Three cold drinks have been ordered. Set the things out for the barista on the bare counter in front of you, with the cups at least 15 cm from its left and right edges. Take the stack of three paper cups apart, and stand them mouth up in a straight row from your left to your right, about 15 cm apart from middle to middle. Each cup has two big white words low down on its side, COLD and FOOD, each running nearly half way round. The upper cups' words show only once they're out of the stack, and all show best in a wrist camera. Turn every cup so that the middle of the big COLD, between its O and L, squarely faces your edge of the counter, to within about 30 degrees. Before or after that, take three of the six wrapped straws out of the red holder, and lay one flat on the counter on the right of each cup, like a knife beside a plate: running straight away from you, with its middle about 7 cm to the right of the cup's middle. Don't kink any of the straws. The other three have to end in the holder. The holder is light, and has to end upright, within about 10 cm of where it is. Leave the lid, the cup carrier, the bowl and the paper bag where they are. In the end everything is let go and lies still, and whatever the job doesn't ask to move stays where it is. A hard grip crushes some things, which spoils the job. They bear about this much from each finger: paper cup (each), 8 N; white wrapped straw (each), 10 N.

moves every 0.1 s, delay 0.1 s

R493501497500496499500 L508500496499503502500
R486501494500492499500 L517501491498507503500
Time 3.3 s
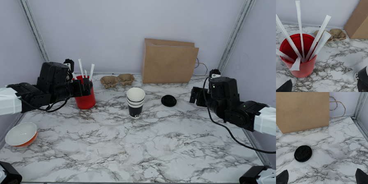C540 R571610383505541591599509490094 L440608387519548586597478491094

R475502490499486498500 L529501486497511506500
R467500486500481498500 L540499482496516508500
R470498488500482498500 L536496485497515507500
R468499486500480498500 L537496487497516508500
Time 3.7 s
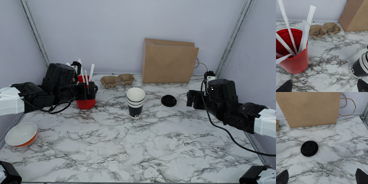C540 R564612380493542590600507505094 L450609383526553581596483480094

R465499486500479497500 L539499488496517509500
R469500487500482498500 L534499490496515508500
R466499485501480498500 L538500492496517508500
R465499485501479498500 L539500493495518509500
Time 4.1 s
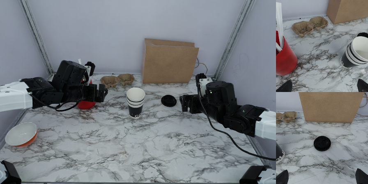C540 R555613376478544587597505522094 L460609380533558575594489467094

R470498487501482498500 L534499495496515507500
R466496486501480498500 L539499497496517508500
R464496486501479498500 L540500498495519509500
R468496488501482499500 L534499500496516508500
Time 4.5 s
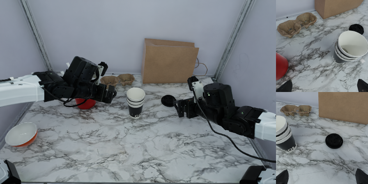C540 R547614372464546581592502539094 L470609381538564567589494455094

R465495488502480499500 L537501502496518508500
R466492489502481500500 L534503502495518508500
R466490490503481500500 L534501504496517507500
R468487492503483501500 L530504505496515506500
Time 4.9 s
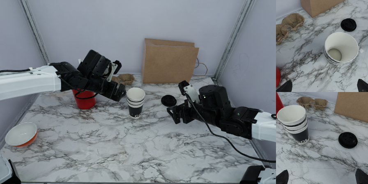C540 R539618367453551572584501555094 L481609384542569558582498443094

R472483494504486503500 L522508502496513506500
R474479497505488504500 L518508502497512505500
R478478498505491504500 L514506501498510503500
R480478500505492504500 L511504501498508502500
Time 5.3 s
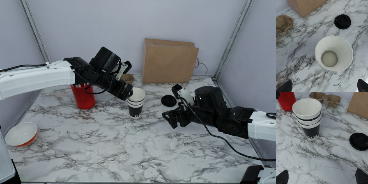C540 R534619365446553566577500563094 L487613386544574552576500435094

R482478501505493504500 L511501502499507501500
R483479501505493504500 L512500503499507501500
R484480501505494504500 L511500503499506501500
R484480501505494504500 L509501503499506501500
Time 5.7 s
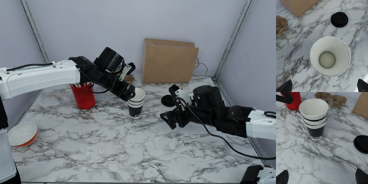C540 R532619364443553563574500567094 L490614387545575549573500432094

R483479501505494505500 L509501503499505501500
R485478502505495505500 L507500502499505501500
R486477503505496505500 L505499502500504500500
R488477503505497505500 L503498501
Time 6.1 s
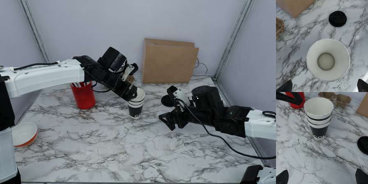C540 R531620363441553561572500569094 L491615387545576547571501430094

R489478504505498505500 L502497500
R490479504505498505500 L501497500
R490479504505498505500 L501497501
R491481504504498504500 L501497501
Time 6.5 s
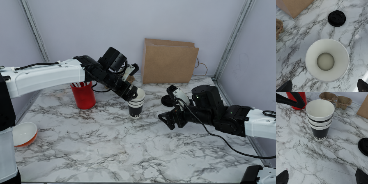C540 R529617363440551561571500570094 L492615387546576546570501429094

R494487502503499503500 L500497501
R497495501 L500497502
L500498502
R501502500
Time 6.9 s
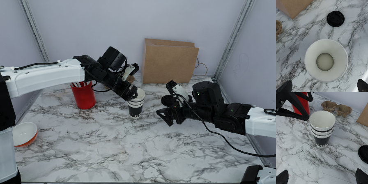C540 R527613364437547562570500571094 L492614387547576546569501428094

R502503500
R502503500
R501503500
R501503500
R501503500
R501502500
R501502500
R501502499
R501502499
R501502499
R501502499
R501502499
R501502499
R501502499
R501502499 L502503499
R501502499 L504505498
R501502499 L506518499
R501502499 L508528499
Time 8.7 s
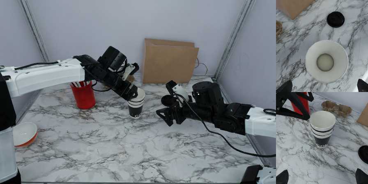C540 R527613364437547562570500571094 L492615388547576546569501428094

R501502499 L508529500
R501502499 L512525505
L516515510
L516507509502499497500
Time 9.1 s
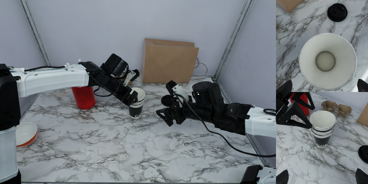C540 R527614364438548562570500571094 L493625388545578544569501428094

L517499510503499497500
L517490510503499496500
L517486510504499496500
L515490508503499497500
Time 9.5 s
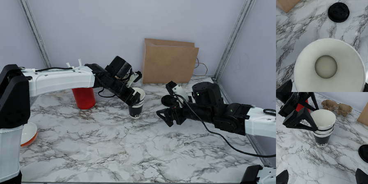C540 R528614364438548562570500571094 L496625392546577544569501428094

L510495503
L509497502
L509496502
L510494503
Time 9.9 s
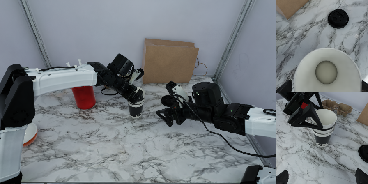C540 R528614364438548562570500571094 L498624394546576545569501428094

L508495501
L505498499
L503500497
L503500497
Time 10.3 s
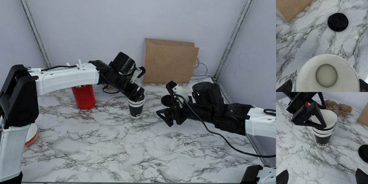C540 R528614364438548562570500571094 L499623395547576546569501428094

L503499497
L503499497
L503499497
L503499498
L502499499
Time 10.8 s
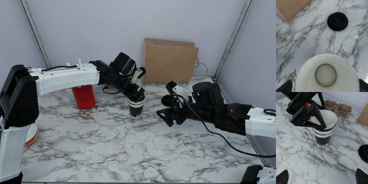C540 R528614364438548562570500571094 L500624394546576545569501428094

hold
hold
hold
hold
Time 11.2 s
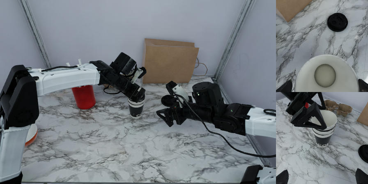C540 R528614364438548562570500571094 L500623394546576546570501429094

L500500500500501500493
L500500500500501500493
L500500500500501500495
hold
hold
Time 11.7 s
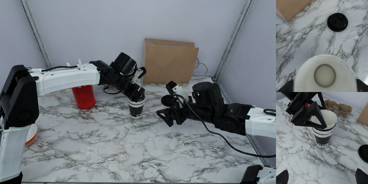C540 R528614364438548562570500571094 L500623394546576546570501429088

hold
L500496500
L499492499
L498484499
L498477498
L496461496
L494448494
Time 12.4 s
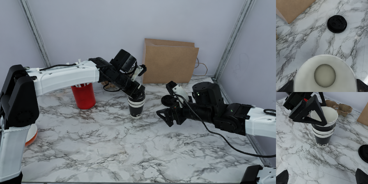C540 R528614364438548562570500571094 L500617394547575546570501429088

L492438492
L490436490
L481450482496500504500
L472466474494500506500
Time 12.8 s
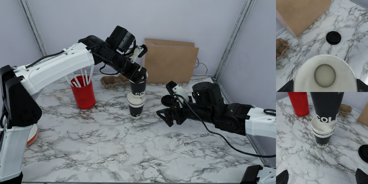C540 R528614364438548562570500571094 L501591394551569551570501429088

L473492475492500508500
L480501481494500506500
L488496488497500503500
L492491492
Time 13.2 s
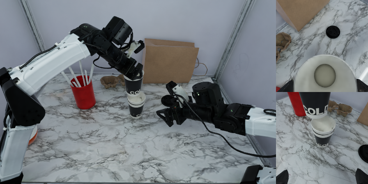C540 R528614364438548562570500571094 L496592390546576546570501429088

L493489494
L494488495
L496487496
L497487497502501498500
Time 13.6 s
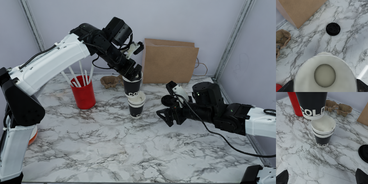C540 R528614364438548562570500571094 L495592389545577545570501429088

L498490498
L499496499
hold
L501502501
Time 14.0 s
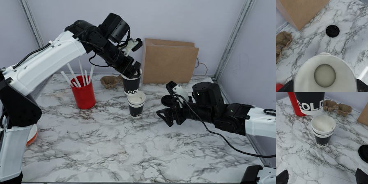C540 R528614364438548562570500571094 L494589388546576546570501429088

L501503501
L501503501
L501503501
L501503501
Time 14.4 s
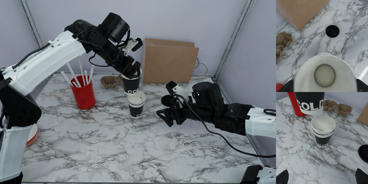C540 R528614364438548562570500571094 L494588388546576546570501428088

L501503501
L501503501
L500503501
L500503501
L500502502
L501500502
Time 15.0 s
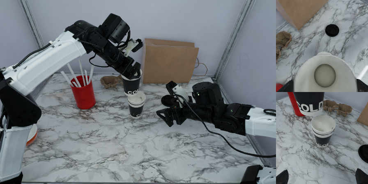C540 R528614364438548562570500571094 L494590388546576545569501428088

L501499502
L501499502
L501499502
L494499497500502499500
L488499492500505499500
R495500505498500498500 L476501482500510499500
R491499510496500496500 L469495475502514498500
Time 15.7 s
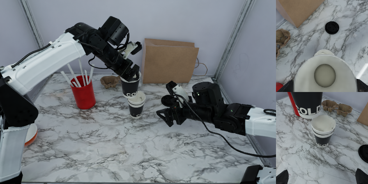C540 R528614364438548562570500571094 L491594386545579541567500426088

R487499514495500495500 L468489472504517496500
R480494521493500493500 L471493473504518495500
R477493525492500492500 L475504474504518496500
R475494528490501490500 L475516473502519498500
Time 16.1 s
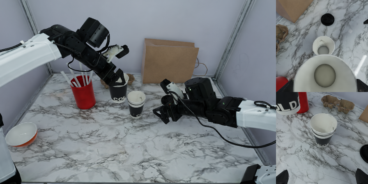C540 R522614369441555559570500571094 L478592378553577536557500418088

R483498520492500492500 L485515480501515498500
R485502516491500491500 L485513480501515498500
R486503516490500490500 L483514480502515497500
R481500522489500490500 L476520474501517498500
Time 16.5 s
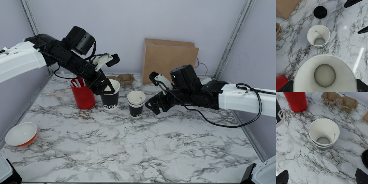C540 R516614375446564554570500571094 L471599372557577529546499411088

R485500517492500492500 L481515478501514498500
R491506512492500492500 L483513478501515497500
R494511509493501493500 L483516477501516497500
R491510513494501494500 L476524472500517498500
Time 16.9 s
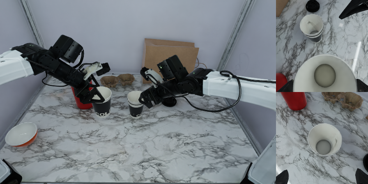C540 R510614380450571549570500571094 L463604366560576523536500407088

R492508512496501495500 L481519477500514499500
R494506510496500496500 L482517475500515498500
R495502509497500497500 L482519474499516498500
R493501510497500498500 L474526469498517499500
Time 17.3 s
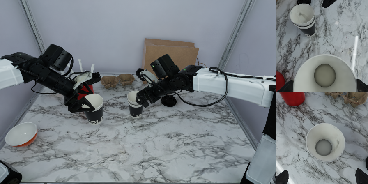C540 R507617383453575547570500571094 L455609361563576518525501403088

R495501509498501498500 L480521473497515499500
R497502507498501498500 L480521470496516499500
R498502506498501498500 L479523467496517499500
R497500507 L472529462494518499500
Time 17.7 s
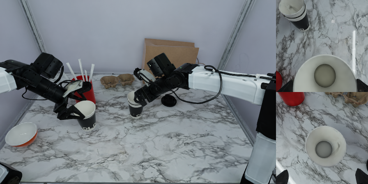C540 R506618385454576545570500571094 L448615356565575512514504401088

R497499507 L478523465494515500500
R499499506 L482521466494515499500
R500499504 L486520467494514498500
R500498504 L484522467493513498500
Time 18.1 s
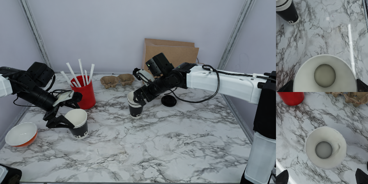C540 R505619385455577545570500571094 L440622351564576505503505400088

R500498504 L485520469493511498500
R500498505 L490515472493510498500
R500498504 L496514476493508497500
R501499503 L500512479493506497500
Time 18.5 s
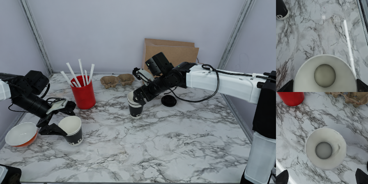C540 R505618386455577545570500571094 L435627347564577501495505400088

R502501502 L502512482492504497500
L503510484492502497500
L503509487492501497500
L503510488493501497500
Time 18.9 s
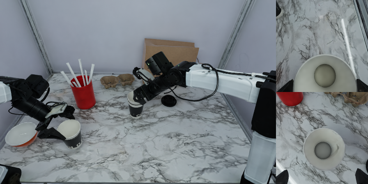C540 R505618386455577545571500571094 L435630345564577498493504400088

L503508489493501497500
L503508489493501497500
L503508489493501497500
L503507489492501497500
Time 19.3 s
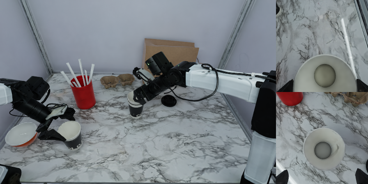C540 R505618386455577545571500571094 L435631345564577499492505400088

L503506489492500497500
L503504489492500497500
L503504489492500497500
L503504488492500497500
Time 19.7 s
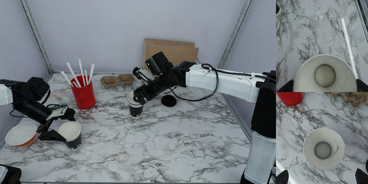C540 R505618386455577545571500571094 L435632345564577499492505400088

L503504488492500497500
L503503489492500498500
L502502492493500498500
L501500494495500499500
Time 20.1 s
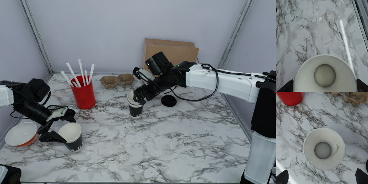C540 R505618386455577545571500571094 L436633344566575496492502400088

L500500495497500500500
L500499497
hold
hold
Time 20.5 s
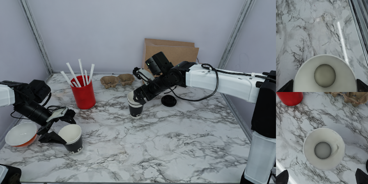C540 R505618386455577545571500571094 L436633343566575494492499400088

hold
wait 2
R499506501 L500499501501500500505
R498513503 L500499501501500500505
R497526505 L500492501
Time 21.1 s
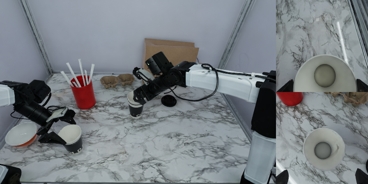C540 R505618387455577546571500571094 L436633342566575493492499400092

R498540506 L500486501
R497541508 L498472505501498498500
R494534511 L496460509502495496500
R492519510 L495461509502495496500
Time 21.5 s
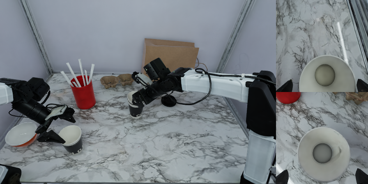C540 R504628389456578545571500570094 L436627344567574495493500400093

R489507512 L491470513503490491500
R485497515 L489481517503486487500
R486492514 L486488524504482483460
R491495509 L486491528505481481460
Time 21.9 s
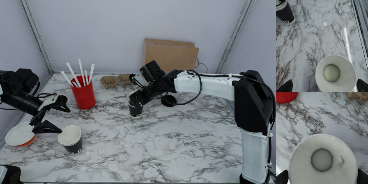C540 R499629394455576546571500570094 L431619348573568507507503400079

R497501502 L488492532507481479460
R500502501498499498500 L488490535509481479474
R501504499498499497500 L487489537510480479479
R501504498497499497500 L486486538511480479492
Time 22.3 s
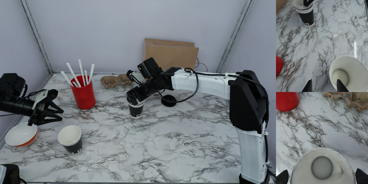C540 R497627395454576547571499570094 L427619356580554526529503404028

R502505497497499498500 L486485538512480480500
R503505497498499498500 L485484538512481481500
R504506496 L485483537512482482500
R504506497 L484482537512483483500
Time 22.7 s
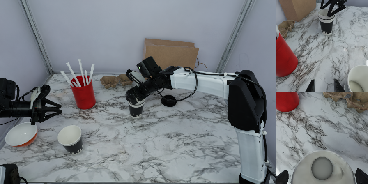C540 R497627396454576546571500571094 L423619364581538546548502413028

R504506497 L484481535512484484500
R504506497 L484480534512484485500
R503505497 L483478533513483486500
R502505497 L482479533513483486500
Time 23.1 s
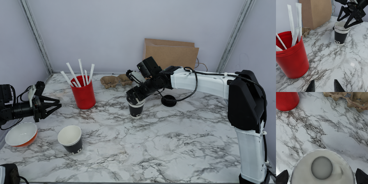C540 R498628396455576546570499571094 L420618371577523559561497421028

R502504497 L480479534513481487500
R502504498 L477479536513478487500
R501503498 L477476539514475486500
R501502499 L479474539515475486500
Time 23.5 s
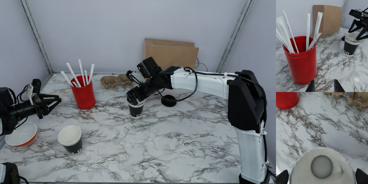C540 R498629395455577545570499571094 L416618379570511571571490431028

L483474532514479489500
L489472528514482491500
L492473523514484493500
L494478522512485494500
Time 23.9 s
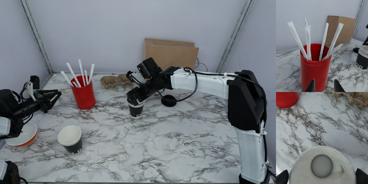C540 R498629395455577545570499571094 L415615386561501579579486440028

L493481519510486495500
L491480517510487496500
L492480517510488496500
L493481517509488496500
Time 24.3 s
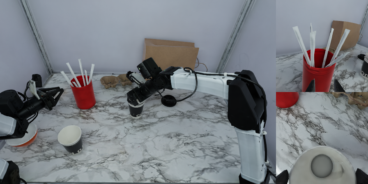C540 R498629395455577545570499571094 L415615390556498583582484445028

L493482515509490497500
L492479514510490497500
L492480515510490497500
L493481513509491498500
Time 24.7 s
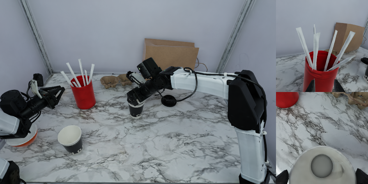C540 R498629395455577545570499571094 L415615392552496585584482448028

L493481510509492498500
L492481508509493499500
L492481507509494499500
L493482507508494499500
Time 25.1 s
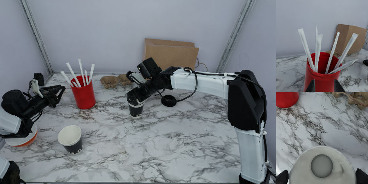C540 R498629395455578545570499571094 L416614393551495586584482449028

L493483507508494499500
L494485506507495499500
L495489504506496500500
L497492502504498500500
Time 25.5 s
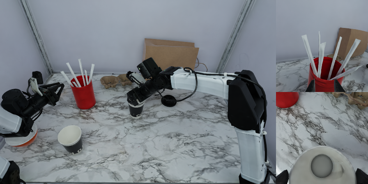C540 R498629395455578545570499571094 L414611395547490588586484452028

L499495500
L500498500
hold
hold
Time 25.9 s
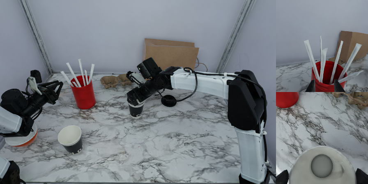C540 R498629395455578545570499571094 L413610395546488588587485453028

L501502499
L501502499
L501502500
L501502500
L501502500
L501502500
L501502499
L501502500
L501502500
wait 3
R500500500500500500492 L502500505500500502500
R500500500500500500492 L504499511502500504500
R500496499500500500494 L506497516502500505500
R500492499 L507498518502499505500
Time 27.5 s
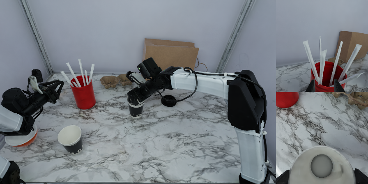C540 R498629395455578545570499571088 L415609397547488587586486451028

R501483498 L507498517501499504500
R502475497 L506499517501498503500
R503460496 L503500514500497502500
R503447497 L500500511500497501500
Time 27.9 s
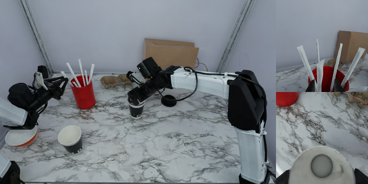C540 R499627394457579543570499571088 L418608402549488586586489450028

R503442497 L498500507500497501500
R505440495 L497500505501497501484
R508442492 L497500504501497501484
R509443491 L497500504501497501490
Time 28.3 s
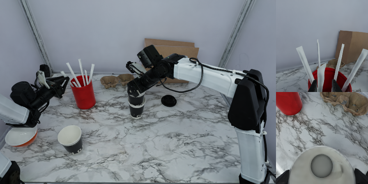C540 R498612395455577545570499571088 L419609403549489587586488450012

R513449486 L497498503501497501494
R518459482 L497497503502497502494
R519474481497500497500 L498498502
R518475482
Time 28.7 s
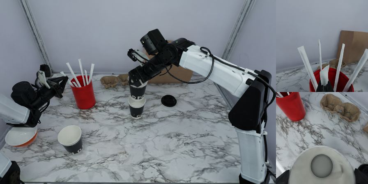C540 R501601392456578544570499571088 L418609404547488587587489452005

R512475488
R508477492
R505479495502500502500 L499496499
R503481497502500502500 L499492498
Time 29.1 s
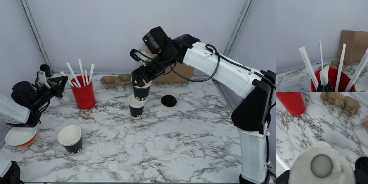C540 R503599389457580543570499571088 L418609404546488588588491453005

R502481497503500503500 L496477496
R502481498503500503500 L493462493
R502484498502500503500 L492458492
R501488499 L491457491
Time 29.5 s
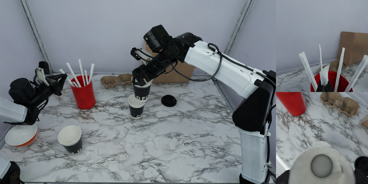C540 R504596389456578544570499571088 L418599403546486588588492453005

R500494500 L489466492496501499500
L490468492494502499500
R500503500 L493477493495502499500
R500503500 L494475492495503499500
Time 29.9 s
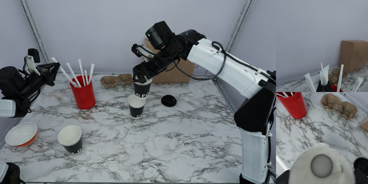C540 R504594389455577545570500571088 L415585401545484588588493454005

R500503500 L493477492494503499500
R500502501 L490468491494503499500
R500502501 L493472491497502499500
R500502500 L494471490497503498500
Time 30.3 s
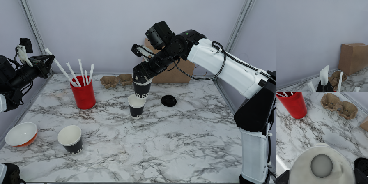C540 R504594389455577544570500571088 L412575399545485588589494454005

R500502500 L494475490495503498500
R499502500 L492468491494503498500
R499502500 L493472490496503498500
R499502500 L499475487492502499500
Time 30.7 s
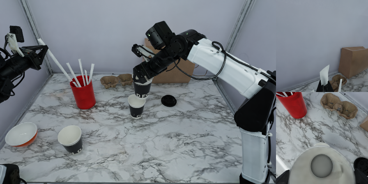C540 R504594389455577544570500571088 L410564398545485588589494454005

R499502500 L504484487485501500500
L503492490485501500500
R499502500 L508497488483499502500
R499502500 L512509488478498504500
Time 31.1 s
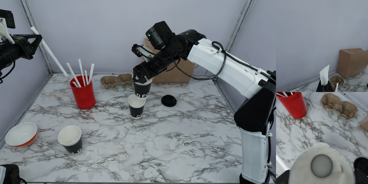C540 R504594389455577544570500571088 L410556395545492589589491455005

L515516490474497505500
L513514490475496505500
L508519491477495505500
L503524495481496504500
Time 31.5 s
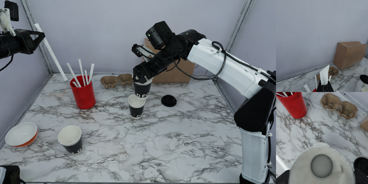C540 R504594389455577544570500571088 L416555392544510589590488458005

L502525497483496503500
L502522498484496503500
L505515496486497503500
L505508496489498502500
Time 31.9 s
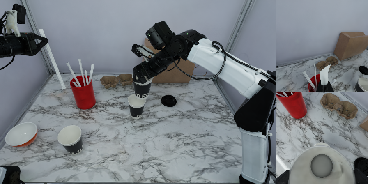C540 R504594389455577544570500571088 L418560391540525588591485463005

L503508496490498502500
L503509497490498502500
L502509498492499501500
L501507498495499501500
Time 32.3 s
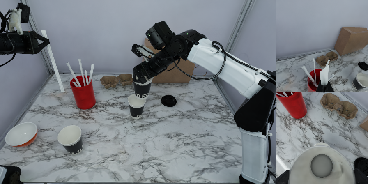C540 R504594389455577544570500571088 L419560390538533587592484465005

L500506499497500500500
L500503499
hold
hold
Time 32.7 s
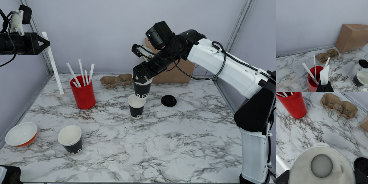C540 R504594389455577544570500571088 L419562389537535586593484467005

hold
hold
R500501494500496499500 L504507498496499501500
R501501487500492499500 L508513496492499502500
R502502475500485499500 L514526493486497504500
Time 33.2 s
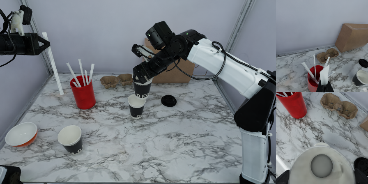C540 R504596388455578543569500572088 L420563389537537585593484466005

R503497464501479501500 L517535490480495505500
R503485470503482504500 L511531492483495504500
R500479469505479506500 L509535491481493505500
R498482469505476506500 L508537489479491505500
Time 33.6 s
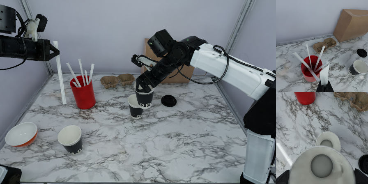C540 R506599380451580534557500582088 L427571386535552578593484468005

R498491474503480504500 L506529491483492504500
R498499474502478503500 L510532489481492504500
R498502474502476504500 L508536488479490505500
R499501478502480504500 L506528490483491504500
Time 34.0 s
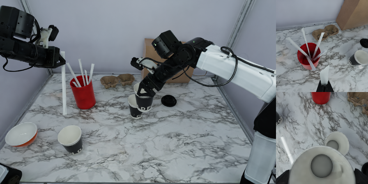C540 R506602373445580523540501591088 L431580384529566569596485475005

R499501476503478504500 L510533488481492505500
R499501476503476505500 L509536486479491506500
R500498480503480505500 L506527489484492505500
R502501478502478505500 L510532487481492506500
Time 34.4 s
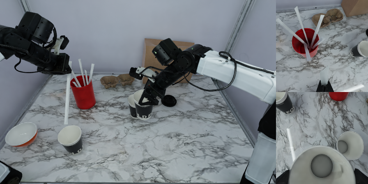C540 R506607367442581511521502598088 L437589381523579557597486479005

R502503477502476505500 L508535485480491506500
R502501480502481505500 L506527488484492505500
R502503478502479505500 L509532486481492506500
R502505475501476505500 L509534484480491507500
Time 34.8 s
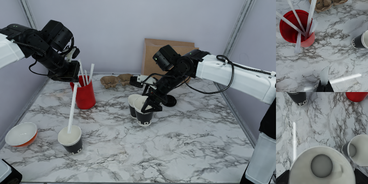C540 R506611363440580501504502600088 L441598378517588543598488485005

R502501479501480505500 L507526487484492506500
R503504476500478504500 L509532484481492507500
R505510473499476503500 L508534482479491508500
R506510476498480502500 L506525485483492506500
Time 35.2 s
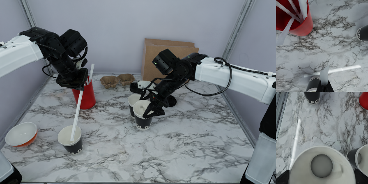C540 R505613358438578492485498599088 L446606376511595529599492491005

R506515474497479501500 L508532483481493507500
R505518473496478500500 L507534480480493506500
R505518475495480500500 L507529482482493505500
R506520473494480499500 L508536481482494505500
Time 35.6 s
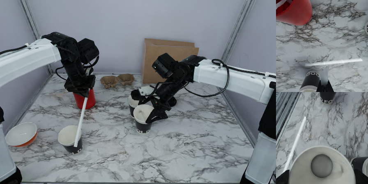C540 R506617354440578482467496594088 L449616374503599514600497496005

R506519472494481499500 L506538480482494504500
R506518470495480499500 L506542480482495504500
R506520470494480499500 L503549480482495504500
R505523469494479499500 L501554480483496503500
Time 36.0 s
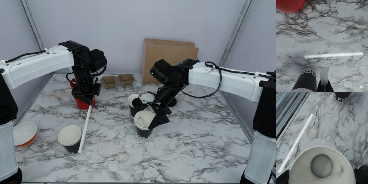C540 R507622350444579474453496588088 L451627371500600501600500498005

R505524469493479499500 L501554483486496502500
R506518474493484499500 L501538487491497500500
R505513478493489500500 L502536490492497500500
R505509482494494500500 L501535491493497499500
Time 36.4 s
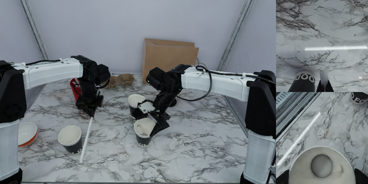C540 R507628347449579466440496580088 L452639369499600492600501499005

R504508484494496500500 L500537490492497500500
R503507485494497500500 L498537489491497501500
R501504487494497500500 L498529490493498501500
R501504488495497501500 L498524491494498500500
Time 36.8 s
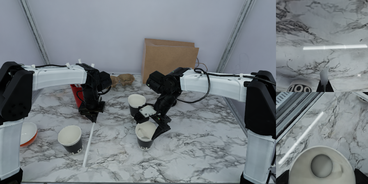C540 R508631345451579464439498579088 L453649368499599488600501499005

R501505488494498501500 L497520491495498500500
R501506488494498500500 L497518491495498501500
R501505488494498500500 L496516491495498501500
R500504488494498500500 L495516490495498502500
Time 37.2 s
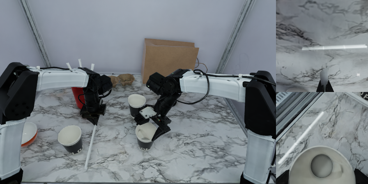C540 R508632345451579464438497579088 L453652368500599488600500499005

R501505488494498500500 L495516489495498502500
R501505488494498500500 L494515489495498502500
R501504488494498500500 L494514489495498502500
R501502488494498500500 L494513489495498502500
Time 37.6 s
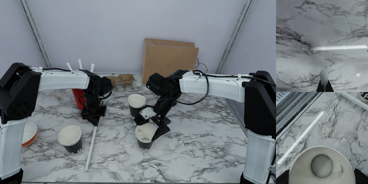C540 R508633345450579464438497578088 L453655368500599488600500499005

R501502488494498500500 L494511489495498502500
R501502488494498500500 L494510489495498502500
R501502489494498500500 L494508489494498502500
R501501491496499500500 L494508488494498502500
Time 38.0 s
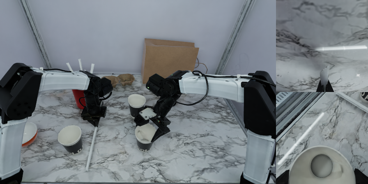C540 R508633344450578462437498578088 L453656368501599489600499499005

R502499494497500499500 L494508488494498502500
R503499496 L494507488494498502500
R502498499 L494506489495498502500
R501498500 L495504492496498502500
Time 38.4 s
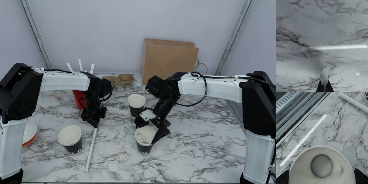C540 R508634342451577459437501577088 L453657367500599486600500499005

R500498501 L496501494497498502500
R500498501 L497500496
R500498502 L497499497
R500498502 L498499499
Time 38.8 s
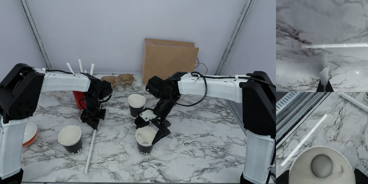C540 R509634342451577459437501577088 L452658366499599484600501501005

R500498502
R500498501
R500498501
R500498501
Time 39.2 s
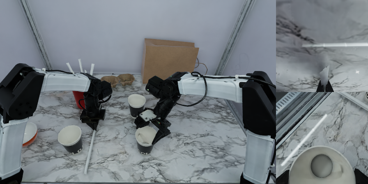C540 R509634342451577459437501577088 L452658365499599483600502501005

R500498502 L501499502
R500498501 L501499502
R500498501 L501499502
R500498501 L501499502
R499498501 L501499502
R500498501 L501499502
R500498501 L501499502
R500498501 L501499502
R500498501
R499498501
R500499501
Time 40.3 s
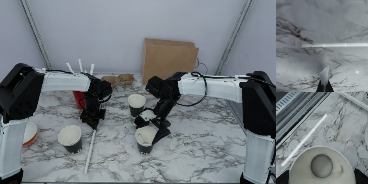C540 R509634342451577459437502578088 L452657365499599483600501501005

R499499501
R500499501501500501506 L499500500501500500523
R500499501501500501506 L499500500501500500523
R500500501501500500505 L499500500501500500515
hold
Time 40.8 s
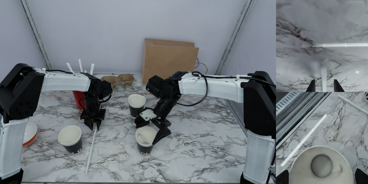C540 R509633342451577459437500578093 L452657365499599483600501501027

R500502501
R499502501
R499497501 L500491500
R499492501 L500481500
R500474504500501500500 L500458502503500499500
R501460506499502500500 L501436505506500499500
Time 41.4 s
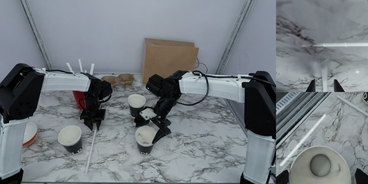C540 R508630343450577460437499578093 L452656365498598482600502501027

R504464516498508499500 L500426508511500499500
R508478524497513498500 L497428507514500501500
R512493530495517496500 L493439502514500503500
R512500538496520497500 L492453502516500506500
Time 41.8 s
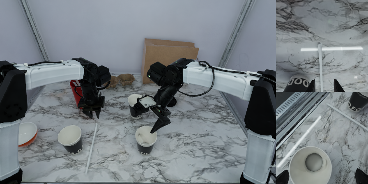C540 R508621349446577466444497583093 L453636370502600495600498503027

R508500544497521498500 L493460504519501506500
R505503538498518498500 L495468505519501505500
R503505542498519499500 L495470508521501505500
R502508546498520499500 L495475511523500505500
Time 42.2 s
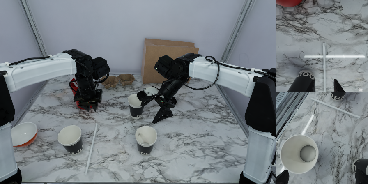C540 R511618360441577475460499592093 L451627370497599510600502502027

R501511542498518499500 L496481511521500504500
R502511547499520499500 L498481513523500504500
R502510549499521499500 L499479516526500503500
R501508545499518499500 L500480516524500502500
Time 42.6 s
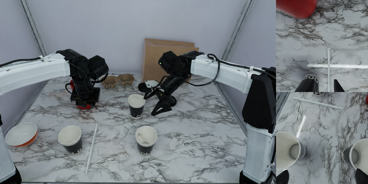C540 R512619371438577485477500597093 L449624371492596526600507503027

R501509549499520500500 L501479517526500502500
R502510551499521500500 L501478520528499502500
R501511544499519499500 L501481518525499502500
R494515538500518499500 L501479518528499502500
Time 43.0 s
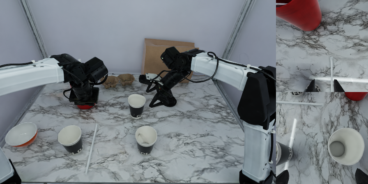C540 R513619383436577497496501600093 L448622373489590543599511503027

R487519531500516500500 L501476521531499502500
R484520526500514500500 L500475521534499503500
R484522523500513500500 L500472523536499503500
R486522517499510499500 L501471524538499503500
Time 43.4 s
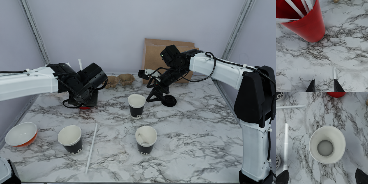C540 R511620390436577506510500599093 L446620376486577562599513506027

R487520513499508499500 L501470524538499503500
R492519510499505499500 L501469524539500503500
R494518508499503499500 L502466524539500503500
R496517506 L502464524538499502500
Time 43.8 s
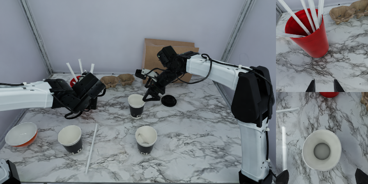C540 R509621392437577510516500599093 L444620380483556581598517509027

R496516505 L503462523537499502500
R496516505 L503462522535499501500
R496517505 L502463521533498500500
R497515504 L501463521531498499500
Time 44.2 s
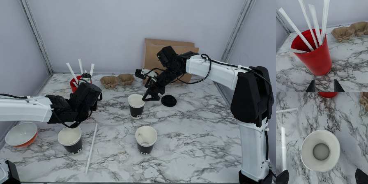C540 R509623393437577510516501599093 L444617385483533593598519511027

R498510502 L501466521529498499500
R499504500 L499472517522497499500
L497475515518497499500
L497475512516498498500
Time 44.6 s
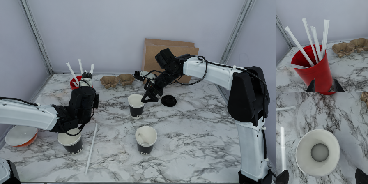C540 R508625394437577510516500599093 L445613390483515598598517514027

R501501498 L496480511514498499500
L496487509510498500500
L498488508509499500500
R500498499 L498488508509499500500
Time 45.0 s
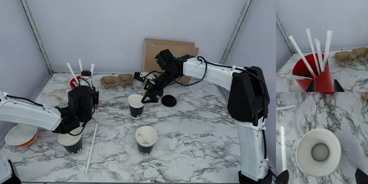C540 R508626393438578510516501599093 L444611393482506598597516517027

R500497500 L499489508508499500500
R500497500 L499492507507500500500
R500498500 L500492505506500500500
R500497500 L500491503505501499500
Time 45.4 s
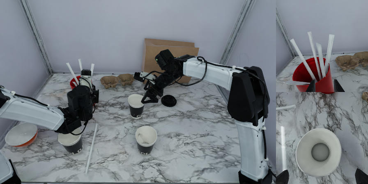C540 R508626393438578510516501599093 L443610395480502598597516519027

R500498500 L501493502504501499500
R500498500 L501494501503501500500
R500498500 L501495501503501500500
R500498500 L501495501
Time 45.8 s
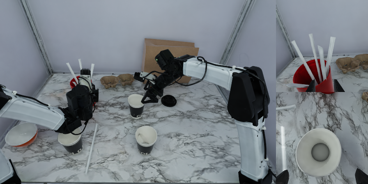C540 R508626393438578510516501599093 L443609395480500598597515519027

R500498500 L501496501
R500498500 L502498501
R500498500
R500498500
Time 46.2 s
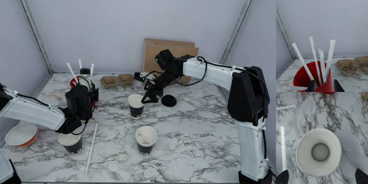C540 R508626393438578510516501599093 L443608396481498598597514519027

R500498500
R500498500
R500498500
R500498500
R500498500
R500498500
R500498500
R500498500
R500498500
R500498500
R500498500
R500498500
R500498500
R500498500
hold
R500499499 L498499503499500496500
R500501498 L497498507499500493500
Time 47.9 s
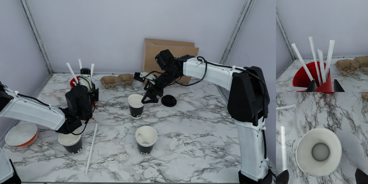C540 R508626393438578509516501599093 L443608396481499598597515519027

R500509496 L495497513499500491500
R499518495 L494492519500500490500
R497529495 L495491522501500491500
R494535498 L497493523501500494500
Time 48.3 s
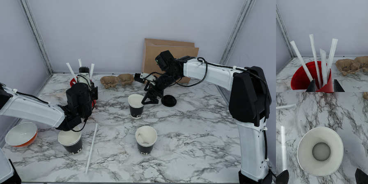C540 R508629392438578509516502599093 L441608400480501598598509520027

R490528502 L500496518501501496500
R486520505 L501499514
R484515507 L501497509501501498485
R484516506 L501495507501501497485
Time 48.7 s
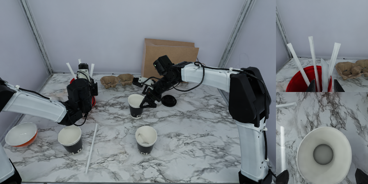C540 R505631391437577510515500599093 L441609404481502598598508519022

R484515508 L501494505501500497484
R485514508 L500494504501500497494
R488512507 L500494503502500497500
R490513505 L500494503502500498500
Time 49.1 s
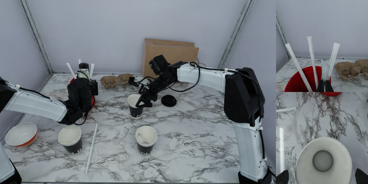C540 R501631392436576511515499599093 L441609404481502598598508519005

R494515504498502498500 L500494503
R496516503497502497500 L500495502
R497517503497501497500 L500493501
R497517503497501497500 L500491499
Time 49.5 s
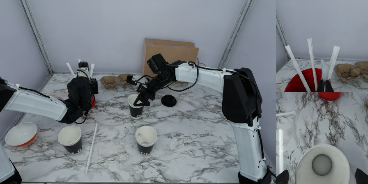C540 R499630393436576511516499599093 L441607405481501598598506519005

R498518502497501497500 L501477497
R499519501497501497500 L501463495
R500519501497501497500 L501457493
R500519501497501497500 L501449491
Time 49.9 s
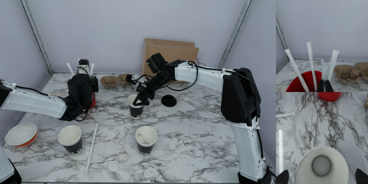C540 R499629393436576512516499599093 L442600406481501598598506519005

R500519501497501497500 L502452490
R500517501498501497500 L501456489
R500512501 L501468490497499502500
R500504501 L502467488497500502500
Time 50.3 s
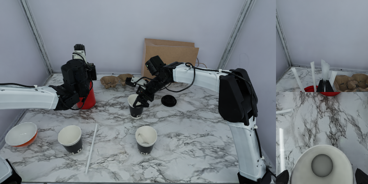C540 R499634393438578510517501599093 L442585405481499598598503519005

L502466488497499502500
L502459487497499502500
L501465487
L500463486
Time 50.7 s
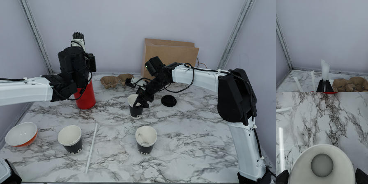C540 R499634393438578510517501599093 L443574404482500598598503518005

L500465486497499502500
L501461486496499502500
L500469487497499501500
L502479484493499501500
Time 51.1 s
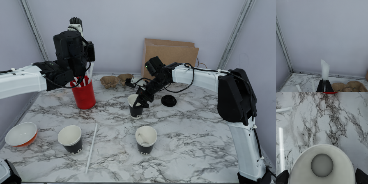C540 R499634393438578510517501599093 L445562403483501599598503517005

L506489483487500501500
L511493482482501500500
L514499482480501499500
L514517484476501501500
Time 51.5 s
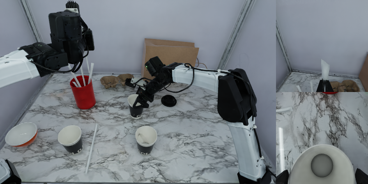C540 R499634393438578510517500599093 L447552399486509599599498515005

L514530486475502503500
L512532487477502504500
L510528486480502503500
L509522485483502502500
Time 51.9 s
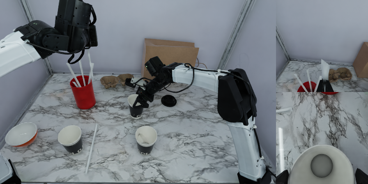C540 R498634393438578511517500599093 L451556398487528595599499513005

L509517486485502502500
L507515487488502502500
L506514488489502503500
L506513489490502503500
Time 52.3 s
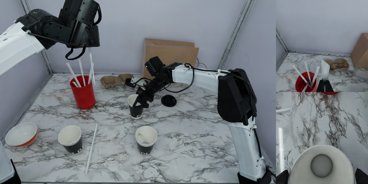C540 R498634393438578511517500599093 L453558396489538592599499512005

L505510491492502503500
L504509492494501503500
L502509492496501503500
L502506493498501503500
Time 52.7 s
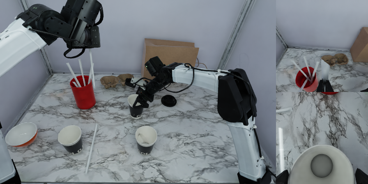C540 R498634393438578511517500599093 L454559395490543590599500511005

L503504494
L503504495
L502504495
L499503497
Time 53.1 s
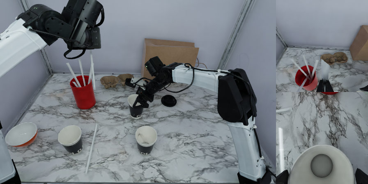C540 R498634393438578511517500599093 L455560394491544589600500510005

L497501498
L496497499
L496496499
L497495499
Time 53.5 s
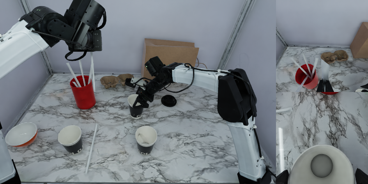C540 R498634393438578511517500599093 L456561394490545589600502510005

L497495499
L497495499
L497496499
L498496499
L499497499
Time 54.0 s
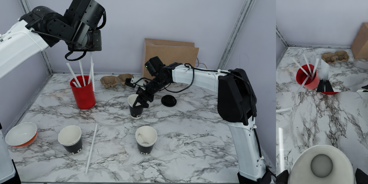C540 R499634393438578511517500599093 L455561393490544589599502511005

hold
hold
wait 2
R500499500500499500493
R500499500500499500493
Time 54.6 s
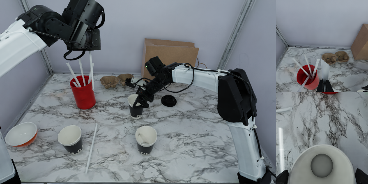C540 R499634393438578511517500599092 L454560393490544589599502511005

R500499500500499501495
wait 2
R498499499
R498493499
R499486499
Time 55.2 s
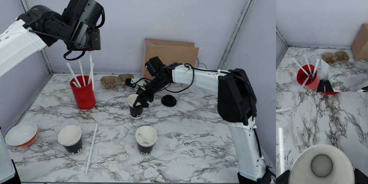C540 R498634393438578510517500599088 L455560393490544589599502511005

R496479493500505500500
R491472487500510500500
R486473478501518501500
R482479470501525500500
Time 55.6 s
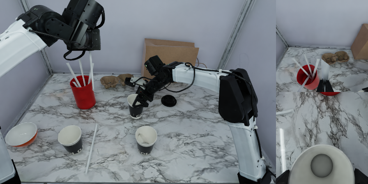C540 R497630390438578512521501598088 L455560393490544589599502511005

R481489467501530500500
R480494474501534500500
R482497480502537501500
R484495484503539501500
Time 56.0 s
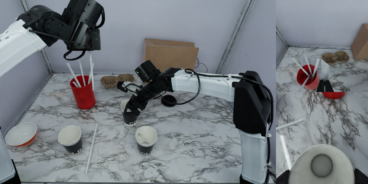C540 R489629374444579523541502591088 L455560393490544589599502511005

R485493484504540502500
R485491483504540502500
R487491482504540502500
R488491482504540502500
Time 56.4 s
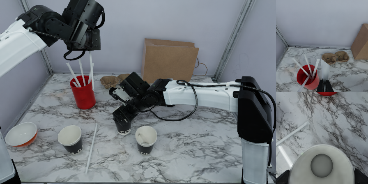C540 R483629363454580538564501576088 L455560393490544589599502511005

R488491483504541501500
R488497483504541500500
R492506481503541497500
R497510480503540496500
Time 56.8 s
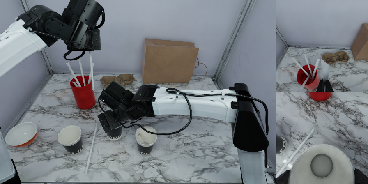C540 R474624353463578551584504554088 L455560393490544589599502511005

R505509489504532495500
R509509492504529495500
R511509495505526494500
R507508496505525495500
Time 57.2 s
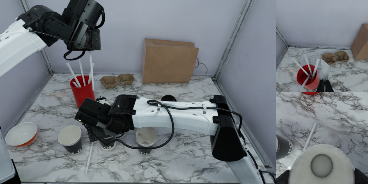C540 R470626346476579556594504533088 L455560393490544589599502511005

R509509499506519494500
R513514499506514493500
R516515504506510493500
R512513508507508495500
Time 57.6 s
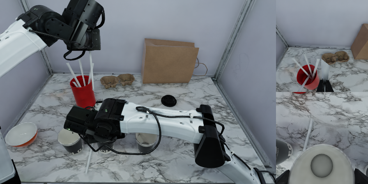C540 R470628343484580558598504522088 L455560393490544589599502511005

R510515509507506495500
R508516509507505495500
R506514509507504497500
R504511509507504498500
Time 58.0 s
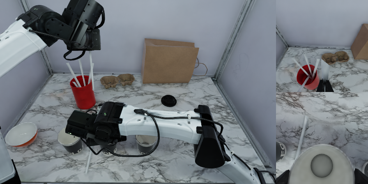C540 R471632343488581558598501520088 L455560393490544589599502511005

R504507509507504498500
R503499509507504499500
R503499508507504499500
R504499508507504499500
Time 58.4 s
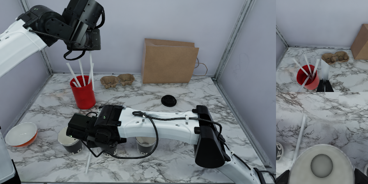C540 R471634343488581558598500520088 L455560393490544589599502511005

R504499508507504499500
R504499508507504499500
R504499508506503498500
R504500506505502498500
R503502504504501498500
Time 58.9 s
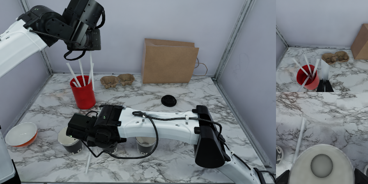C540 R472633345489578562599500517088 L455560393490544589599502511005

R502503502502501498500
R501503500
R499502499
R499502499
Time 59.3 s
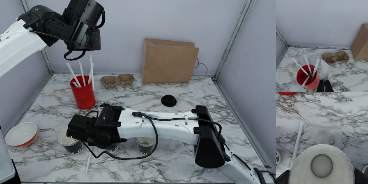C540 R472633346491577564599499516088 L455560393490544589599502511005

R499502499
hold
R499498499
R499498499
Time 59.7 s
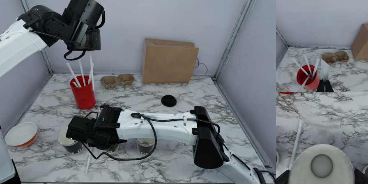C540 R472634346491577564599498516088 L455560393490544589599502511005

hold
hold
hold
hold
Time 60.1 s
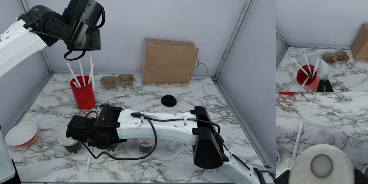C540 R472633346491577564599498516088 L455560393490544589599502511005

R500501499499500500506
R500501499499500500506
R500501499500500500505
hold
hold
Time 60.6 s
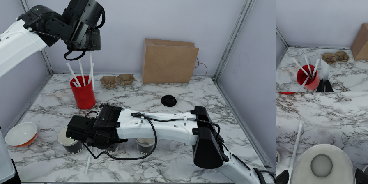C540 R472633346491577564599498516093 L455560393490544589599502511005

hold
R500495500
R500490500
R503475500
R506463500
R509464501
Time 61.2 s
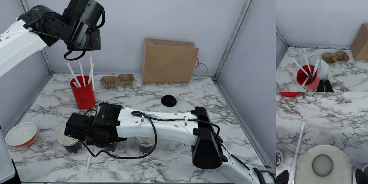C540 R471628346490576564599500516093 L455560393490544589599502511005

R524473502
R540487503499500495500
R540493504499500495500
R536478505500499503500 L503506498497501499500
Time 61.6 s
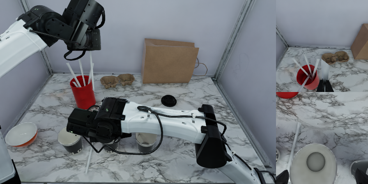C540 R481627344497578563598491516093 L455560393490544589599502511005

R532470510501499509500 L506511496494501498500
R535476510501500507500 L508514495492502497500
R537479511501500506500 L511522492488502496500
R536482510501499506500 L512527488485503495500
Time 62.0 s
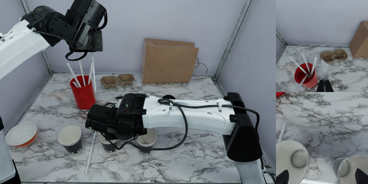C540 R491621346494577563599495516093 L457563393492548587600501509005

R542486509500499504500 L513530486483503495500
R534486508500499505500 L511526487485502496500
R533484508501499505500 L511527486485502496500
R535486507501498505500 L511528485484502495500
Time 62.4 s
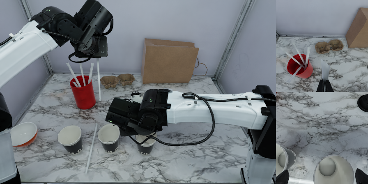C540 R503618348493577563599496515093 L462571391497559581600498505005

R543489507500498503500 L512530483483502494500
R535489507500499503500 L509524486485502495500
R535487508500499504500 L510526485485502495500
R536490507500498503500 L511526485484502495500
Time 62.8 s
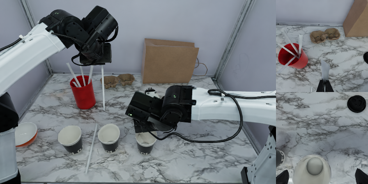C540 R515615349492577563599497515093 L466579388502569572600495503005

R544494506 L513529484482502494500
R536493505 L511526486484501496500
R535491505501498503500 L511526485484502496500
R536494505501498502500 L511526484484502495500
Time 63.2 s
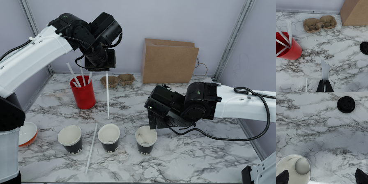C540 R527613350492577563599498515093 L470587386506578562600491501005

R543496506 L512527483483502494500
R535494505 L510524485485501496500
R531494504500497501500 L512534484481502496500
R530497503500496501500 L515541482478502496500
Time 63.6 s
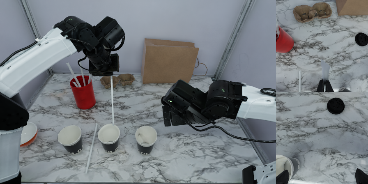C540 R539611352492576564599499514093 L475592383513584552599485499005

R527501503499497500500 L512536482479502496500
R523500502 L514539481477502496500
R517498502500497501500 L515540480476503495500
R514502501499497500500 L512536481478502496500
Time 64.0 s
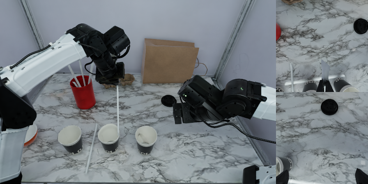C540 R547610353492577564599499514093 L481602379520591536598480497005

R513502501 L512539481477502496500
R510502500 L512539482477501496500
R509503500 L510536485479501496500
R506504500 L509540486479500499500
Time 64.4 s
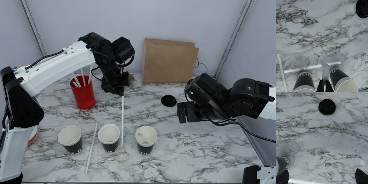C540 R550610353491577563599499515093 L486613374523596518597477497005

R504503500 L508542488481500501500
R503503500 L508545488481500502500
R503503500 L504535490484499502500
R503503500 L501535490486499505500
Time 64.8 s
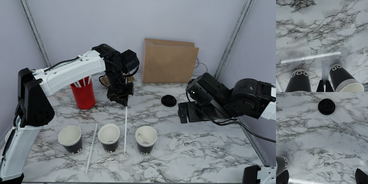C540 R550610353491577563599499516093 L490626372521598503598479498005

R503503500 L498536490488498508500
R502502500 L496542490488498511500
L495534490489498510500
R498499501 L494532489490498511500
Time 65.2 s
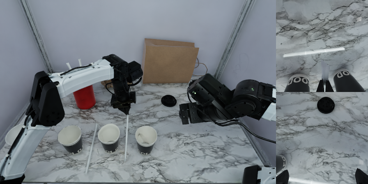C540 R552611353491578562599498516093 L490639371514599494599486500005

R498499501 L494527488491499512500
L494526487492499512500
L491526487492499513500
L488522487492498512500
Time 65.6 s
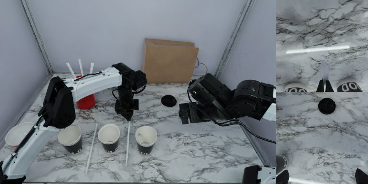C540 R551610353490577563599499517093 L492649370507599488600493499005

L487515491494498510500
L488510493496497507500
L488508493497498506500
L489507493497498506500
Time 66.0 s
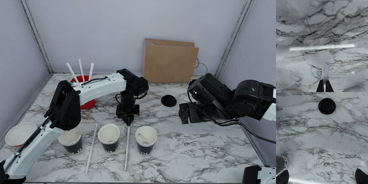C540 R551610353490577563599499517093 L491654369503599485600497499005

L490507494498498505500
L492506495498498504500
L492507495498498504500
L493505495498498504500
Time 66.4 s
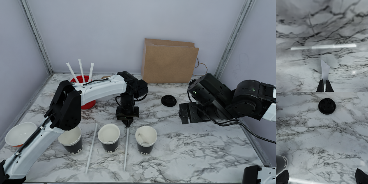C540 R551610353490577563599499517093 L490656369502599485600498499005

L493504495499498503500
L492503495498498504500
L492502494498498504500
L493497496499498503500
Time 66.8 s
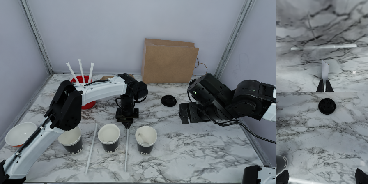C540 R551610353490577563599499517093 L490658368501599485600498499005

L493497496499498503500
L493497495499498503500
L494497496499498503500
L494497496499498503500
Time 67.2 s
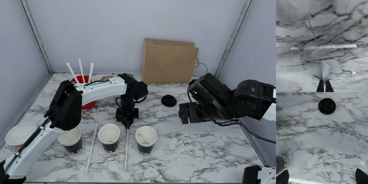C540 R551610353490577563599499517093 L490658368501599485600499500005

L494497496499499503500
L494497496499499503500
L494497496
L495497496
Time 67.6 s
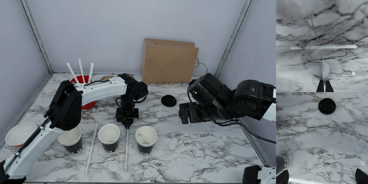C540 R551610353490577563599499517093 L490658368500599485600500502005

L496497497
L499497499
L501497500
L503497501
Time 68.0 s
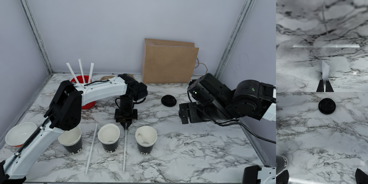C540 R551610353490577563599499517093 L488658367497598483600504502005

L504497502
L504497503
L504497503
L504497502
L504497503501501497523
L504498502501501497523
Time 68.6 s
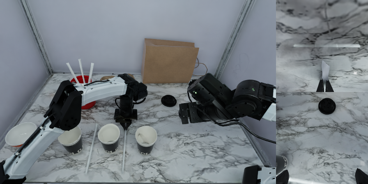C540 R551610353490577563599499517093 L488658367497598483600503502012

L504499502501501498515
L503500502
L501502501
L501502501
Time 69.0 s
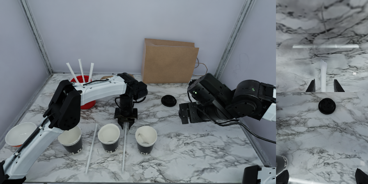C540 R551610353490577563599499517093 L488657367498599484600502502027

L501495501
L501488501
L501468502502500495500
L498452502503500492500
L494438502505499488500
L494425503507499483500
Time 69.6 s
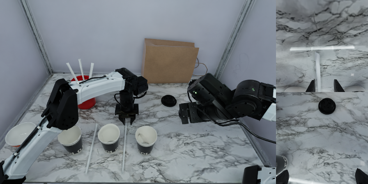C540 R551610353490577563599499517093 L491646369506599490600494501027

L487425510510498481500
L482430518512498481500
L474442528515498484500
L470449535518499487500
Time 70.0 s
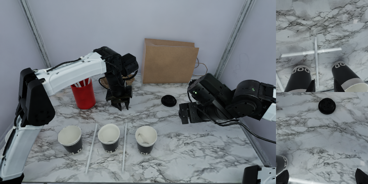C540 R551610353490577563599499517093 L485621371524597503597476502027

L463458540520499491500
L458462544522499494500
L455464547524499495500
L452464550525499497500
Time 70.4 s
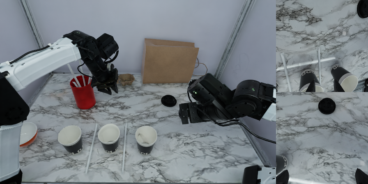C540 R551610353490577563599499517093 L473607381533592521594467499027

L456469546525500497500
L460474542524500498500
L464480537522500498500
L464484536523500498500
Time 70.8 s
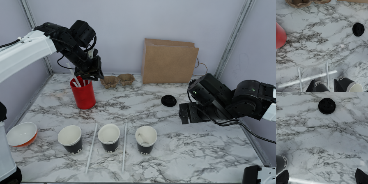C540 R551610353490577563599499517093 L458598390535585539593464493027

L462487536524499498500
L465490532522499498500
L465491531524500497500
L464493530526500496500
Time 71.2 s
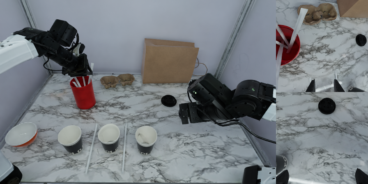C540 R551610353490577563599499517093 L446597395535577553593465490027

L467497527524500496500
L468497525525501495500
L470496525527502495500
L472499522525502495500
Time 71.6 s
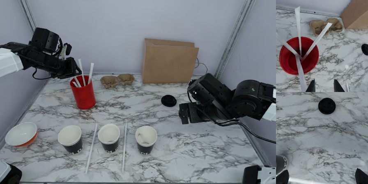C540 R551610353490577563599499517093 L433601398535566566593465487027

L469500520526502495500
L469498520528502495500
L470498518527502496500
L472496520527502496500
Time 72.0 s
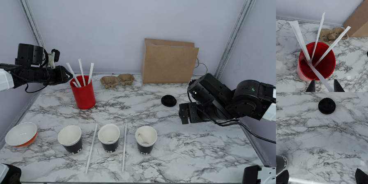C540 R551610353490577563599499517093 L421607399534554577592465484027

L478491522527503497500
L481491521526503497500
L488489517521503498500
L495489519519503498500
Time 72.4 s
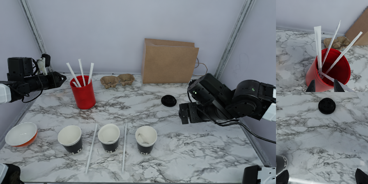C540 R551610353490577563599499517093 L414609402535538586591465478027

L500492521516503499500
L501498521513502499500
L500502519510501499500
L500501517510501499500
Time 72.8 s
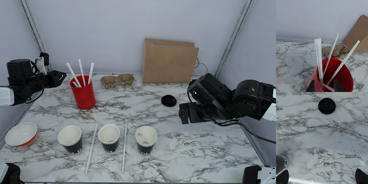C540 R551610353490577563599499517093 L414608407536528589591467473027

L500500516509501499500
L501502516509500499500
L501503514508500498500
L500503511506500498500
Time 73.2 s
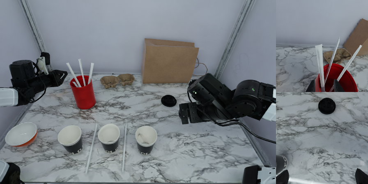C540 R551610353490577563599499517093 L414607410536522590591469471027

L499502508504500499500
L499501506503500499500
L499502505
L499503505
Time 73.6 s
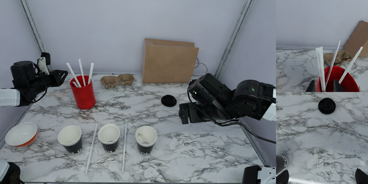C540 R551610353490577563599499517093 L414607411536520591591470471027

L499503505
L500503503
hold
hold
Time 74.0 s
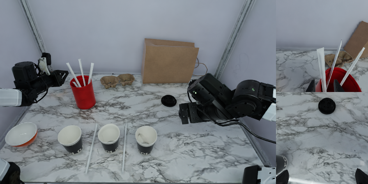C540 R551610353490577563599499517093 L414608412536519591591470470027

hold
hold
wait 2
L502504509498501498500
L504506519497501497500
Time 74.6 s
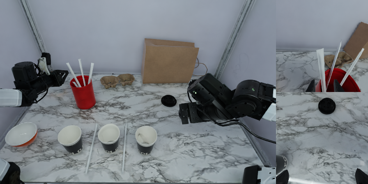C540 R551610353490577563599499517093 L414608412537519591590469470027

L508507530498500497500
L511499537
L510490529503500499500
L508486520504499500500
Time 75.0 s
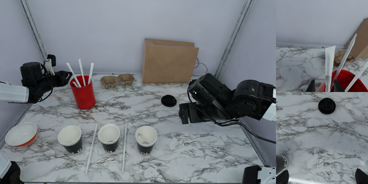C540 R551610353490577563599499517093 L417615420539523589589465470027

L503485512505498500485
L500486509504498500485
L500487508504498500484
L499487508503498500493
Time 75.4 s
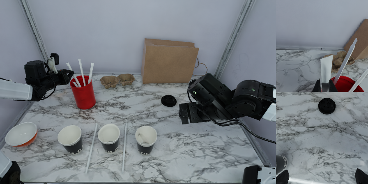C540 R551610353490577563599499517093 L418614422539522589588465470009

L499487507504498500500
L499487507504498501500
L499490506503498501500
L500494504
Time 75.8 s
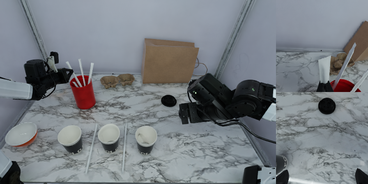C540 R551610353490577563599499517093 L418611423539520590589465470004

L499494503
L497493502
L492477504
L487463505
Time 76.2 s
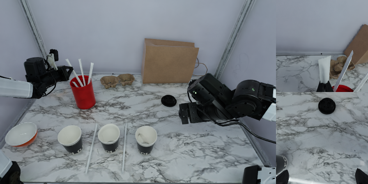C540 R551610353490577563599499517093 L418608425538518591589466469004

L482448505
L477437503
L475432500497501500500
L477433499496502501500
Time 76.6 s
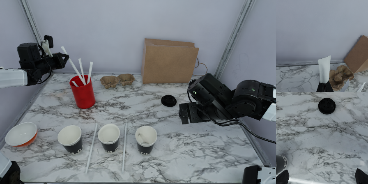C540 R551610353490577563599499517093 L412588430536514592590467471004

L479440498494503501500
L480445497492503501500
L484452497490503501500
L486462500487504501500
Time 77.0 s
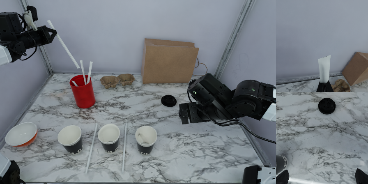C540 R551610353490577563599499517093 L406559432535509593590469469005

L499490496483505500500
L509513491481506500500
L515529486480506500500
L516529487482505500500
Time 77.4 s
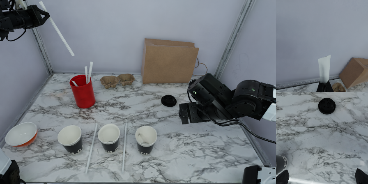C540 R551610353490577563599499517093 L405551432536516592589465471005

L517519488487505501500
L516514489490505501500
L513512491491504501500
L510512492492503501500
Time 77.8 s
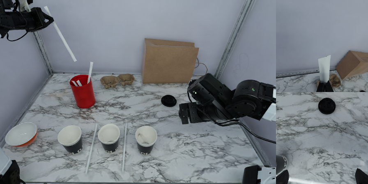C540 R551610353490577563599499517093 L410553429539523589588463471005

L510511492492503501500
L509511492493503501500
L506510494494502501500
L503510495495502501500
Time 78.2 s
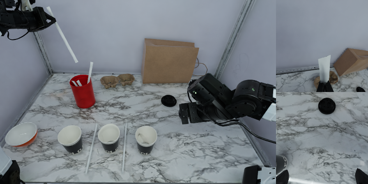C540 R551610353490577563599499517093 L412553428541526588587462470005

L502510496495501501500
L501509497496501501500
L501509497496501501500
L501509497496501501500
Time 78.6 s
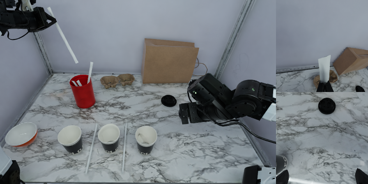C540 R551610353490577563599499517093 L412554428541527587587461471005

L501508497497501501500
L501506498
L501503499
L501502499
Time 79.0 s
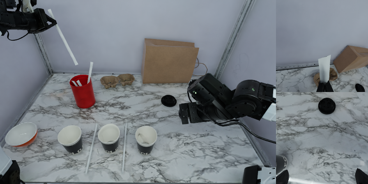C540 R551610353490577563599499517093 L412555427541529586588461471005

hold
hold
hold
L511502495497502500500
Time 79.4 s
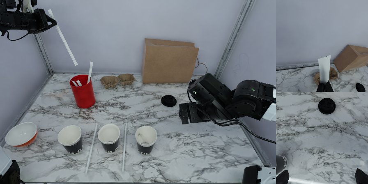C540 R551610353490577563599499517093 L413555427541529586588462471005

L522504490493503500500
L534506483490504499500
L539504480488504499500
L538507479486503499500
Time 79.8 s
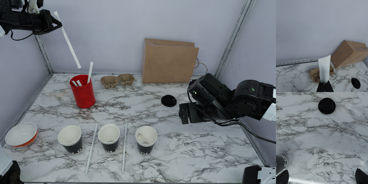C540 R551610353490577563599499517093 L423557423546535581586460468005

L524506484488501499500
L523511485487500498500
L524517485486499498500
L532518483485500498500
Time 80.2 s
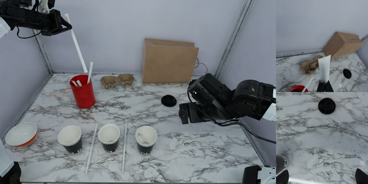C540 R551610353490577563599499517093 L432558418550543575585458468005

L527512486488500498500
L525512486488499498500
L523514486488498498500
L529518484487499498500
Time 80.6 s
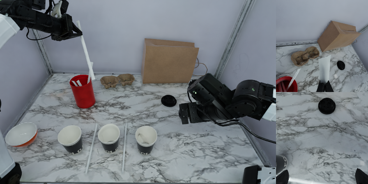C540 R551610353490577563599499517093 L443562413553551568584454470005

L525514487489499498500
L524517488489499498500
L523519489489498498500
L528521486488499498500
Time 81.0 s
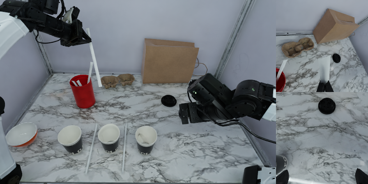C540 R551610353490577563599499517093 L453567408555557561582451471004

L524520489490499498500
L524525489489499499500
L523529490488498499500
L529530488487499499500
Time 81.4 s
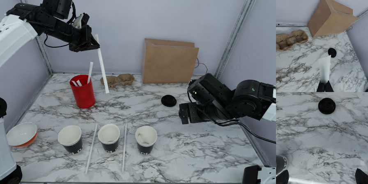C540 R551610353490577563599499517093 L462572403557561555581448472004

L524524491490499499500
L524524491490499499500
L524526491489498499500
L530528489488498499500
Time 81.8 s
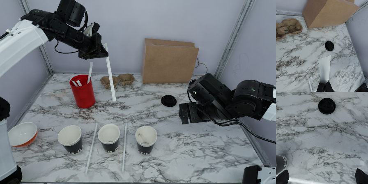C540 R551610353490577563599499517093 L470578398559565547580446474004

L525524491490498499500
L525526491490498499500
L524525492490498499500
L531526490490499498500
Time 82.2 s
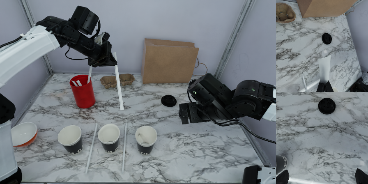C540 R551610353490577563599499517093 L479585393560570539580444477004

L527521493492499498500
L528522492491499498500
L528521492491499497500
L533523490490499497500
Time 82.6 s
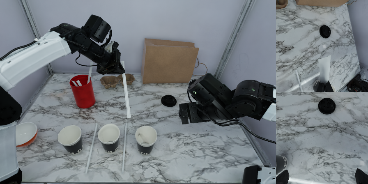C540 R551610353490577563599499517093 L488592389560573532580443480004

L529518492492500497500
L530518490491500497500
L531516490491500496500
L536516488490500495500
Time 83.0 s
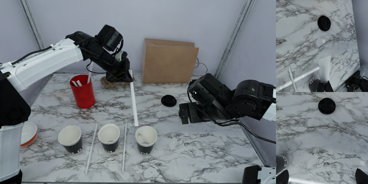C540 R551610353490577563599499517093 L496601385559577524580443484004

L532510490492500495500
L533510489492501495500
L533510489492501494500
L537513487490501494500
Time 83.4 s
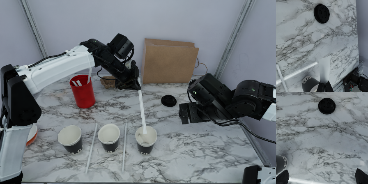C540 R551610353490577563599499517093 L505607381560578517580441486004

L531511489491501495500
L533512488491501495500
L533512488490501496500
L537514486489501496500
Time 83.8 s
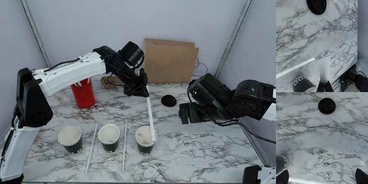C540 R551610353490577563599499517093 L514613377562578510579439488004

L530512487491501496500
L522523484488500500500
L516529485488500502500
L517535487487500503500
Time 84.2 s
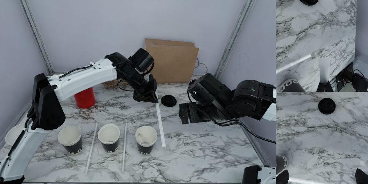C540 R551610353490577563599499517093 L523619373563578503577438490004

L513530489489500503500
L508532489489499505500
L502532491489499506500
L501536492489499507500
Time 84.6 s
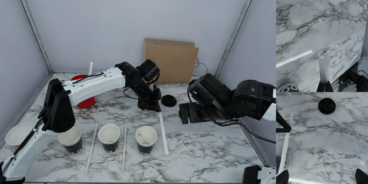C540 R551610353490577563599499517093 L527631370559581497581441493004

L499531493490499506500
L498535491490499507500
L497532490490499507500
L499530491491499507500
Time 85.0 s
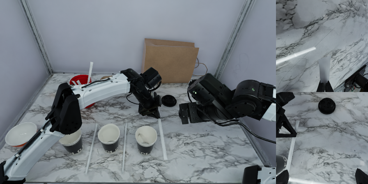C540 R551610353490577563599499517093 L527641370553584492584446496004

L499530491491499506500
L498525492491498506500
L496519492492498504500
L497514494494498502500
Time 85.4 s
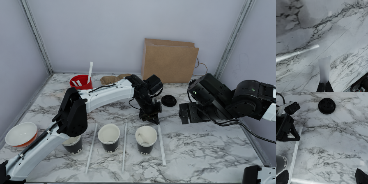C540 R551610353490577563599499517093 L527650369548587488587451498004

L498511494495498501500
L499510495496498500500
L502504498497498499500
L503502499498498498500
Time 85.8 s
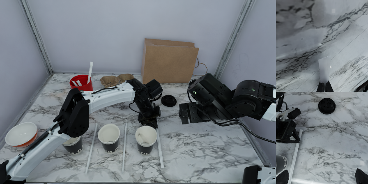C540 R551610353490577563599499517093 L525656367545588485589454500004

L504500499498498497500
L503501498498498498500
L502498498497498498500
L503493499498498498500
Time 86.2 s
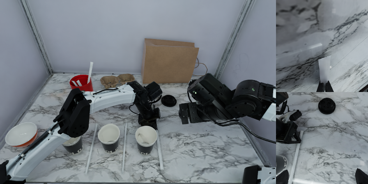C540 R551610353490577563599499517093 L525658367546588486589454500004

L503492498498498498500
L503492498498498498500
L503492498498498498500
L502492499498498498500
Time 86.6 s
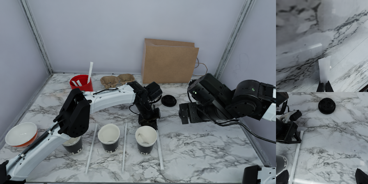C540 R551610353490577563599499517093 L526658367546588485589454500004

L502493499
L501493499
L501494500
L500494500
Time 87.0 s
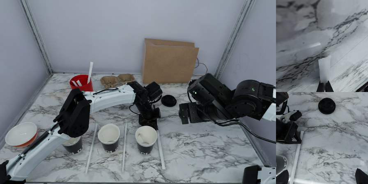C540 R551610353490577563599499517093 L526658367547587484588453503004

L500495500
L500495500
L500495501
L500496501
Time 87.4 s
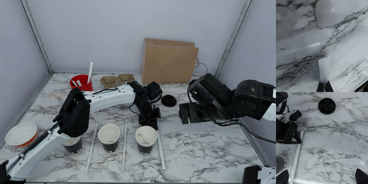C540 R551610353490577563599499517093 L526657367547587485588452503004

hold
hold
hold
hold
L500501500500501500523
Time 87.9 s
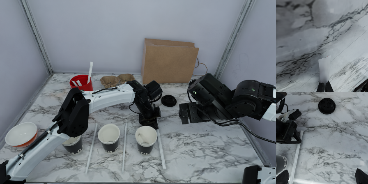C540 R551610353490577563599499517093 L526656367548587485588452502004

L500501500500501500523
L500501500500500500516
hold
hold
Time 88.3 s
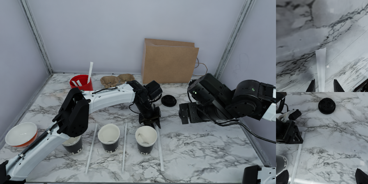C540 R551610353490577563599499517093 L526656367548587485588452502027

hold
L500493500
L500486500
L500464502503500497500
L500445504505500494500
L495430504508500491500
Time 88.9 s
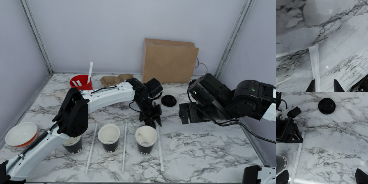C540 R551610353490577563599499517093 L527650368550586486587450502027

L494416506511500488500
L481416501515502490500
L469425499518503495500
L458455497518504503500
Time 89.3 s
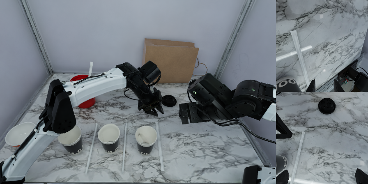C540 R551610353490577563599499517093 L524623365559580494580440494027

L455477500518504508500
L453495500517504513500
L464507504513502512500
L462506504514503515500
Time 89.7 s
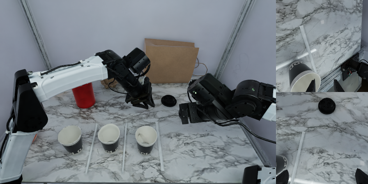C540 R551610353490577563599499517093 L512614362556583503582445482027

L458502503516504517500
L460502503514504517500
L458498504516505519500
L460497506517505520500
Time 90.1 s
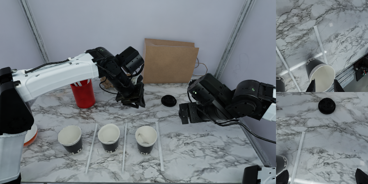C540 R551610353490577563599499517093 L503611361548587510586456473027

L465503506514504519500
L468503507514505520500
L471502508514505519500
L473501509514505519500
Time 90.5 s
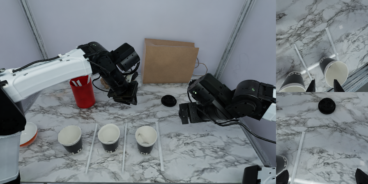C540 R551610353490577563599499517093 L495610362536591519589472465027

L478498509512504515500
L482494510512503513500
L484493510511503512500
L485493510511503512500
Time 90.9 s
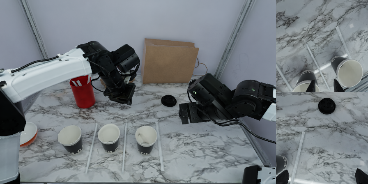C540 R551610353490577563599499517093 L491609363528593525590484459027

L485494510511503512500
L485497510510503512500
L485498510510502512500
L488498509508501510500
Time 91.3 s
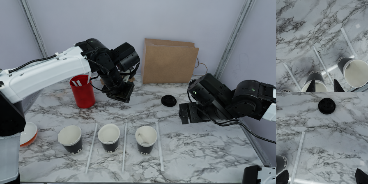C540 R551610353490577563599499517093 L488608364523593530589493455027

L491498507506501508500
L493498506505500506500
L494500505504500505500
L495502505504500505500
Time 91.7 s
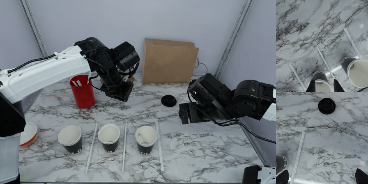C540 R551610353490577563599499517093 L487607365521592532589496455027

L495502505504500505500
L495502504503500505500
L497502503502499503500
L498502502
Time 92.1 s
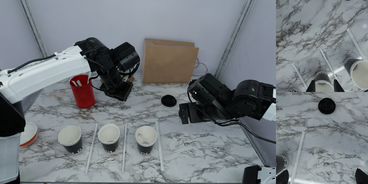C540 R551610353490577563599499517093 L486607366518592535589500454027

L500502502
L501502501
L501502500
L502502500
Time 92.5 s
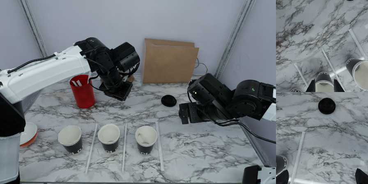C540 R551610353490577563599499517093 L486606366517592536589501455027

L502502500
L502502500
L501503500
L501503500
L501503500
L501503500
L501503500
L501502500
hold
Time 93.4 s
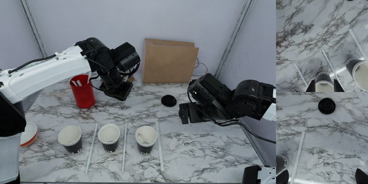C540 R551610353490577563599499517093 L486607366517592536589501455027

hold
hold
hold
hold
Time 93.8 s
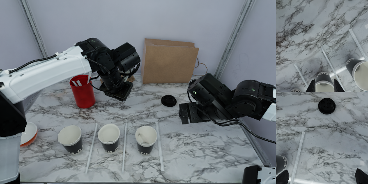C540 R551610353490577563599499517093 L486607366517592536589501455027

hold
hold
hold
hold
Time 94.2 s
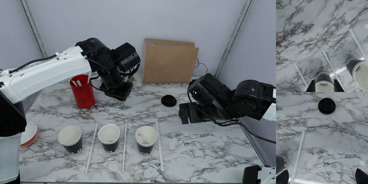C540 R551610353490577563599499517093 L486607366517592536589501455027

hold
hold
hold
hold
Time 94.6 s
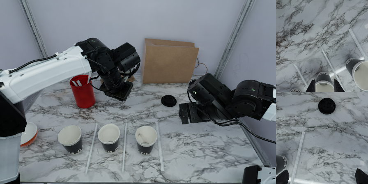C540 R551610353490577563599499517093 L486607366517592535589501455027

done
